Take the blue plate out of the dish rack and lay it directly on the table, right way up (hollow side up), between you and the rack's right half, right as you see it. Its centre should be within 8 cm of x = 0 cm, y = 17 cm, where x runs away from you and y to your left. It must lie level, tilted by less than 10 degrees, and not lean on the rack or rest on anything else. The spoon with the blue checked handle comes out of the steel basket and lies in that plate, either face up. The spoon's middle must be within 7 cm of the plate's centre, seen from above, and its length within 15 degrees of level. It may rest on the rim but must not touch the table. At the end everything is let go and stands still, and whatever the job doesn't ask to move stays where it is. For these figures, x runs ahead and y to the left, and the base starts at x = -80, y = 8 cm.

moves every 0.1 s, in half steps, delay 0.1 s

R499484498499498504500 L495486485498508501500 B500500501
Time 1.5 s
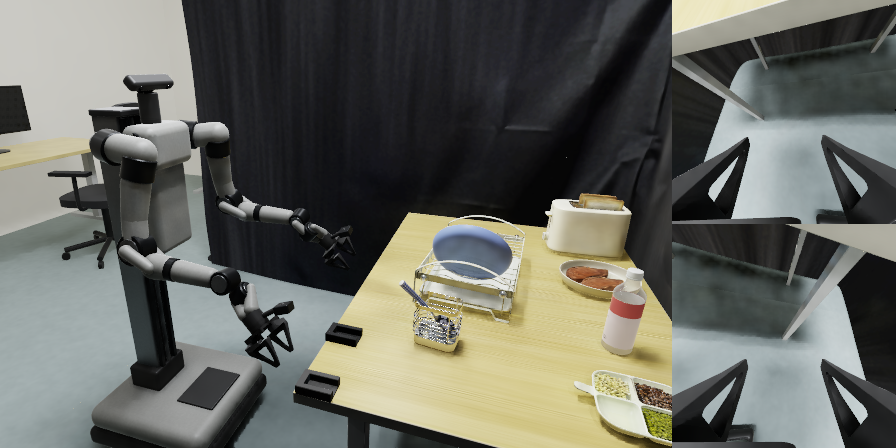C520 R471679482564569466472480406089e365622528 L519675618575565490469520407089e404622644

R500470500501496508500 L494468470496514501500
R503448495502494512495 L489444447493526504494
R507436496501492516495 L482432434490532508494
R507424496502490518492 L483420430489536506492
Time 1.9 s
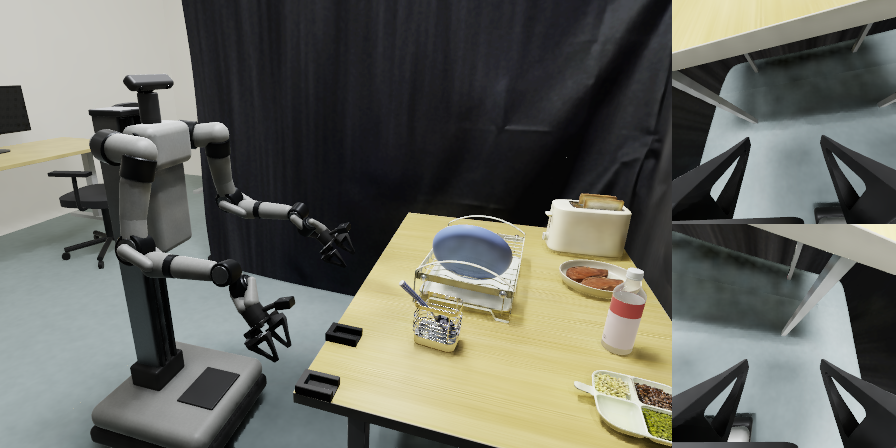C520 R470672481558575468476478405084e366619524 L516667608570567475454515412083e404621648

R506418494502490518495 L486418433491536503496
R503414491500490519492 L485420431491536505493
R504416492501490521495 L483422432491534505495
R504416494501490521493 L485418429489534506492
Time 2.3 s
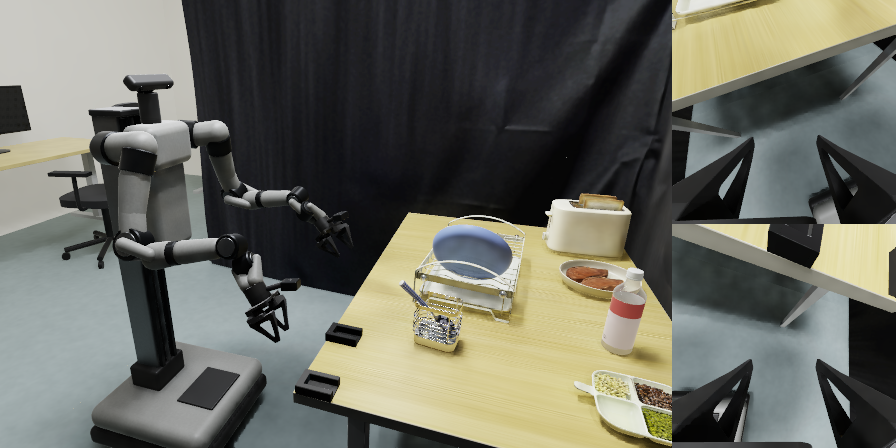C520 R470659480549583473484478404075e370613516 L512654596560568457436508424076e408617653

R505414490501490521500 L482418428489536506495
R503412491501490521492 L483418430491536505493
R502414487501492521495 L483416430491536503495
R499418485499492523493 L485414429489536504492
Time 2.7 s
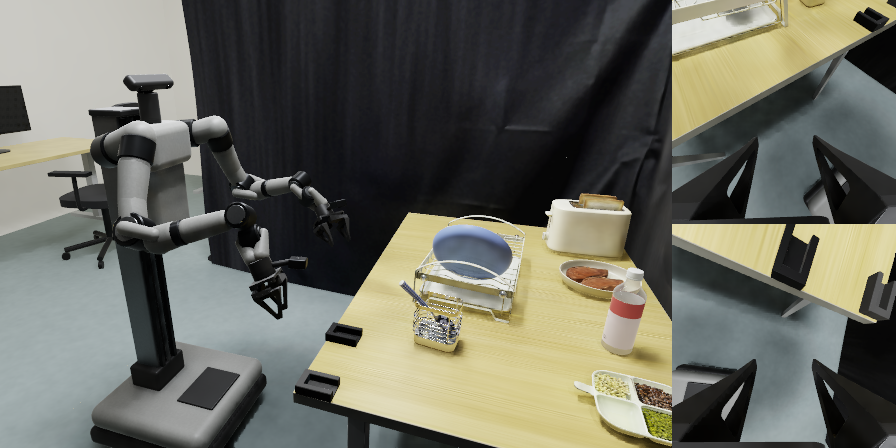C520 R470643480538590477495478403066e377599507 L508639582543567439419499441066e416610655

R497418486499492523500 L483416430489536506495
R499412485501492521492 L483416430489536506493
R498408482501492521495 L483418432491534505500
R498410482499492522492 L483416430491534505493
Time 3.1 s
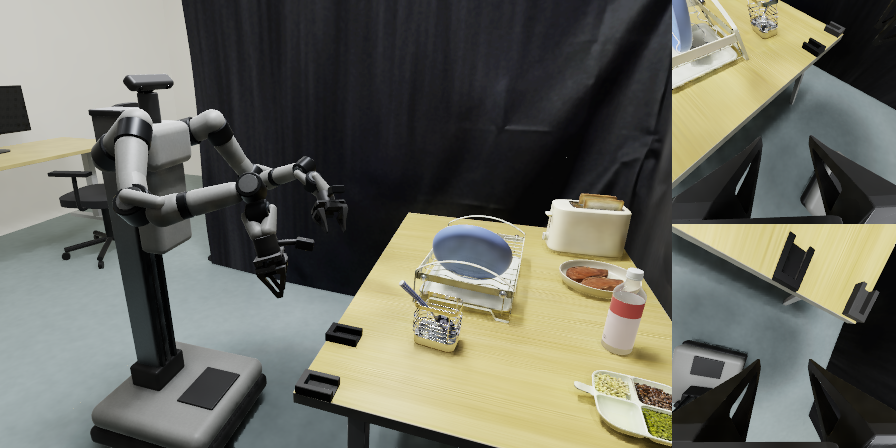C520 R470627479522596482507480402055e384575501 L503623566520564425406490467055e426599654

R500404481498492520495 L483414425489536504495
R505402484500492519492 L482410422487538504492
R508400487499492517500e539358554 L480410422487536504495
R513430494498494507500 L487438449492522501500
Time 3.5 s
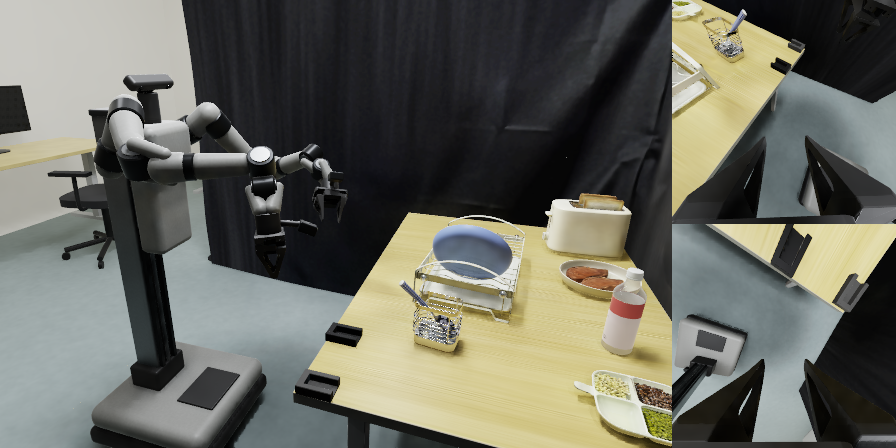C520 R467615475507598483513482402046e389553502 L500610554500560420402484488046e433591649

R518460509 L494468477495508497500
R507498508 L498496494
R497510505
R499508504
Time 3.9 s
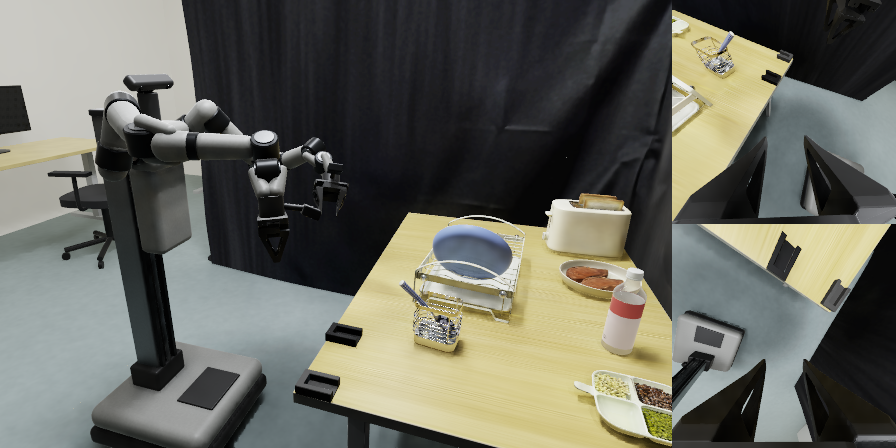C520 R469606474507598482515481403045e392543506 L499605550496557418401484494045e436587646

R499506504 L499496496
R501504504
hold
hold
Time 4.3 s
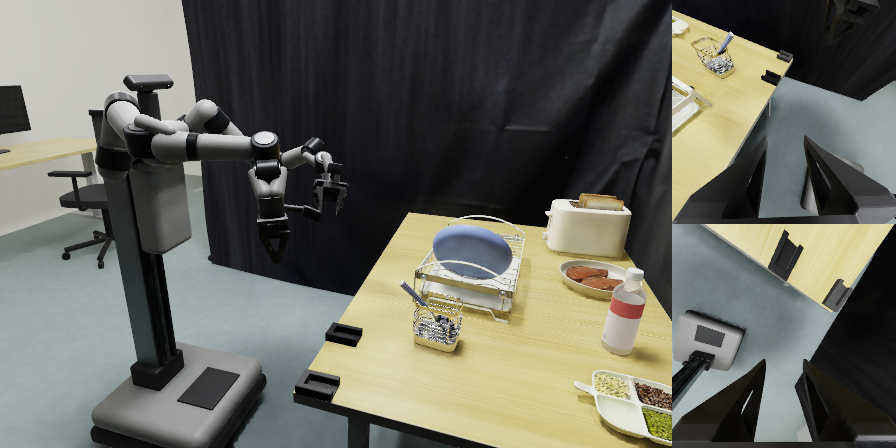C520 R469607475507598482516482403045e392543506 L499605550495557418401484495045e436587646

hold
B505502500
B509503501
B514504501
B517505500
B519506500
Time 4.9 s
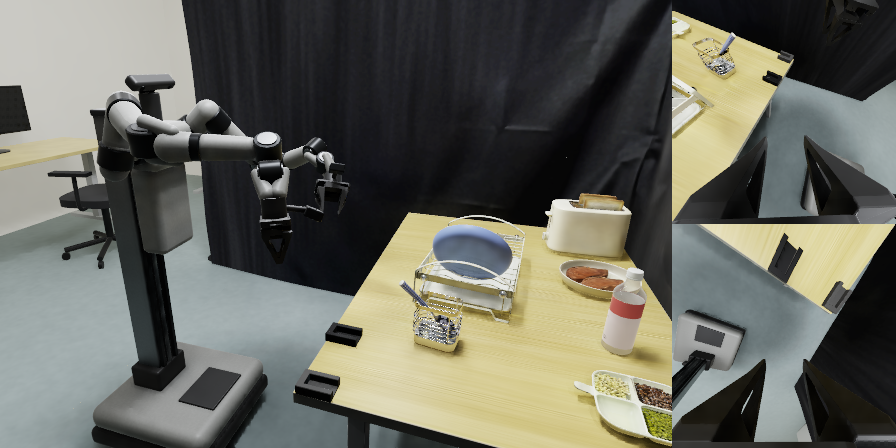C520 R471607475507598482516482403045e394543506 L500604549495557418401484495045e438587646

B519506500
B519506500
B519506500
B519506500
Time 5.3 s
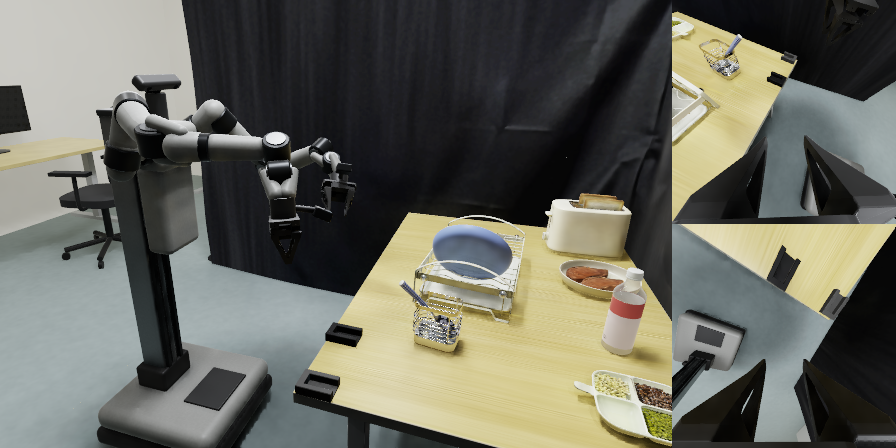C520 R476607474507598483516482403045e399543506 L505604549495557418401484495045e443587646

B519507500
B519507500
B519507500
B519506500
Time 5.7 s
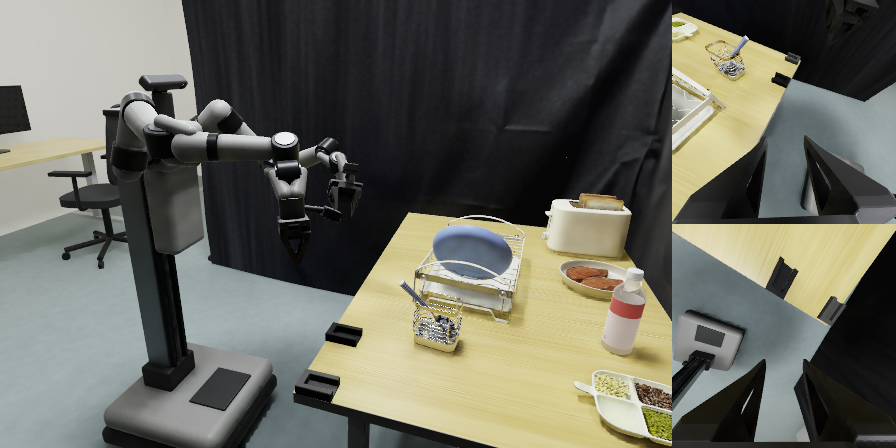C520 R481607474507598483516482403045e404543505 L510604549495557418401484495045e448587645

B519506500
B519506500
B519506500
B519506500
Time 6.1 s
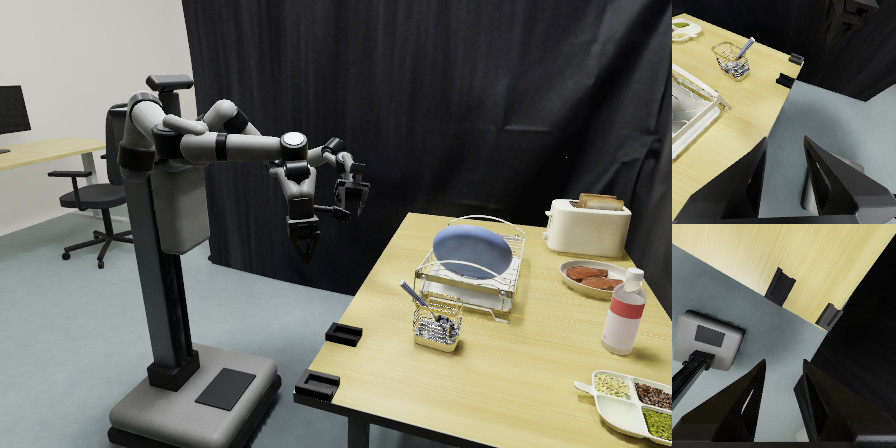C520 R486607474507598483516482403045e409543505 L516604548495557418401484495045e453587645

B519506500
B519507500
B519507500
B519507500
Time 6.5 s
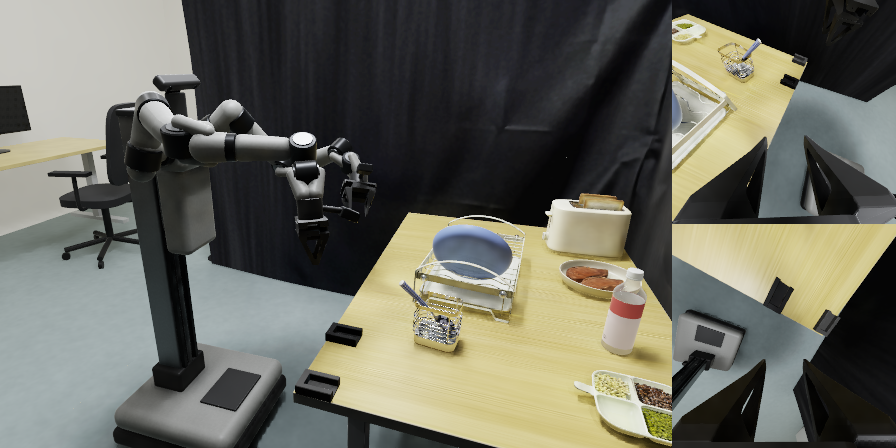C520 R492607473507598483516482403045e415543505 L521604548495557418401484495045e459587645

B519506500
B519506500
B518506500
B518506500
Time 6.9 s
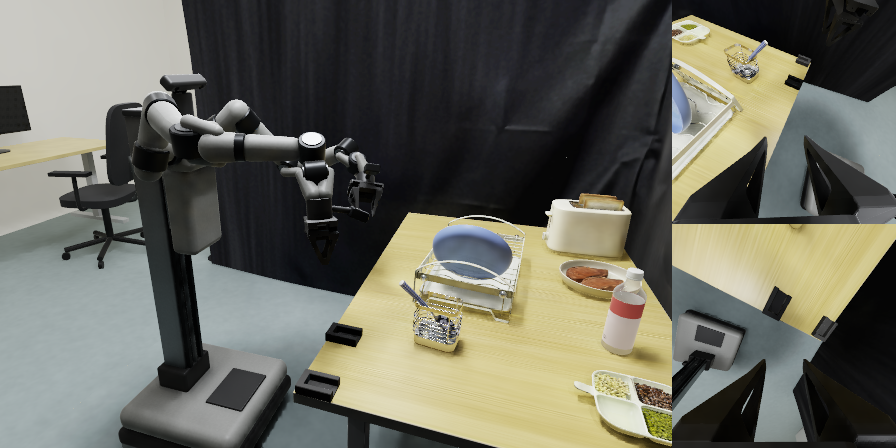C520 R497607473507598483516482403045e420543504 L526604548495557418401484495045e464587644

B518506500
B519506500
B519506500
B519507500
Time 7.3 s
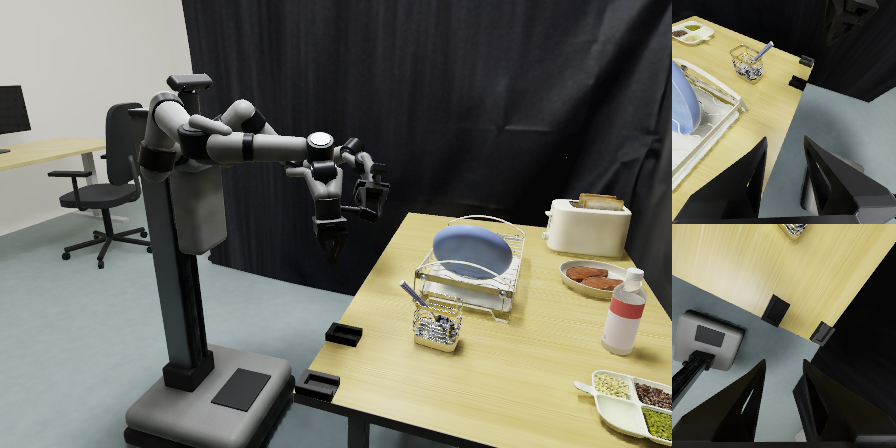C520 R502607473507598483516482403045e425543504 L531604547495557418401484495045e468587644

B519507500
B519507500
B519506500
B519506500
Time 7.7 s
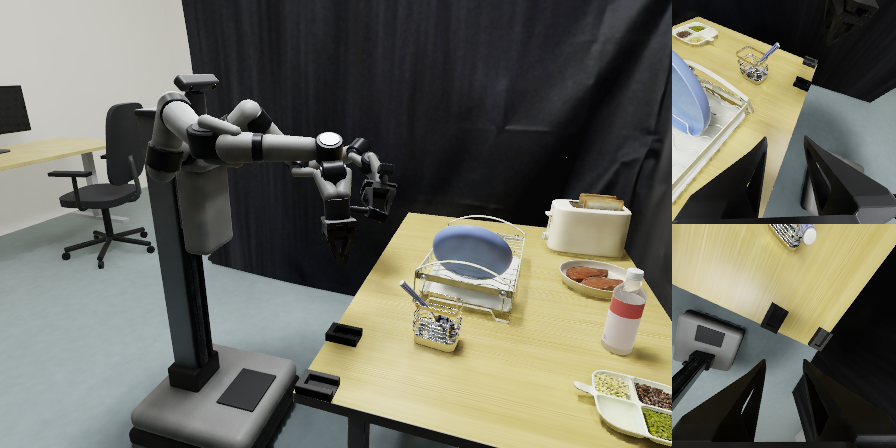C520 R506607473507598483516482403045e429543504 L536604547495557418401484495045e473587644

B519506500
B519506500
B519506500
B519506500
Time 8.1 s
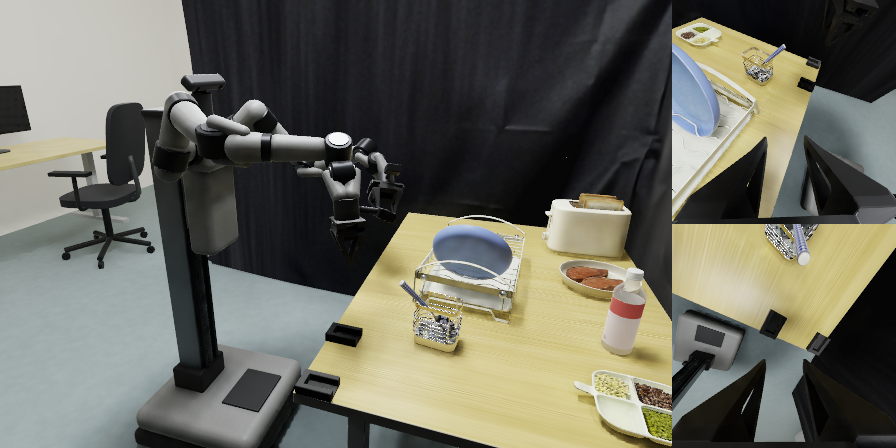C520 R511607472507598483516482403045e434543504 L541604547495557418401484495045e478587643

B519507500
B519507500
B519507500
B519506500
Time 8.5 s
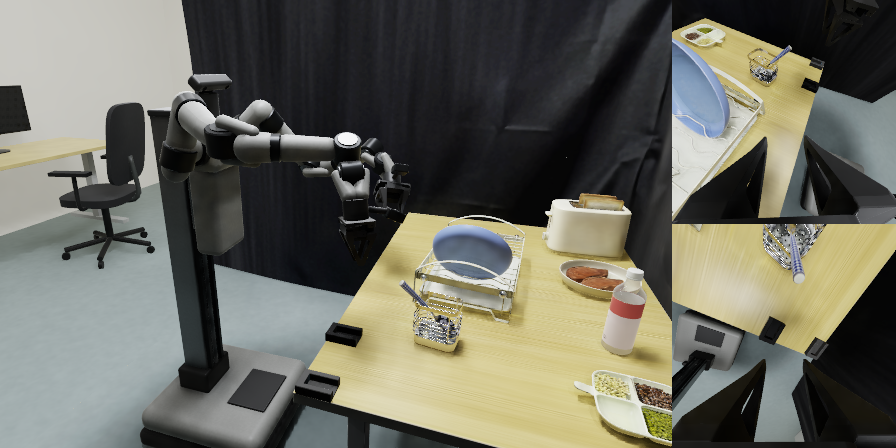C520 R517607472507598483516482403045e440543503 L546604547495557418401484495045e484587643

B519506500
B519506500
B519506500
B519506500
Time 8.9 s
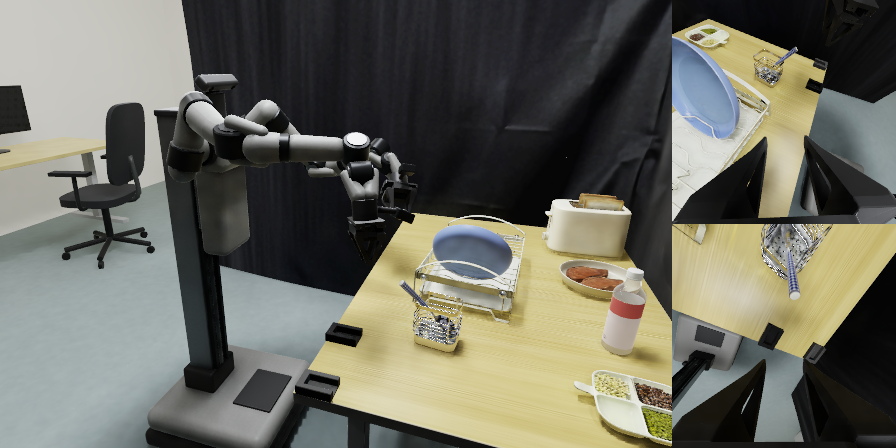C520 R522607472507598483516482403045e444543503 L551604546495557418401484495045e488587643

B519506500
B519506500
B518507500
B518507500
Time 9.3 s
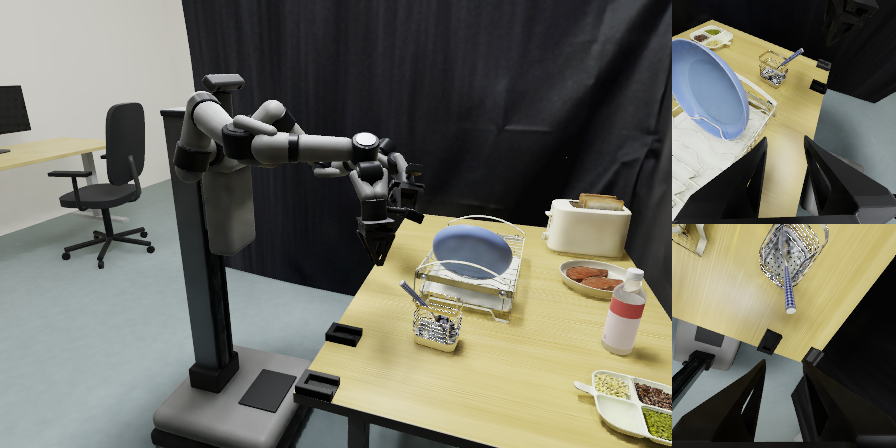C520 R527607471507598483516482403045e449543503 L556604546495557418401484495045e493587642

B518507500
B519506500
B519506500
B519506500
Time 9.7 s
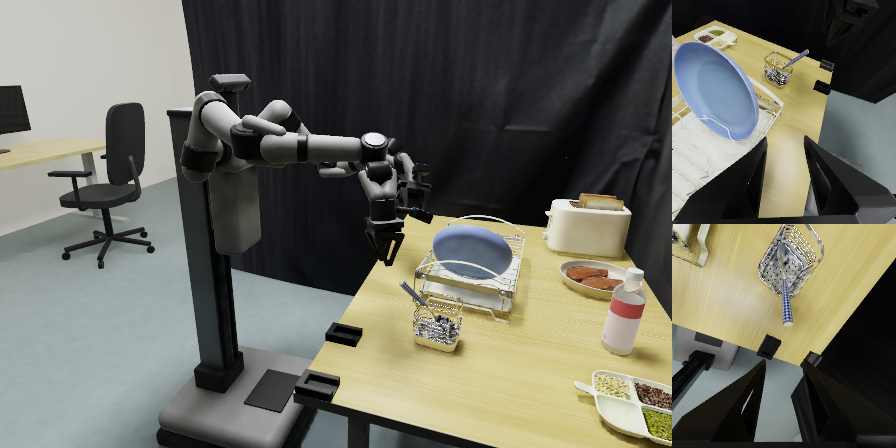C520 R532607471507598483516482403045e454543502 L561604546495557418401484495045e498587642

B519506500
B519506500
B519506500
B519506500
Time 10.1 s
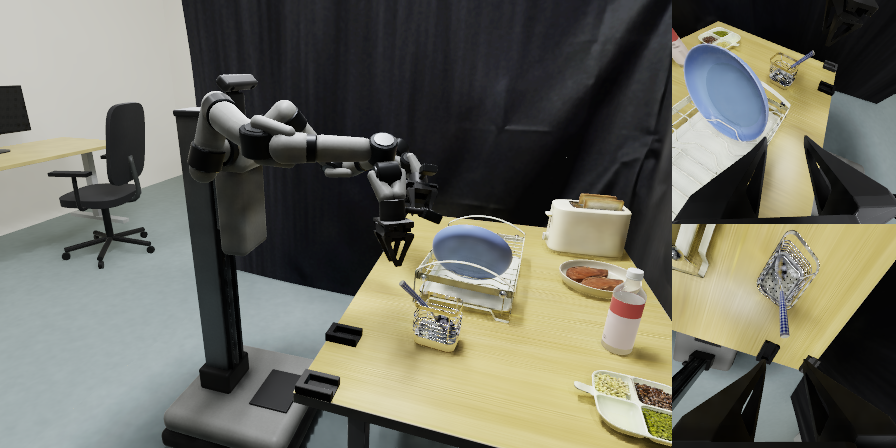C520 R537607471507598483516482403045e459543502 L566604545495557418401484495045e503587642

B519507500
B519507500
B519507500
B514505500
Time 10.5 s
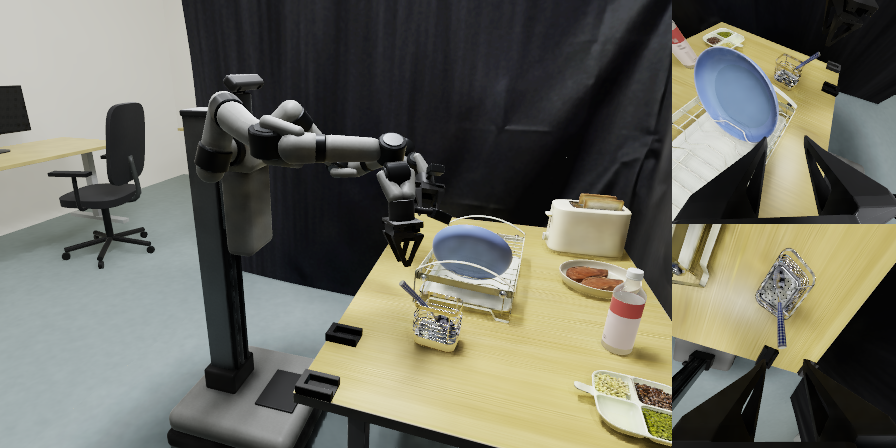C520 R542607470507598483516482403045e464543502 L571604545495557418401484495045e508587642

B509504500
B505502500
hold
hold
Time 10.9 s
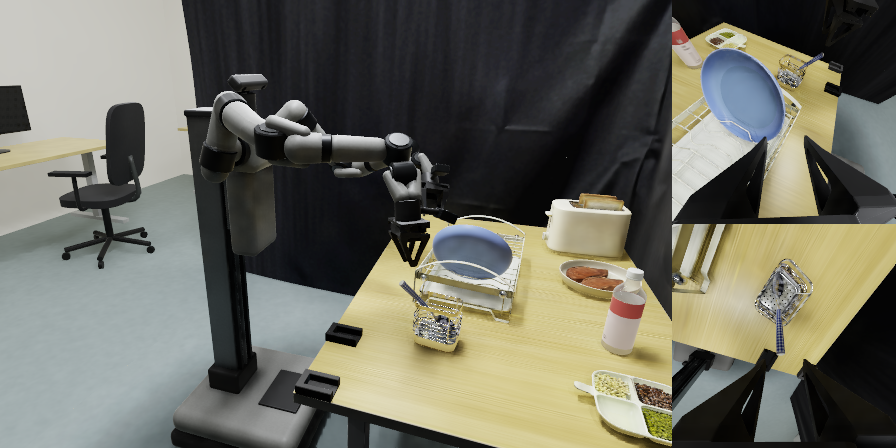C520 R544607470507598483516482403045e467543502 L574604545495557418401484495045e511587641

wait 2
L500512487
L499522473499500503500
L496536455497502503494
L496538451498500501494
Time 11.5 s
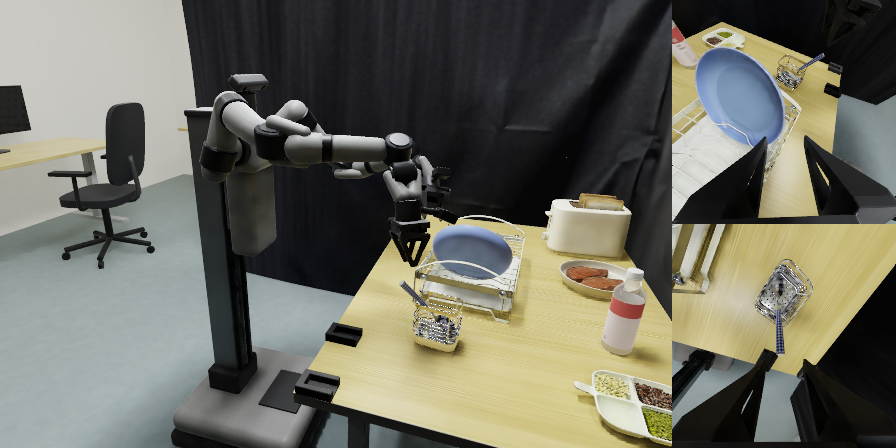C520 R545607470507598483516482403045e467543502 L574607541494556417402483496044e511588639

L496536457
L496528463498500501494
L501520472498500501494
L499520477
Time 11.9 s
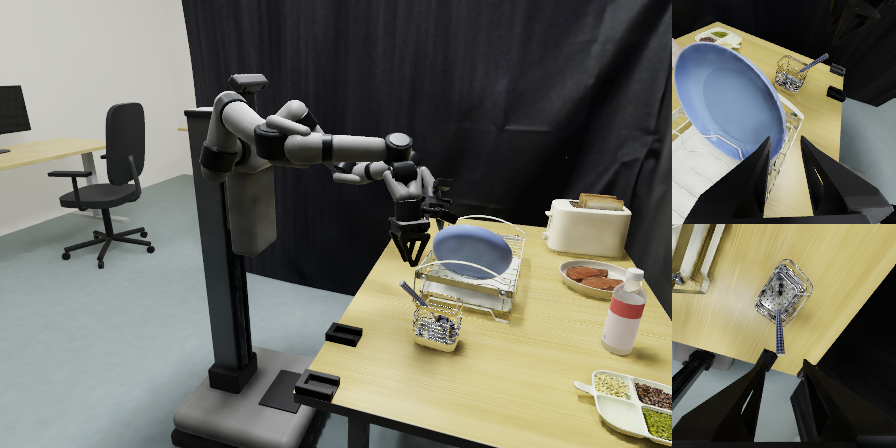C520 R545607470507598483516482403045e467543502 L573613533493555417402482496032e511590632

L499514484
L500510487502500499494
L501512489502498499494
L500512487
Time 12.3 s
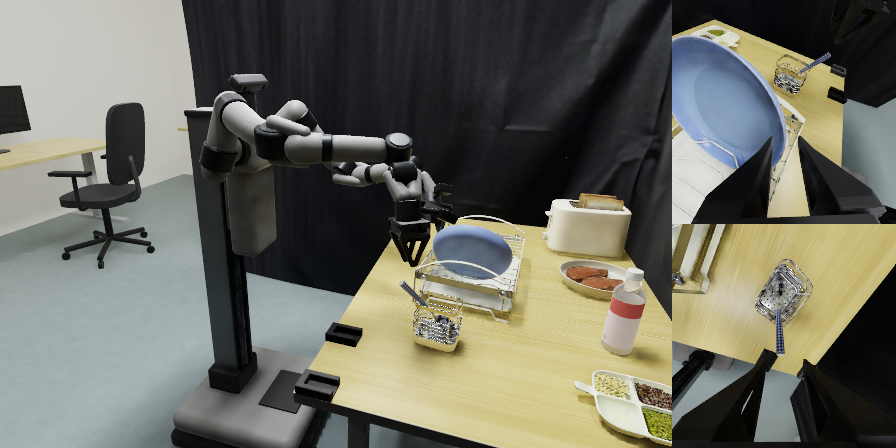C520 R545607470507598483516482403045e467543502 L573616530493555417402482496026e511591630

L499510485
L500514487
L501510491
L501506496500500500474
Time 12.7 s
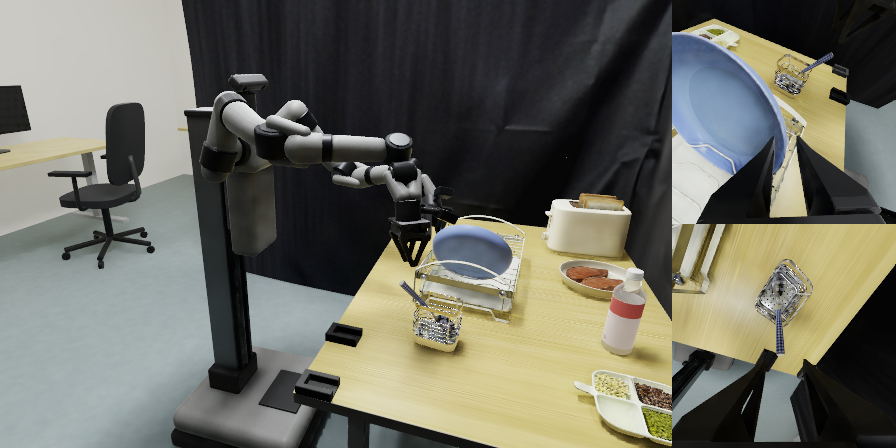C520 R545607470507598483516482403045e467543502 L572617528493555417402482496026e511591628

L502502499499500498474
L503504501502500499487
hold
L500504500
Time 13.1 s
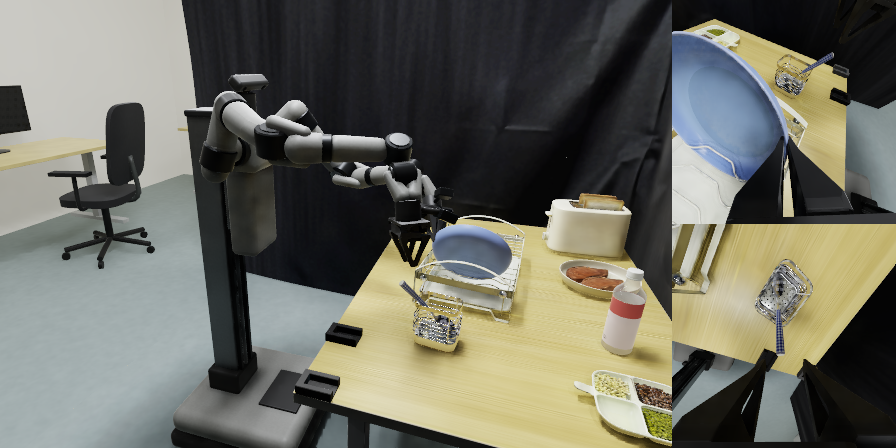C520 R545607470507598483516482403045e467543502 L573617527494555417402482496004e511591628

L501504502
L501504502
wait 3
L505496509489500504497
L509488516480500509497
L511486521473500513497
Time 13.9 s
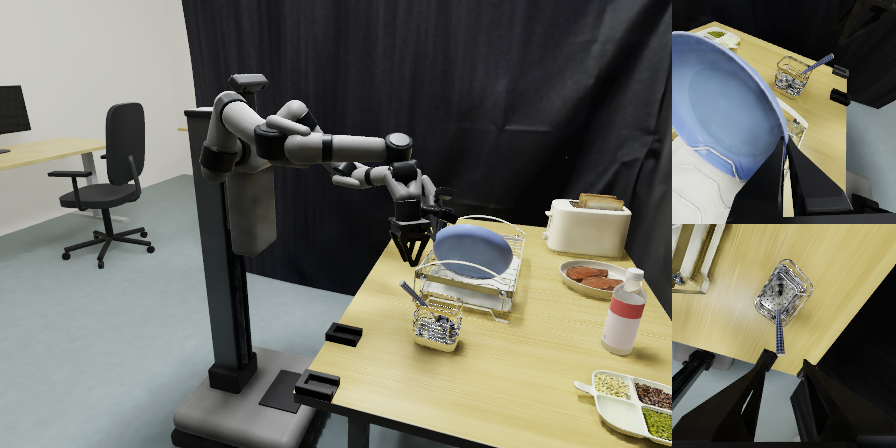C520 R545607470507598483516482403045e467543502 L573616528492550414402480497004e510592628

L512484523473502513497
L511482521473502513497
L511480521473502513497
L510480522470500512497
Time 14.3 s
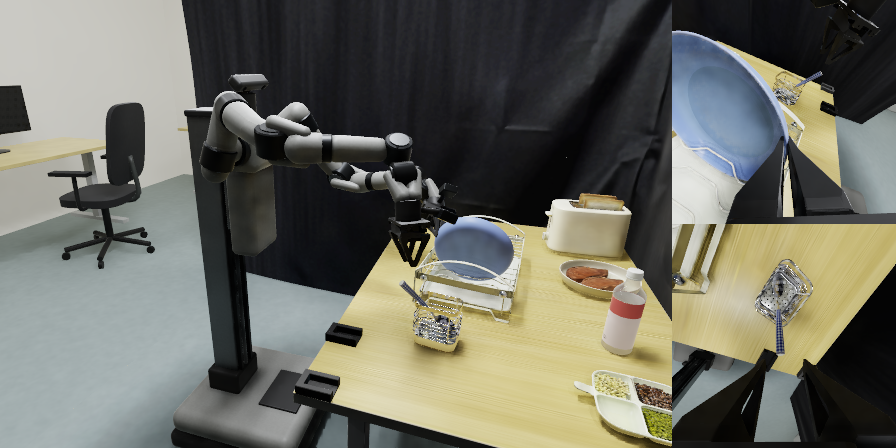C520 R545607470507598483516482403045e467543502 L576614532488536407404472502004e509595630

L510482522470500512497
L509484520472500511497
L510482518472500511497
L503474501481500506497
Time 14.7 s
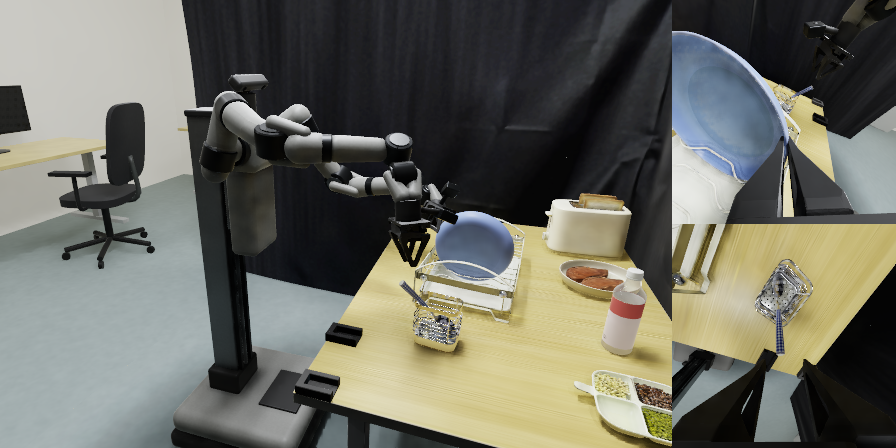C520 R545607470507598483516482403045e467543502 L578613538486516402407464507004e507599630

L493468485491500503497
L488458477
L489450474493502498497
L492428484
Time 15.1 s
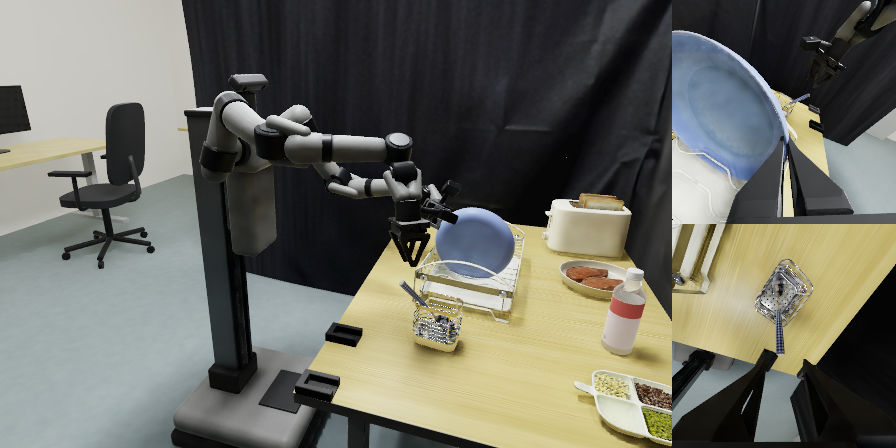C520 R545607470507598483516482403045e467543502 L577610536486513402408463508004e506600630

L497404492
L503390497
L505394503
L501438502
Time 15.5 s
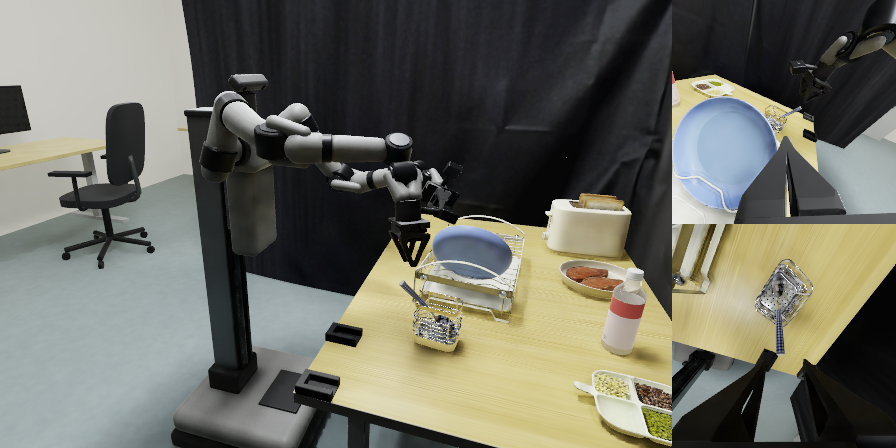C520 R545607470507598483516482403045e467543502 L576594534485511402408463510000e508597629

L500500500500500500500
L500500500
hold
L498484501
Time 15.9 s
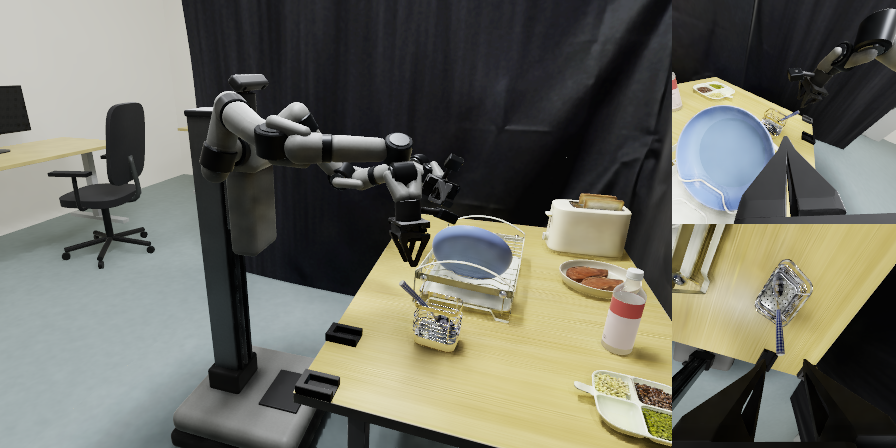C520 R545607470507598483516482403045e467543502 L577591534485512402408463509000e509595629

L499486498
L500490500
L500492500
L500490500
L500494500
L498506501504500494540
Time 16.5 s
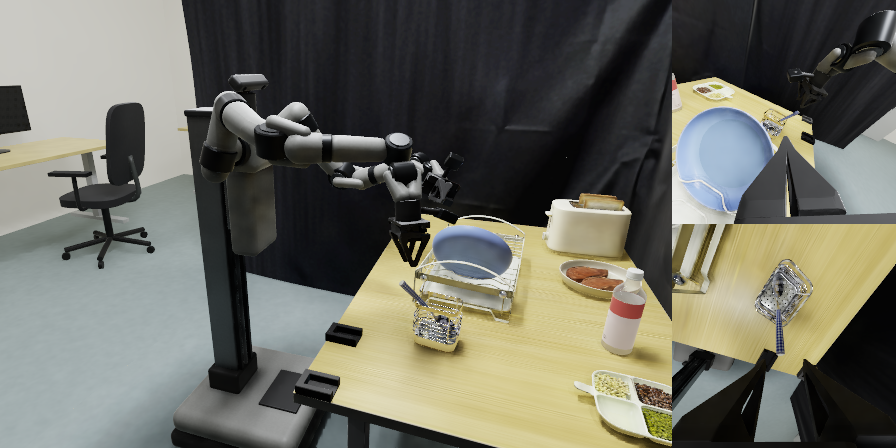C520 R545607470507598483516482403045e467543502 L576590534485512402408463510000e510594629

L496518501512500492540
L492542501525500485532
L490554501534498482512
L491558503536498482500
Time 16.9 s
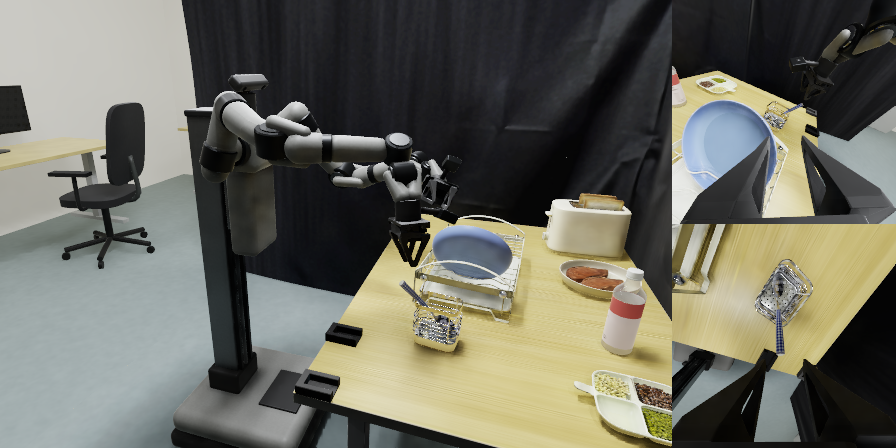C520 R545607470507598483516482403045e467543502 L575595533486523404405468506039e510593631

L493556504534498482500
L492560503536498482500
L490560501534498482500
L496534501521500489500
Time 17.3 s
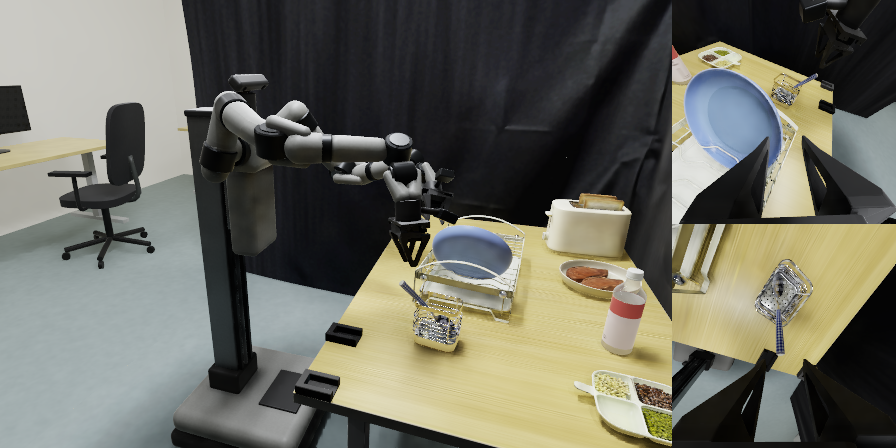C520 R545607470507598483516482403045e467543502 L573606533492547412402479498039e511591633

L499524492511500494493
L501524483507500496493
L495530479507500496500
L494522481
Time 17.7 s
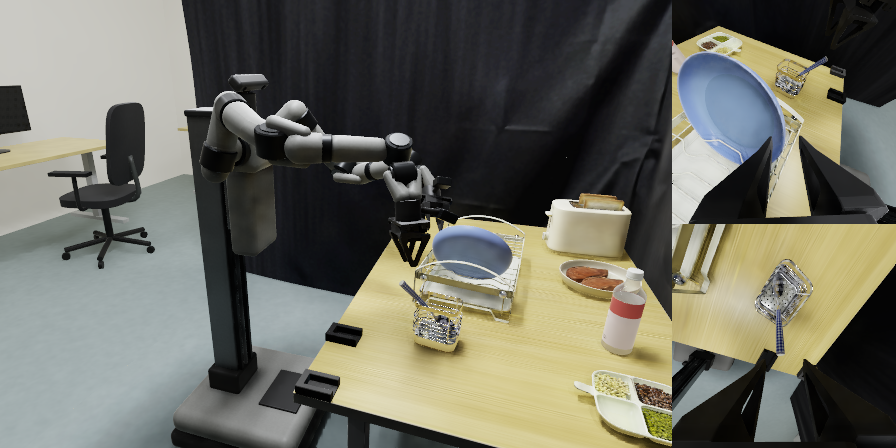C520 R545607470507598483516482403045e467543502 L572612531494556417401484496032e511590632

L499512484502500499494
L501514485502500499494
L499512484
L499508484
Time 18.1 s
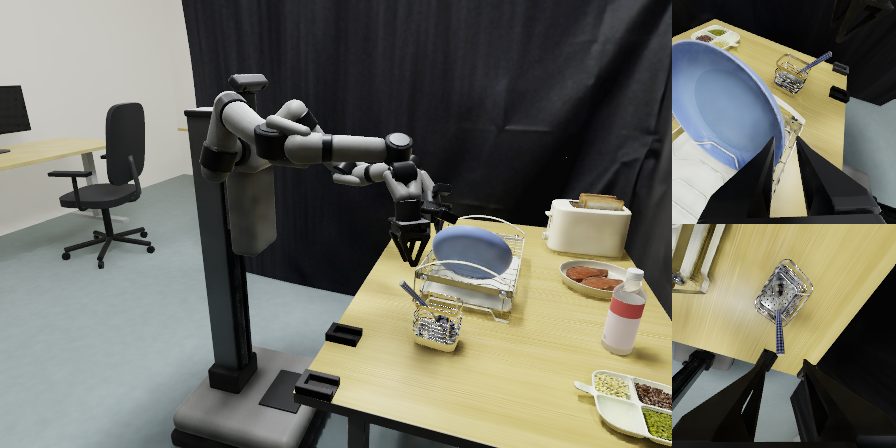C520 R545607470507598483516482403045e467543502 L572615529494556418401484496026e511590629

L499508484
L499508484
L499506490
L500502494499500498474
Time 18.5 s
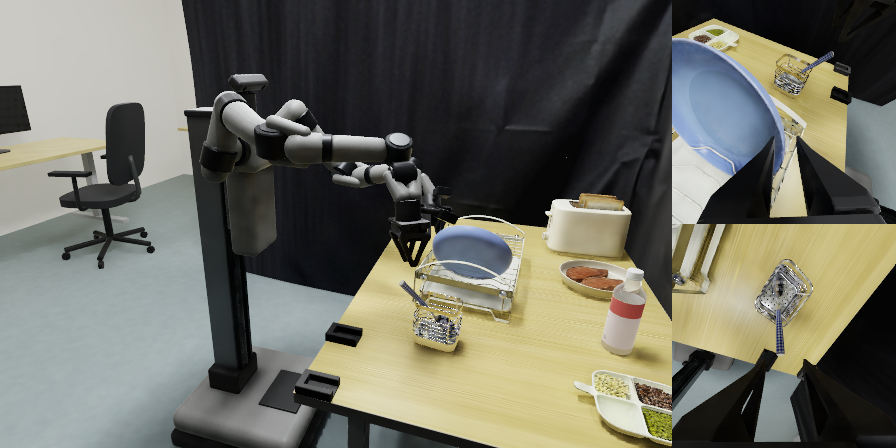C520 R545607470507598483516482403045e467543502 L572616526494556418401484496026e511590628

L501502497499500498474
L499502496499500498487
L497500497
L497502497
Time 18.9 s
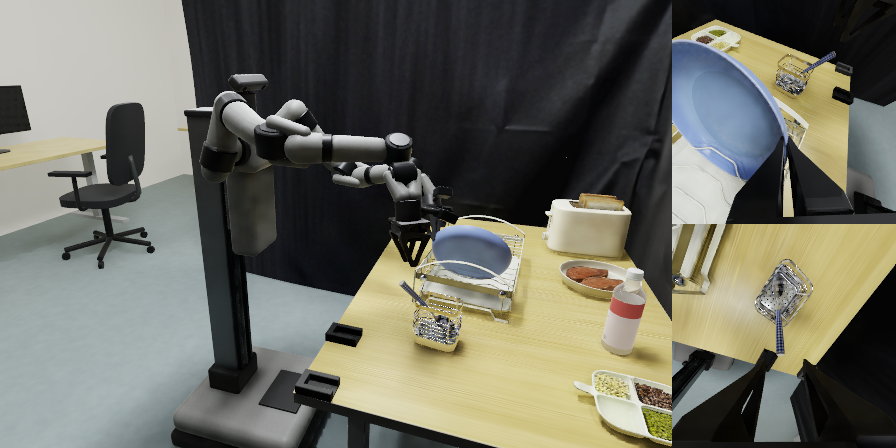C520 R545607470507598483516482403045e467543502 L572616526496556418401485495004e511590627

L497502497
L497502497
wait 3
L497502499500502500514
L498502501500502500511
L500500500500500500509
L503498503
L503498503
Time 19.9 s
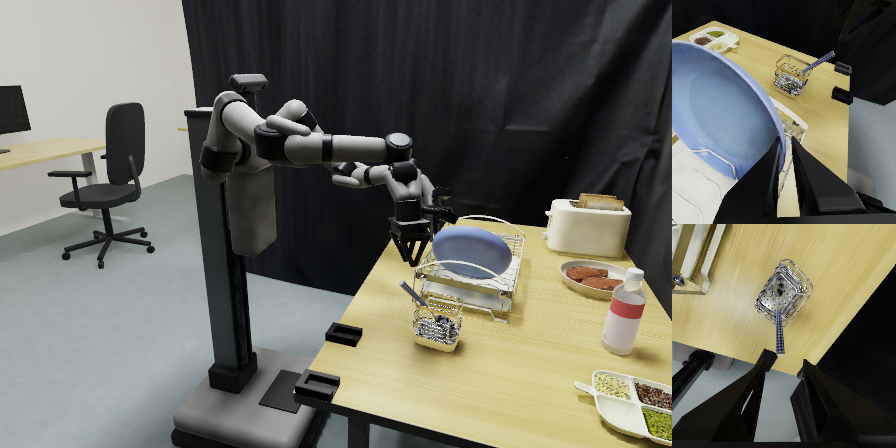C520 R545607470507598483516482403045e467543502 L572616526495556417401486496014e511591627

hold
L502504506503498501500
L503510508
L500512506503496501500
L500508506
L502506506
L503500503
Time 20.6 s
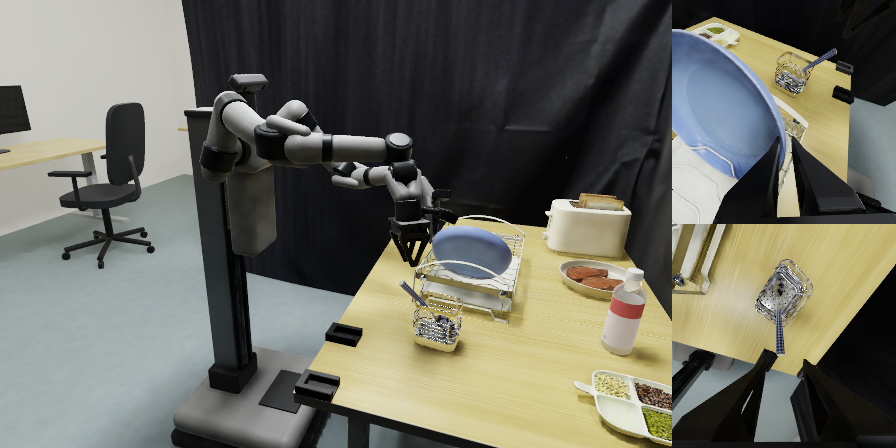C520 R545607470507598483516482403045e467543502 L571618526496557418401485495014e511591627

L501500502
hold
L503500503502500499486
L503500503500500500486
hold
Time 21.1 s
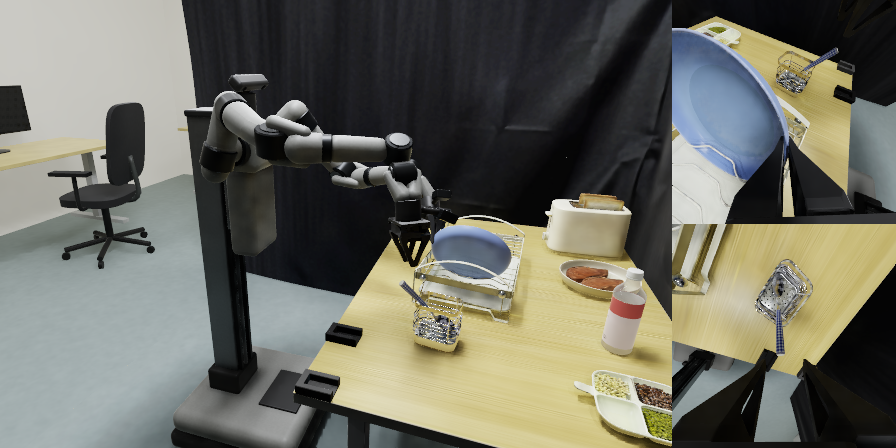C520 R545607470507598483516482403045e467543502 L572618527497557418401485494004e511591628

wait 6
L503494508489500506496
L508488516480500511496
L510490522475502513496
L509490520474502511496
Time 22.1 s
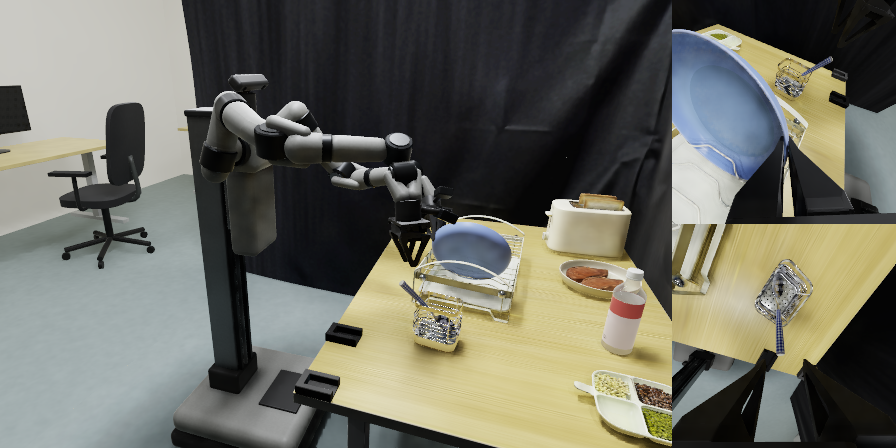C520 R545607470507598483516482403045e467543502 L573616529493548412402479497004e509594629

L510488518472500511496
L508490518473500513496
L508490518473502513496
L508488516472502511496
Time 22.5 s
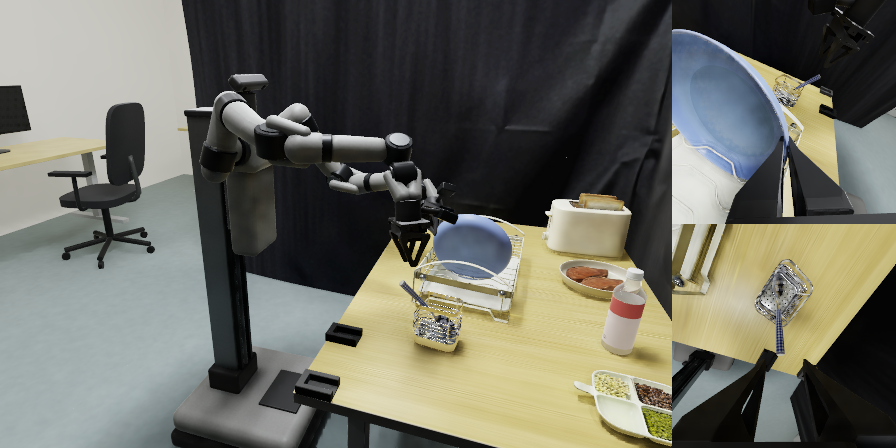C520 R545607470507598483516482403045e467543502 L575614533489532406404471501004e507597631

L509488516472500511496
L507488515472500511496
L499482498483500506496
L492476482492500503496
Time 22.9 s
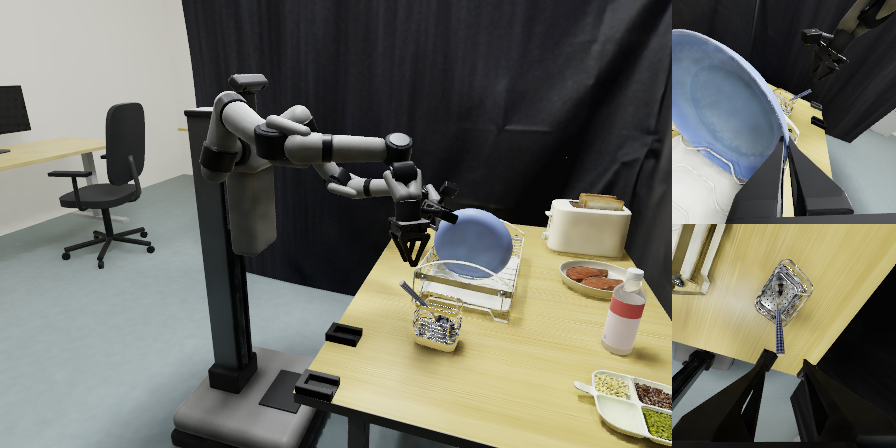C520 R545607470507598483516482403045e467543502 L577613538487515402407464506004e505601631

L489464472
L488456470
L492432477
L498410488
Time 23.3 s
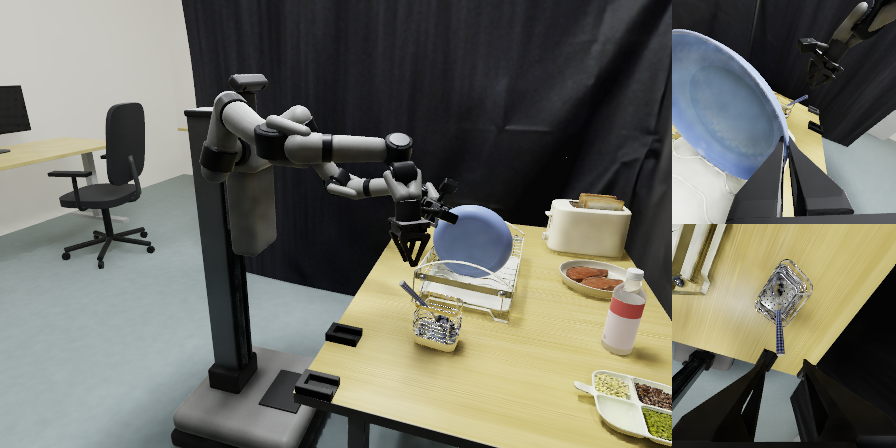C520 R545607470507598483516482403045e467543502 L575608535487513402408463507004e506600630

L502394493
L505394496
L503438497
L503476497
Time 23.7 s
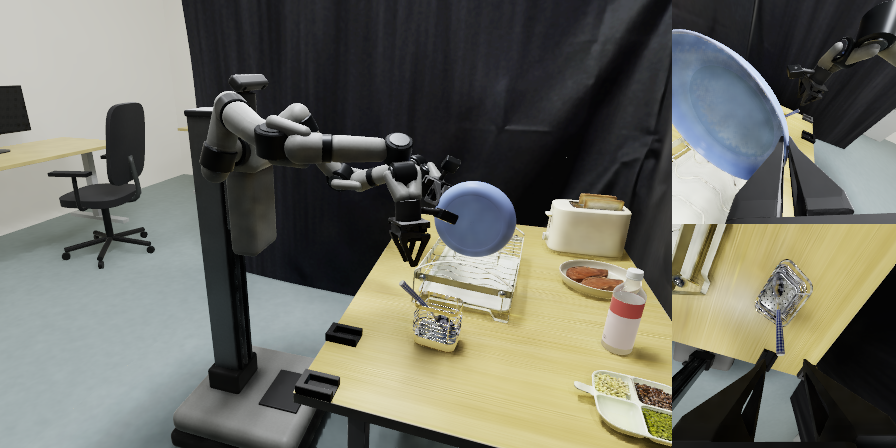C520 R545607470507598483516482403045e467543502 L575591534486512402407463508004e508596630

hold
hold
hold
L492504507502504493496
L484510516504508488496
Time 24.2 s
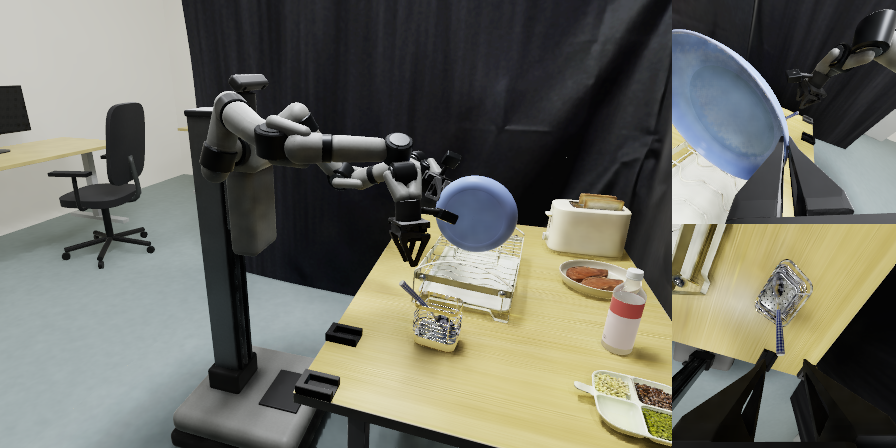C520 R545607470507598483516482403045e467543502 L575589534486513402407464508004e509595631

L472518528509516478496
L465524535511520471496
L460526539510524467496
L463528540511524469496
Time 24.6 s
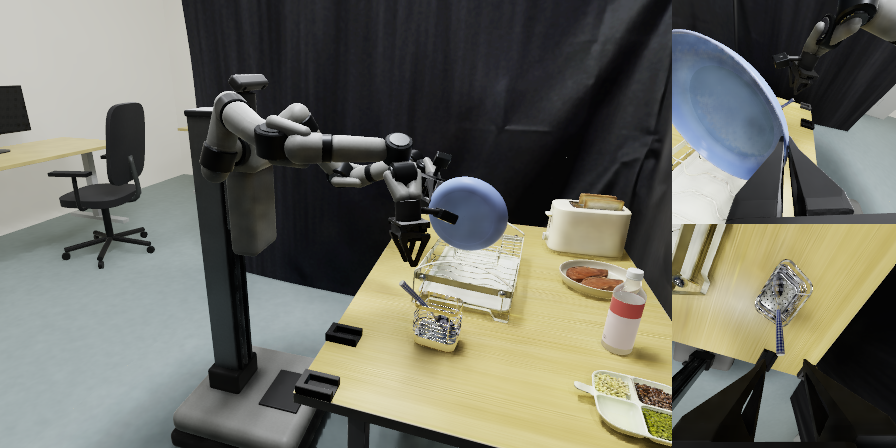C520 R545607470507598483516482403045e467543502 L569592539478521405404478517004e508595637

L461530541513522468496
L461528541513522468496
L461526541511524469496
L461528541511524469496
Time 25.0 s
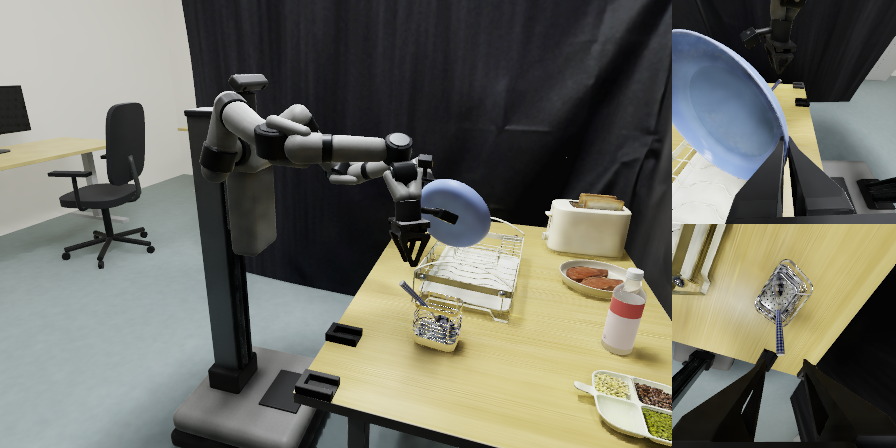C520 R545607470507598483516482403045e467543502 L562597547469533411405496531004e506594647

L461530541513524468496
L458530539513524468496
L461528541511524469496
L461530541511524469496
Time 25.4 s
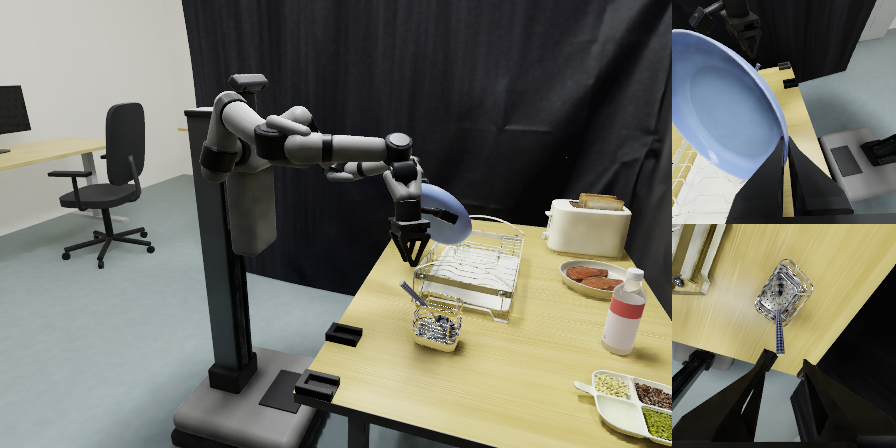C520 R545607470507598483516482403045e467543502 L554602555464547419413513547004e504592655

L461532541513522470496e488472546
L458530539513524470496e489464548
L463526542513522468496
L469522540510522467496
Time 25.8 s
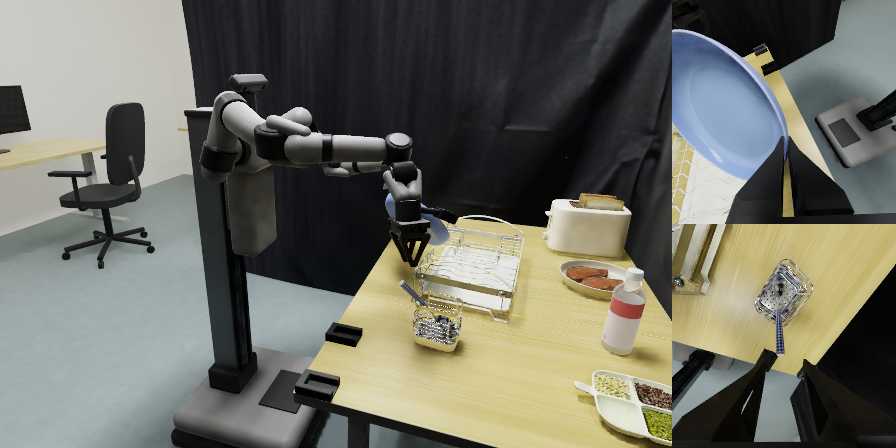C520 R545607470507598483516482403045e467543502 L545609563462562431428526564004e500588664

L465528539511524469496
L465534541513522468496e485468539
L470532537513524468496e488464534
L478532535511524469496
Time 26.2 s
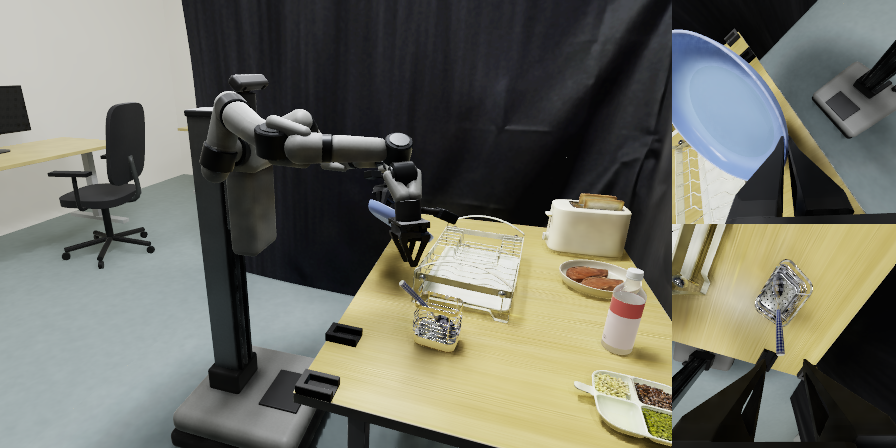C520 R545607470507598483516482403045e467543502 L538615571466575443446534577004e498584671

L486534528511522469496
L487540523511522469496
L496550518509524470496
L499552515509524470496
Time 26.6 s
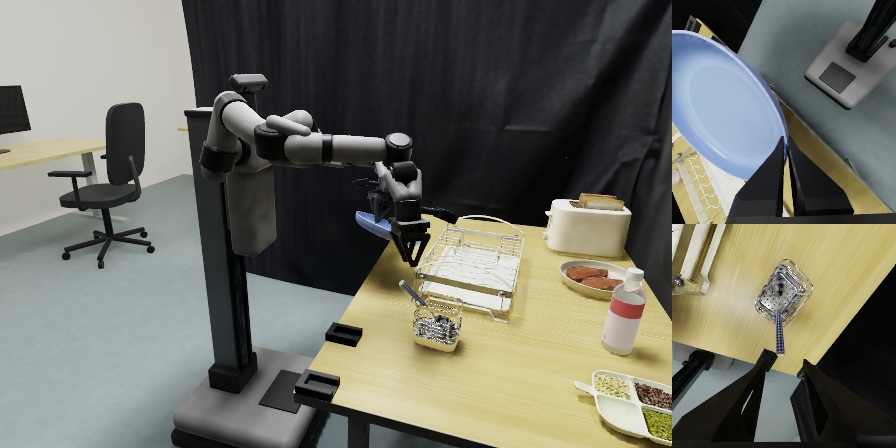C520 R545607470507598483516482403045e467543502 L536621576474584452464538586004e496581673

L507554508509524470496e502508493
L512554504509524472496e504512488
L516552503509524472496
L520548502506522468496
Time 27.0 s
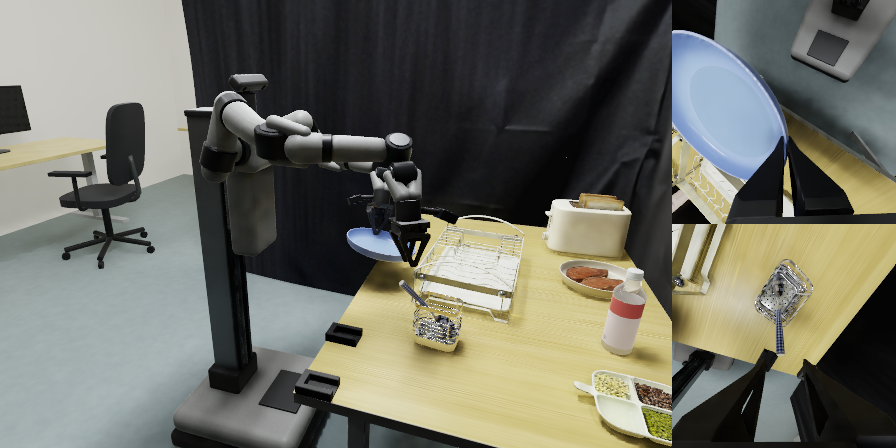C520 R545607470507598483516482403045e467543502 L537633579485592463487535593004e496584672

L516556497505518477496
L511558494504512488496
L509546491501508491496
L507526489498506494496
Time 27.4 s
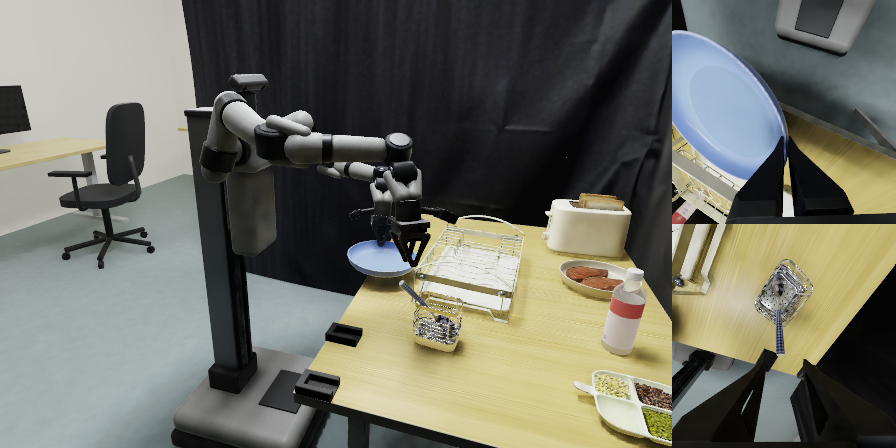C520 R545607470507598483516482403045e467543502 L541644580495595469502531595004e496589669

L505522490
L505520490
L506522492
L503516491
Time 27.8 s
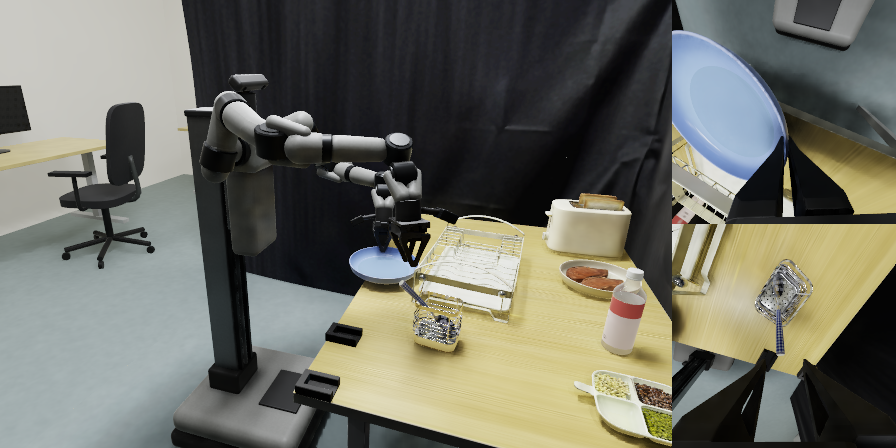C520 R545607470507598483516482403045e467543502 L543649579497595469504531595004e496592666

L501514491
L501514491
L502516493
L502516493
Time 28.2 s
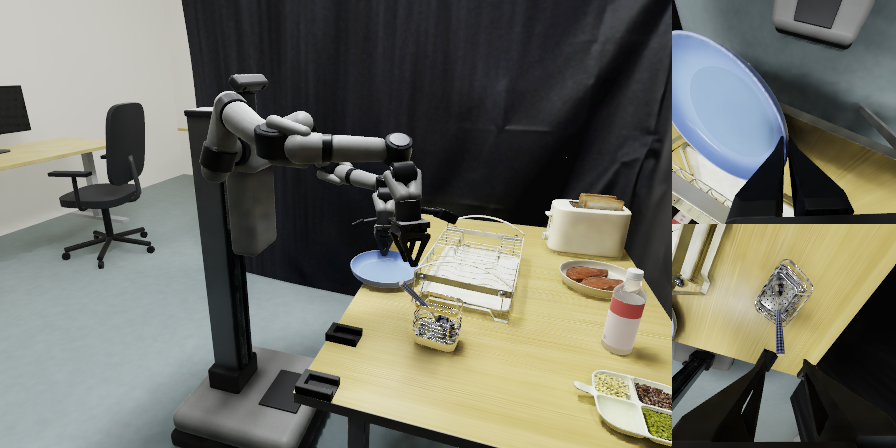C520 R545607470507598483516482403045e467543502 L544651578497595469504532595004e496594664

L498508494
L497506497
L497504499
L497504499
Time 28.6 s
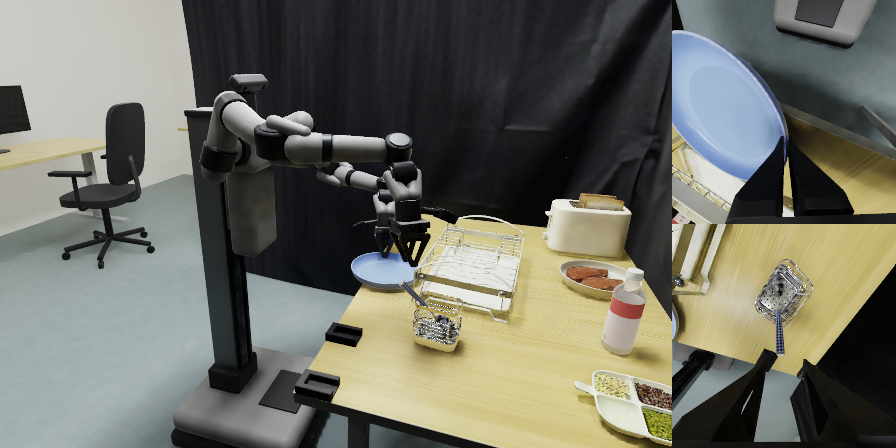C520 R545607470507598483516482403045e467543502 L544652578497595468504532595004e496595664

L497504499
L497504499
L497504499
L497504499
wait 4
R500508500 L498500501502500499518
R500518500500498500500 L498500501500500500518
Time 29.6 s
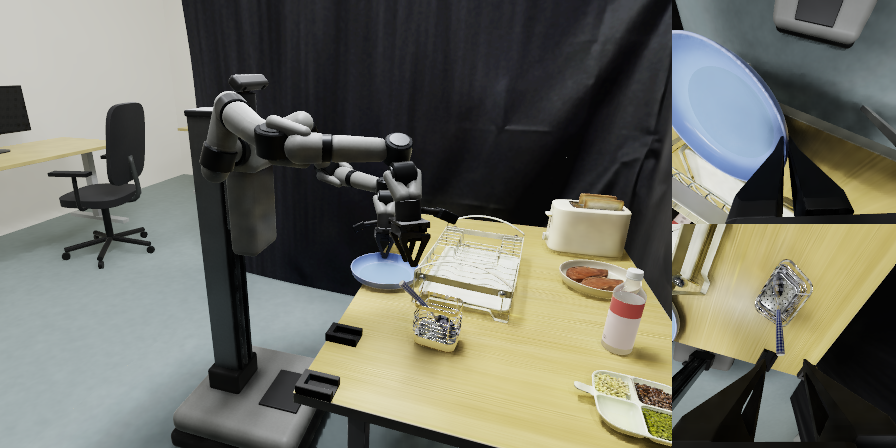C520 R545607470507598482516482403045e467543502 L544653577497595468505532595005e496595663

R498530501501494502500 L500498500500500500516
R499534504501492502500 L504496501
R499538503500490500500 L504476507
R499546503500490500500 L504460513
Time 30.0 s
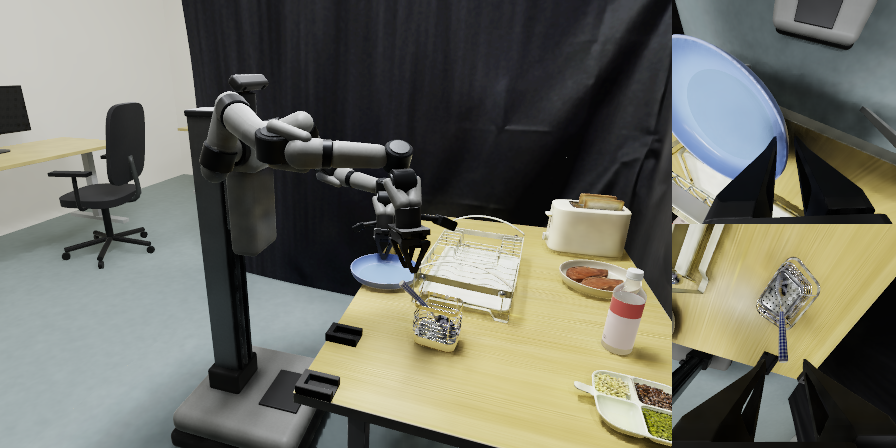C520 R545612471507598483520482404045e467546501 L543653577496595468505532595021e496594664

R497540497501494502495e501506502 L511440526499500498510
R496530495501498502495e504498507 L516432535501498497510
R501514491 L514442535501498497507
R509510501 L519452544502498499509
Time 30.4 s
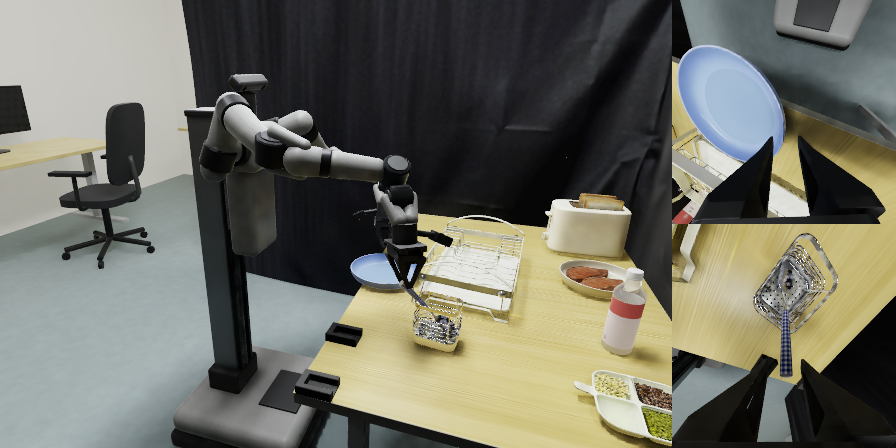C520 R543621470505598483523482404040e467548500 L544643582496594468505533594030e497588668

R507516502 L521458550502498499508
R504516499 L523460549501500497505
R502514499 L515476531
R504510499499498498495 L510482522498500501507
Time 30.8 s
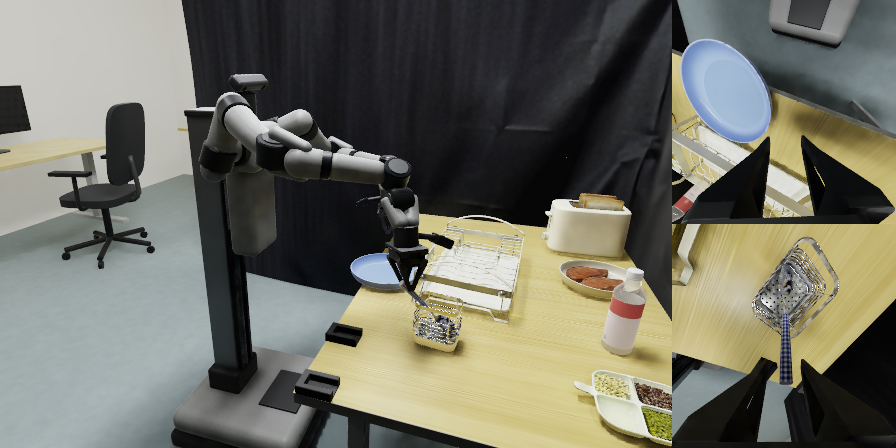C520 R544623470506598483523482404040e468549501 L548635590497595469505531595038e497580673

R506508500499498498495 L510480524499500503507
R502508499e504496507 L513480527500498500505
R503508501e506494506 L513480519
R502504499 L507484515
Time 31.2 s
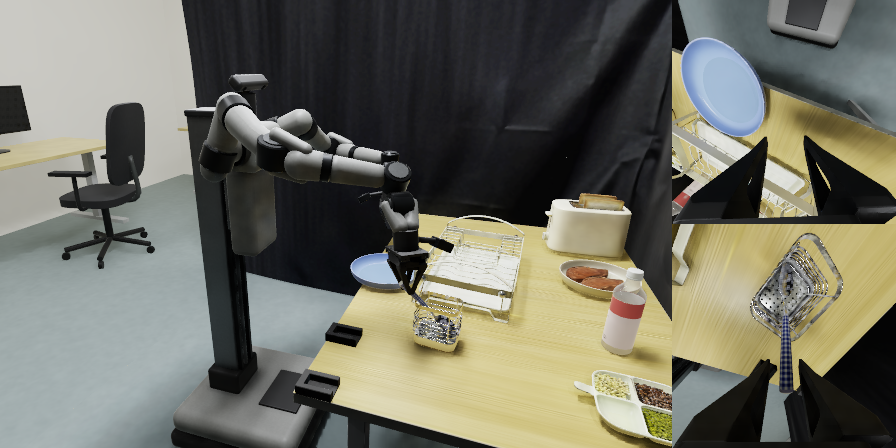C520 R544625469506598483523482404034e468549501 L549632595497595469505531595044e496577675

R506500500 L506486511
R506500500 L508486512
R504502501 L508486512
R504504501 L506486513
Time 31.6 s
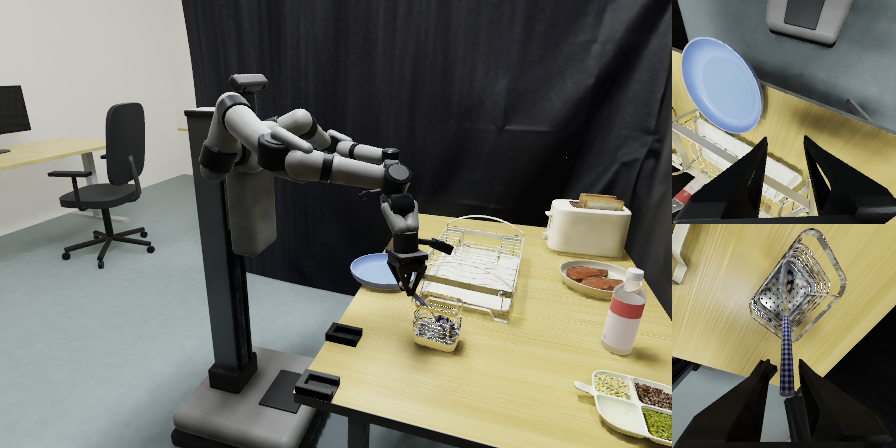C520 R544625469506598483523482404034e469549502 L550631597497595469505531595044e496575676

R504502501 L505488509
R504500501 L504492505
L504494501
L502494499
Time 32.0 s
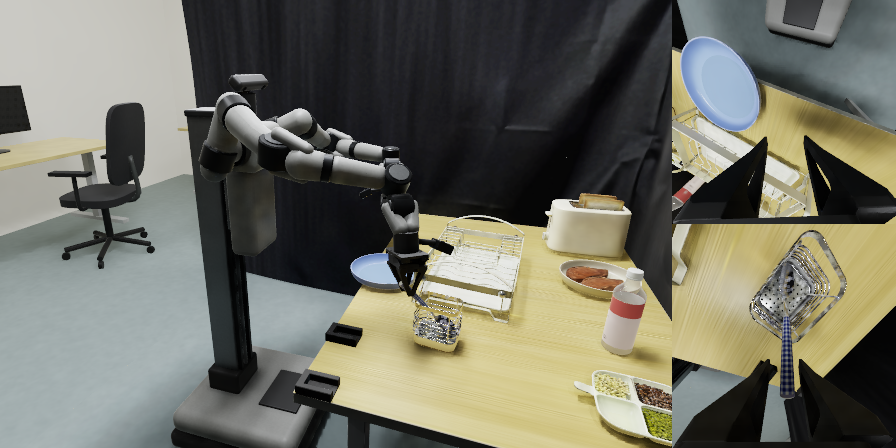C520 R544625469506598483523482404034e469549502 L550630599497595469505531595044e496574677

L502494499
L502494499
hold
hold
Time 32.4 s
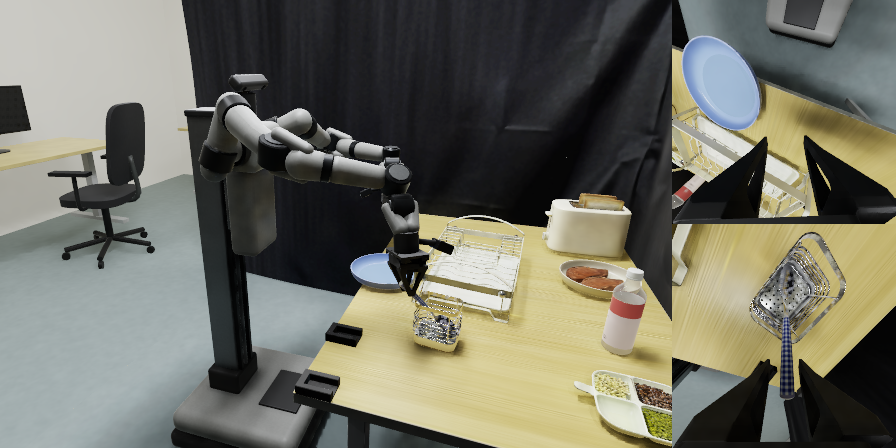C520 R544625469507598483524482404034e469549502 L551629599497595468505532595044e496573677

hold
hold
R499500498500500500492
R501500496500500500492
R501500496500500500469
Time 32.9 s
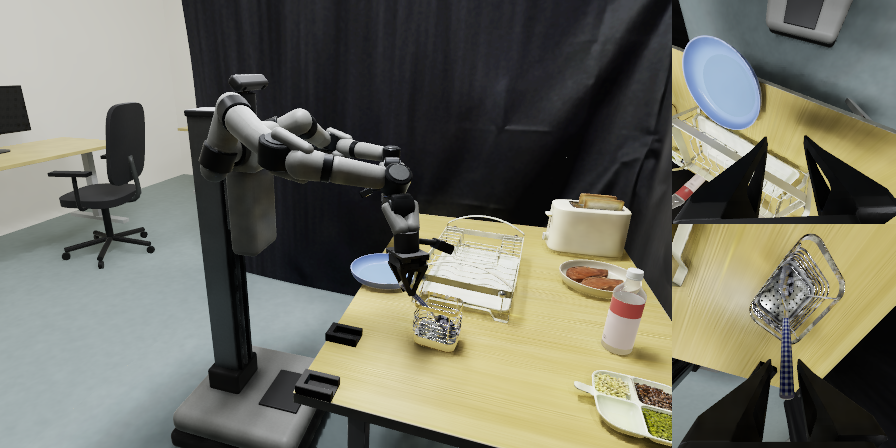C520 R544625469507598483523482404028e469549502 L551629599497595468505532595044e496573677

R500500500500500500474
R501500502500500500487
R501500502500500500487
R499500503501500502487
R494488502
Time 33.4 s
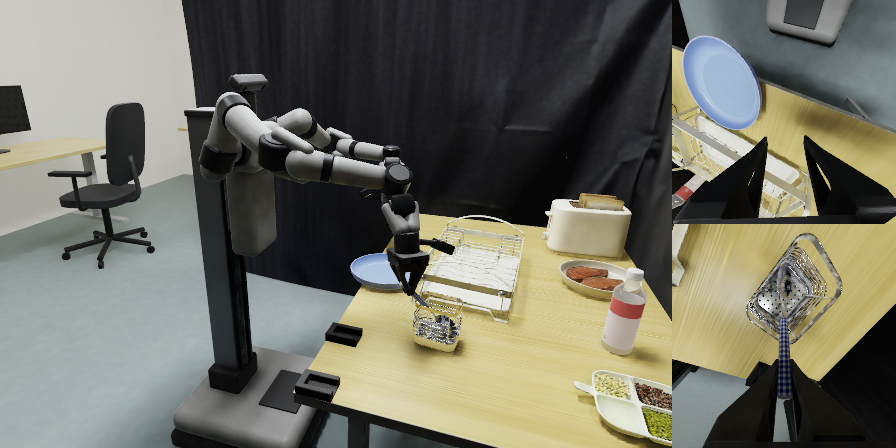C520 R545625469507598483523482404014e468549502 L551629599497595468505532595044e496573677

R487478500
R476454497499500498490
R466438494
R456424483499502484490
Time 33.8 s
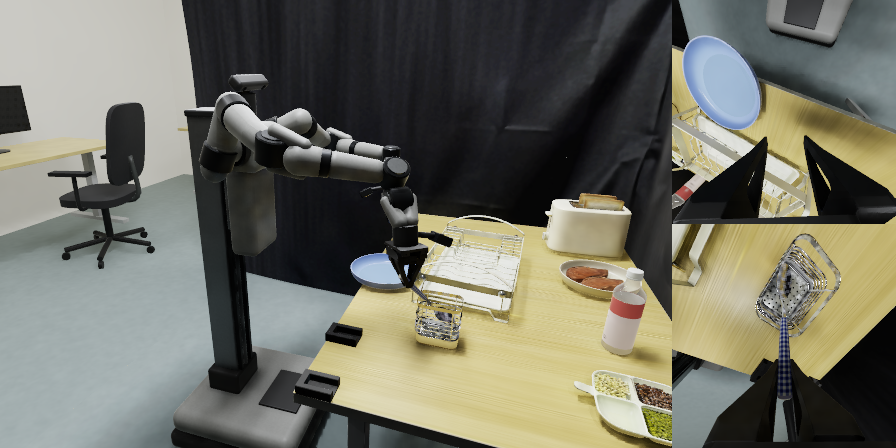C520 R543621472508599485525483405014e465546500 L551629599497595468505532595044e496573677

R454420482499502473490
R446422478499506466490
R442434473499506466490
R461468484502502480490e429472484
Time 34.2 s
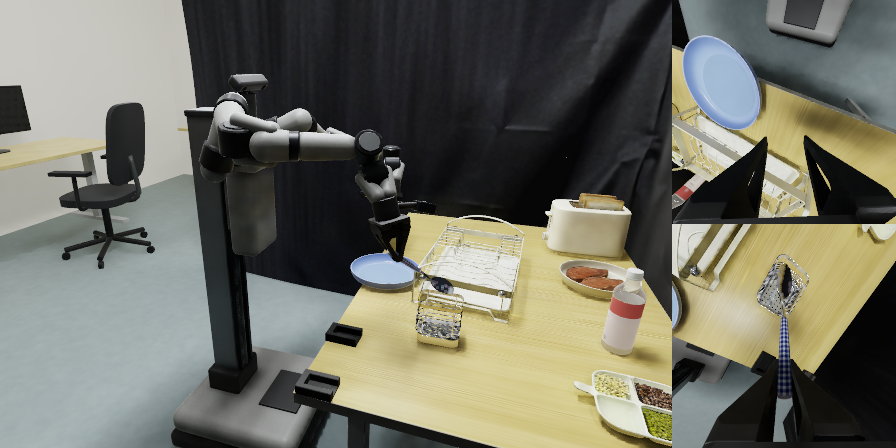C520 R537604471528595485521479405014e448540491 L551629599497595468505532595044e496573677

R478492484e475480500
R495500491
R502496499
hold
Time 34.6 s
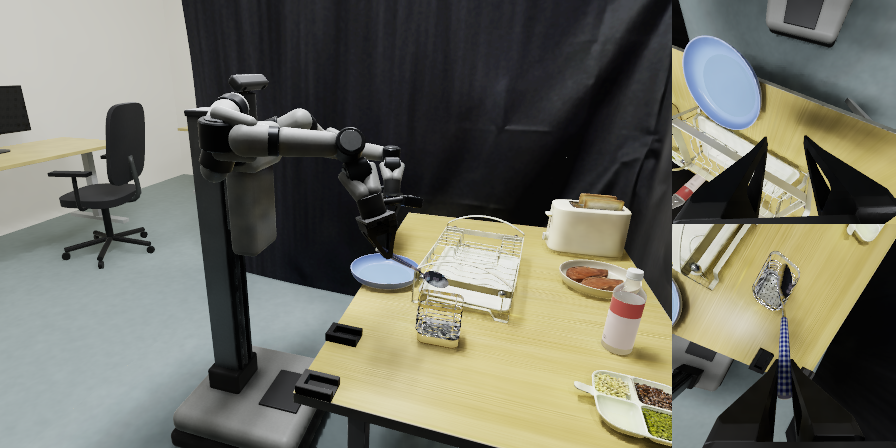C520 R532602468532594485519478404014e440537489 L551629599497595468505532595044e496573677

hold
hold
R489500518504494499490
R477502539507488496490
R464504556509482495490
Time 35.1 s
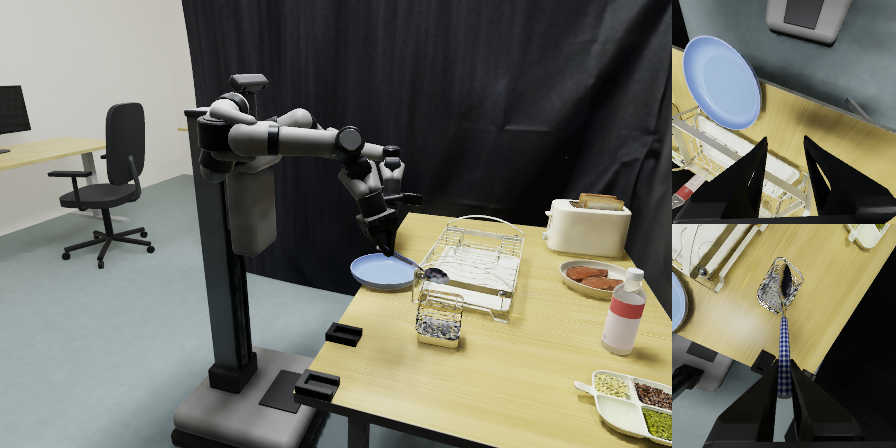C520 R532602474535593490524481405014e437536489 L551629599497595468505532595044e496573677

R453504549509484495490
R453504554511482494490
R468502532508490497490
R468502532508488497490
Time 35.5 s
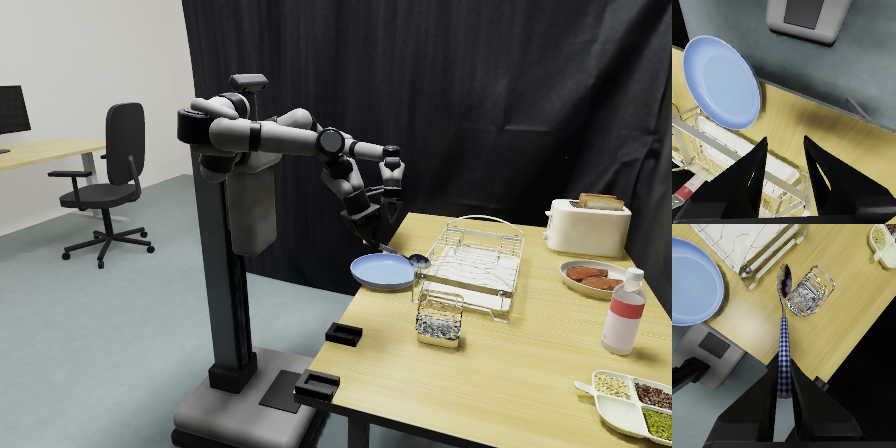C520 R525603484539592500534485407014e427532489 L551629599497595468505532595044e496573677

R463504548509484495490
R453506562511480494490
R468504532506490498490
R473504534508488497490
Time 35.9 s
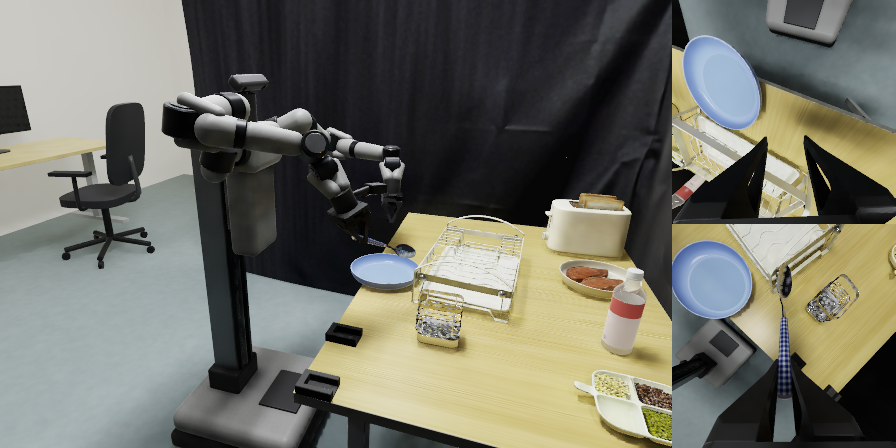C520 R519603493542590509543489410014e420530490 L551629599497595468505532595044e496573677

R471510552511482494490
R463514561511478494490
R475518557511478494490
R485524562513478494490
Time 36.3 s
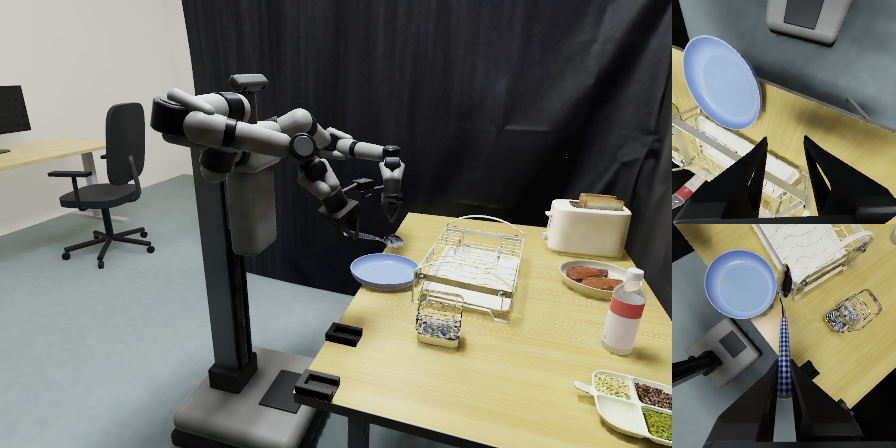C520 R515604505545587522555493417014e414528491 L551629599497595468505532595044e496573677

R487528557513480496490
R501536552511480496490
R516540549511480494490
R518544553512480498490
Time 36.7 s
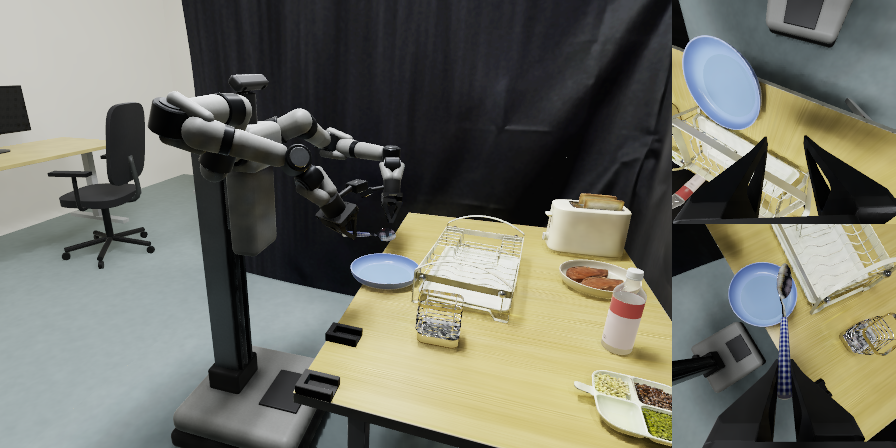C520 R515609514546583533564495424014e415530491 L551629599497595468505532595044e496573677

R525548551512480498490
R535548543511480496490
R540552544511480496490
R527532531508488497490
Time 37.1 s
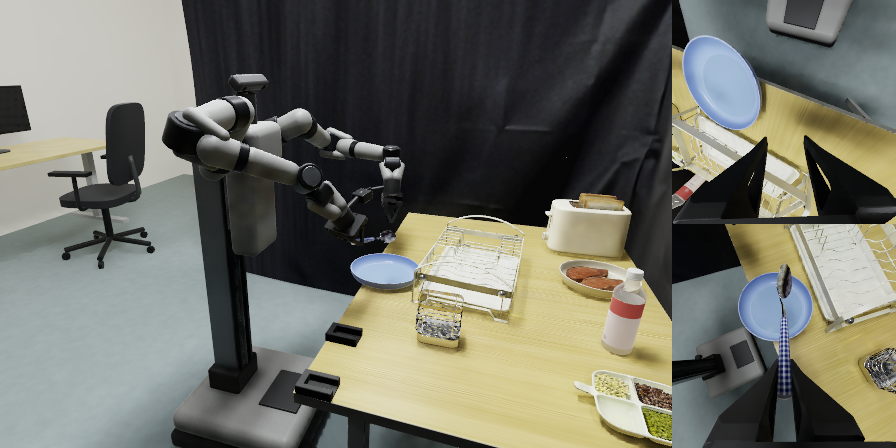C520 R521617523543578545574499433014e423538488 L551629599497595468505532595044e496573677

R527532529508488497490
R537538534507484496490
R545550540509482495490
R534558550511484496490
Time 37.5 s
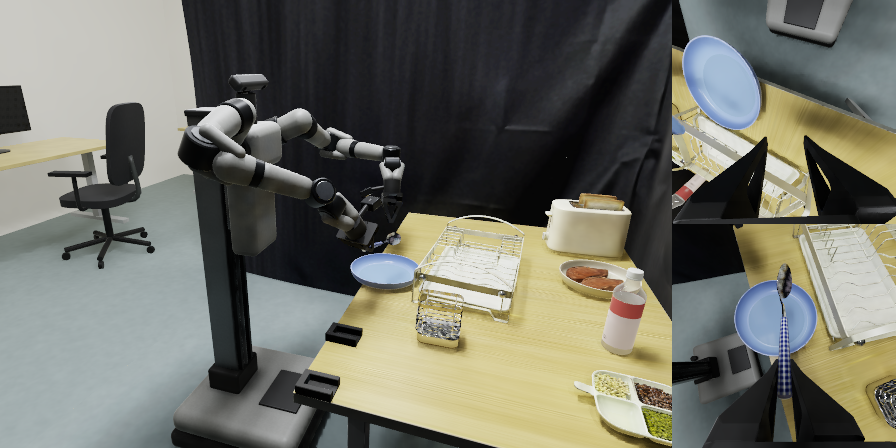C520 R529625530540574554581499441014e432547486 L551629599497595468505532595044e496573677

R530562540508486497490
R520552529506490500490
R513548525504494501490
R504548518
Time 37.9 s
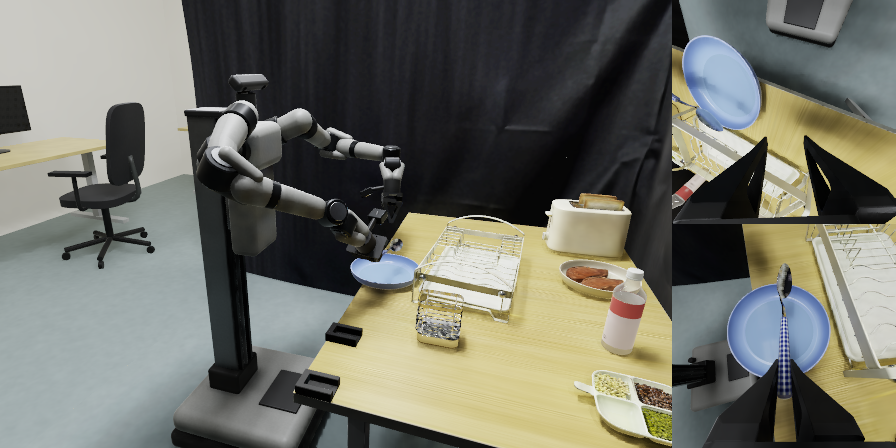C520 R534634535537571559584501446014e439557486 L551629599497595468505532595044e496573677

R503546514e509542503
R499532509e503532501
R498526507
R497528505
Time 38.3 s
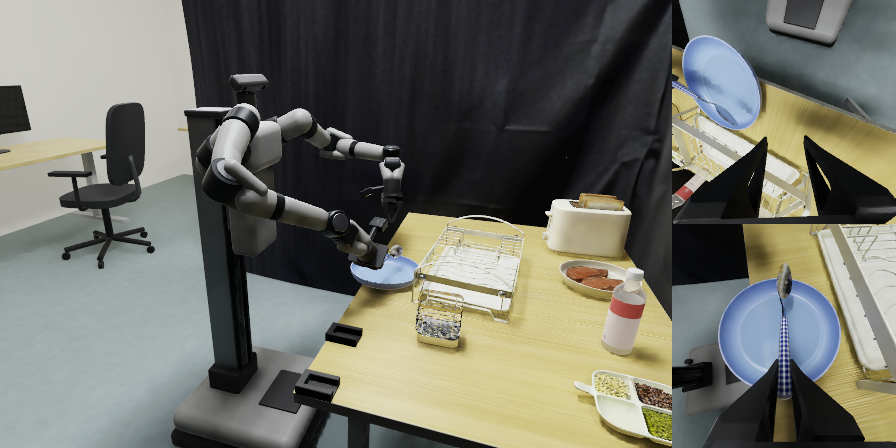C520 R534641538537570561585501447014e441563487 L551629599497595468505532595044e496573677

R500526506
R497524503
R496522501
R499520503
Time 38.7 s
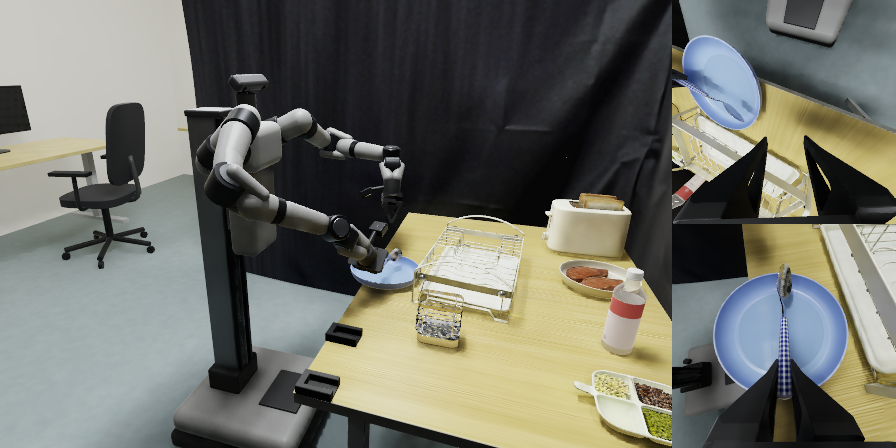C520 R534645538537571560585501447014e442566487 L551629599497595468505532595044e496573677

R499520504
R499520504
R499514503
R498508501
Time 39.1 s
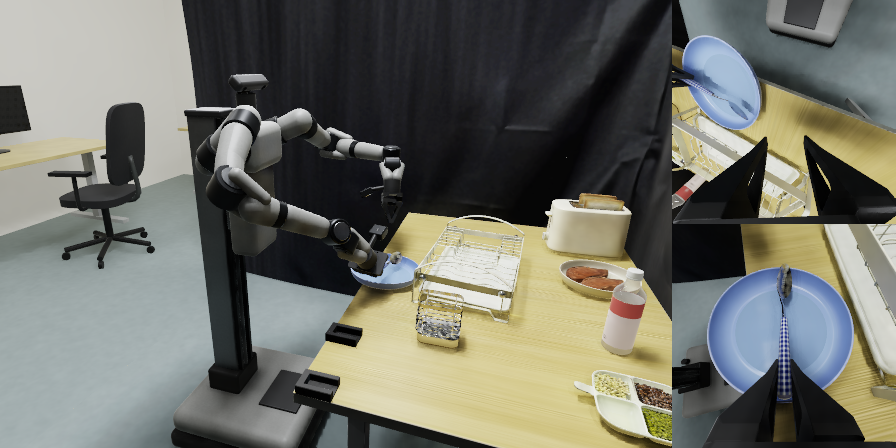C520 R534648539537571560585501447014e443567488 L551629599497595468505532595044e496573677

R498504501
hold
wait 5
R498510501
R494520502
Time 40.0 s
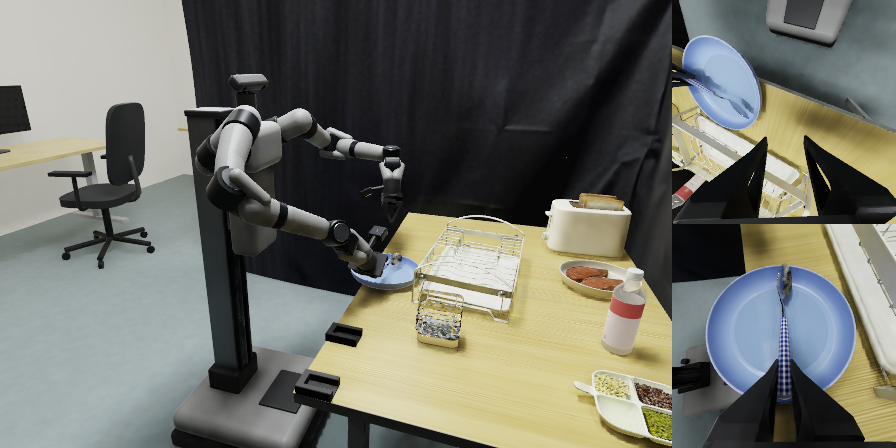C520 R535648539537571560585500447014e443568488 L551629599497595468505532595044e496573677

R494518502500498500519
R494508502500498500519
R498500501500500500517
hold
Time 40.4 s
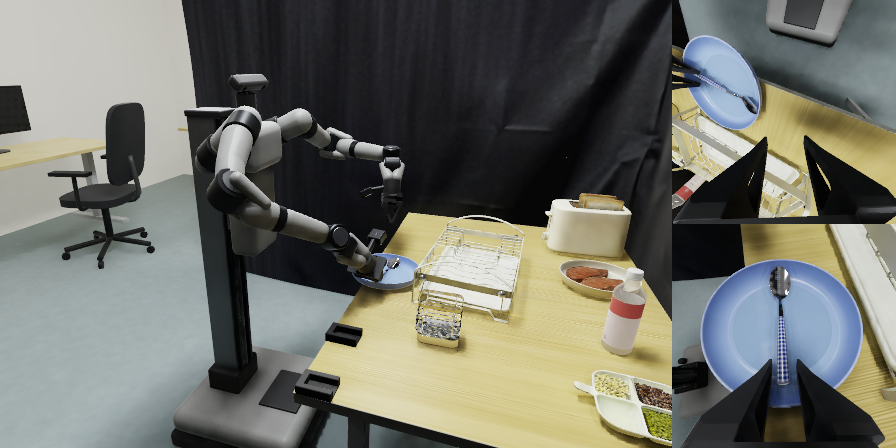C520 R534650539537571560585500447030e443569488 L551629599497595468505532595044e496573677

hold
hold
hold
R494480496500500500505
R493456492500500500505
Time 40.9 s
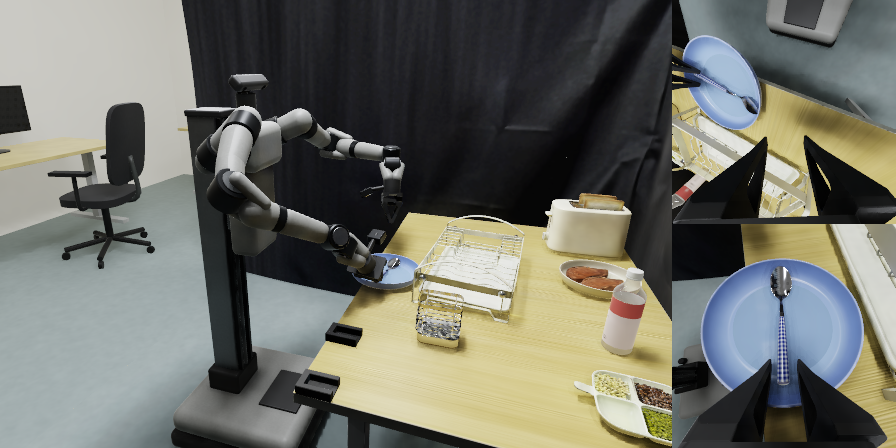C520 R534650540537571560585500448032e442568488 L551629599497595468505532595044e496573677

R489422472500500500509
R483408449498500501507
R474408429498502501508
R471412419498502501505
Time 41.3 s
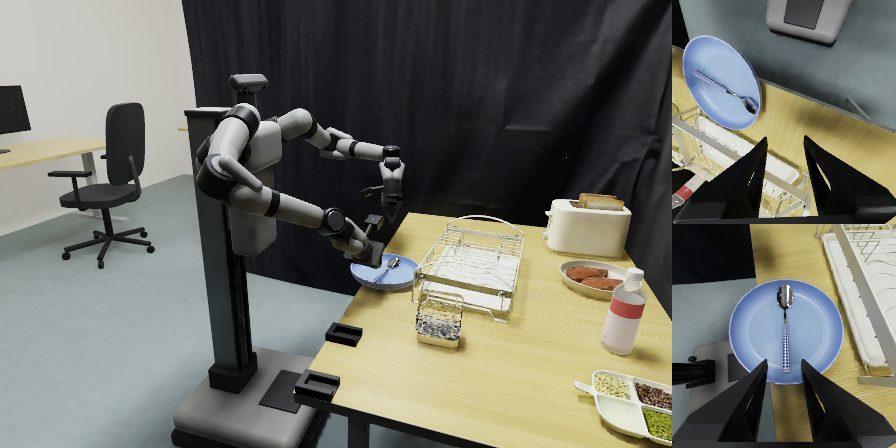C520 R530634534536570561586501448042e436558486 L551629599497595468505532595044e496573677

R482446445
R497476478
R500496506
R499498511
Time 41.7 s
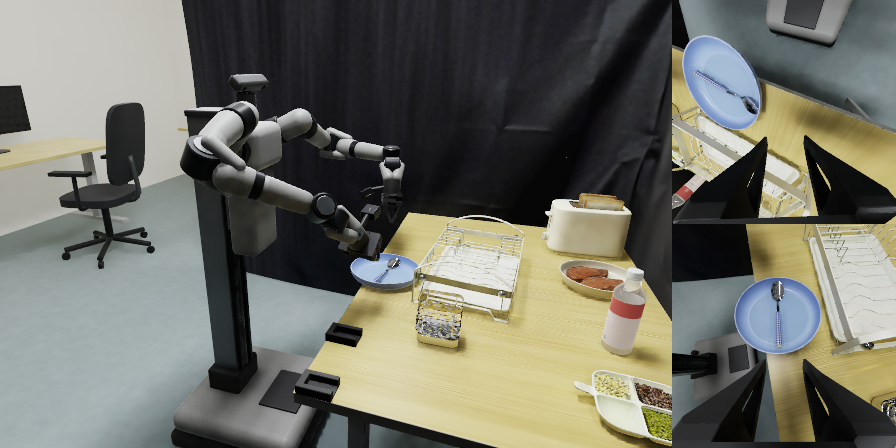C520 R528627524538572559585499447044e431550485 L551629599497595468505532595044e496573677

R499498509
R499498509
R500500506
hold
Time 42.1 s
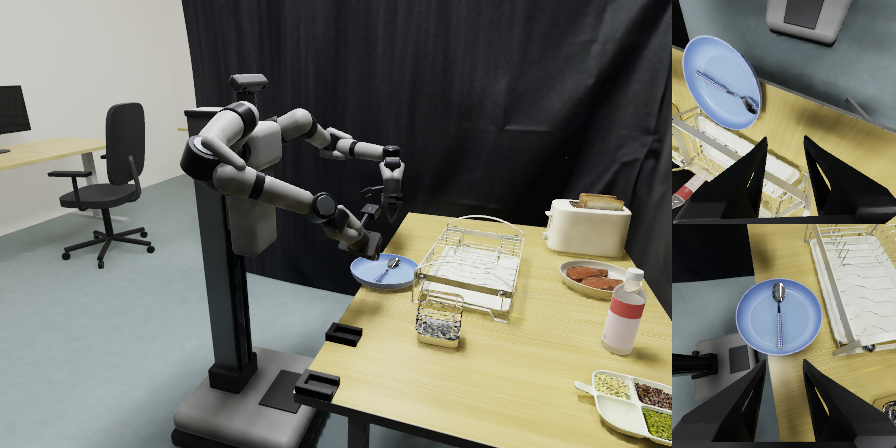C520 R528627525537571559585500447044e431550485 L551629599497595468505532595044e496573677

hold
hold
hold
hold
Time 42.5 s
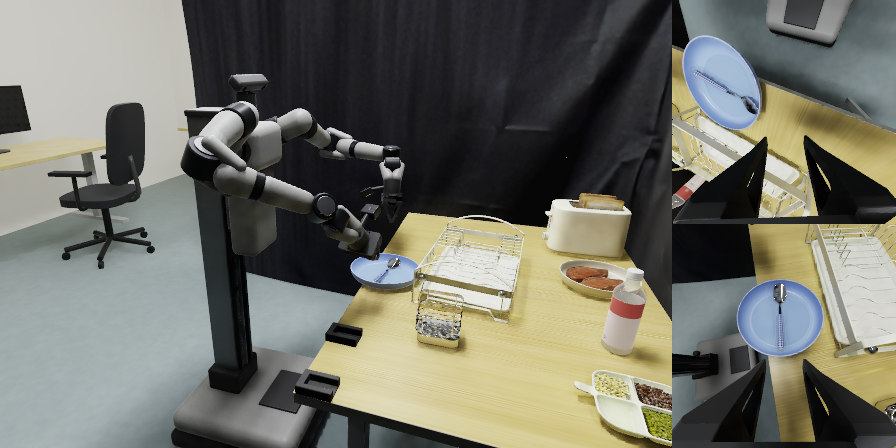C520 R528627526537571560585500447044e431550485 L551629599497595468505532595044e496573677

hold
hold
hold
hold
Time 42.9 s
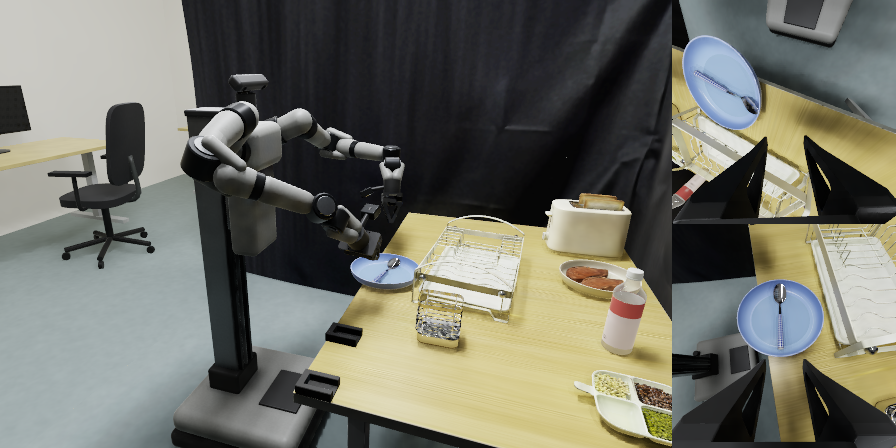C520 R528627526537571560585500447044e431550485 L551629599497595468505532595044e496573677

hold
hold
hold
hold
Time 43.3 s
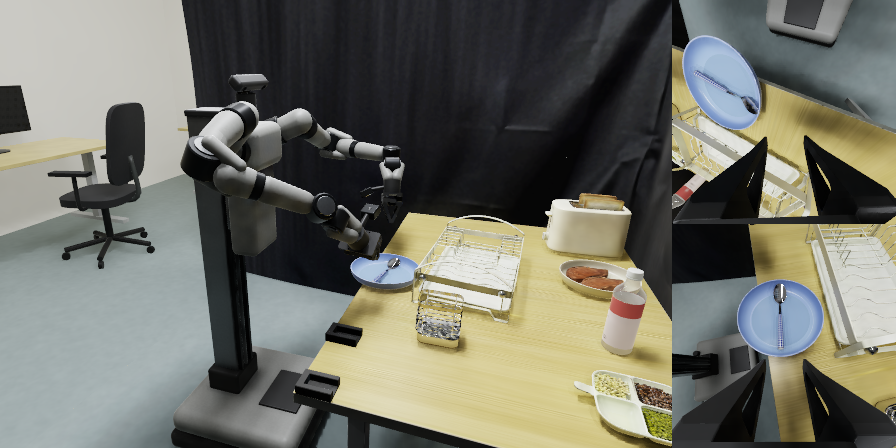C520 R528627526537571560585500447044e431550485 L551629599497595468505532595044e496573677

hold
hold
hold
hold
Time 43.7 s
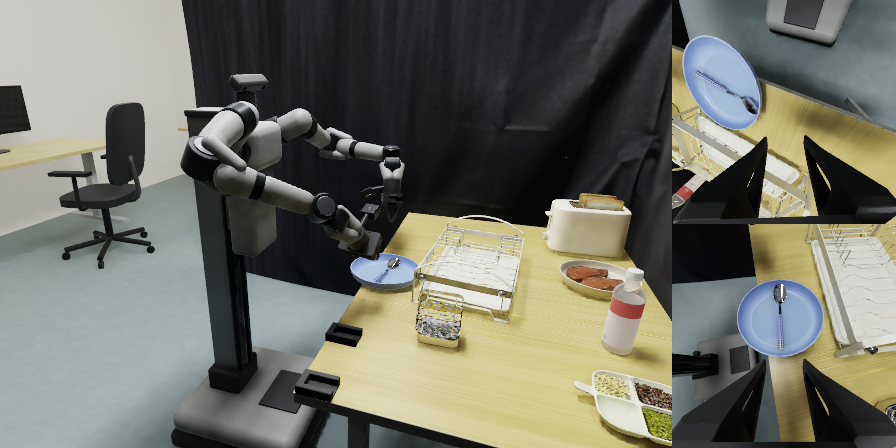C520 R528627526537571560585500447044e431550485 L551629599497595468505532595044e496573677

done
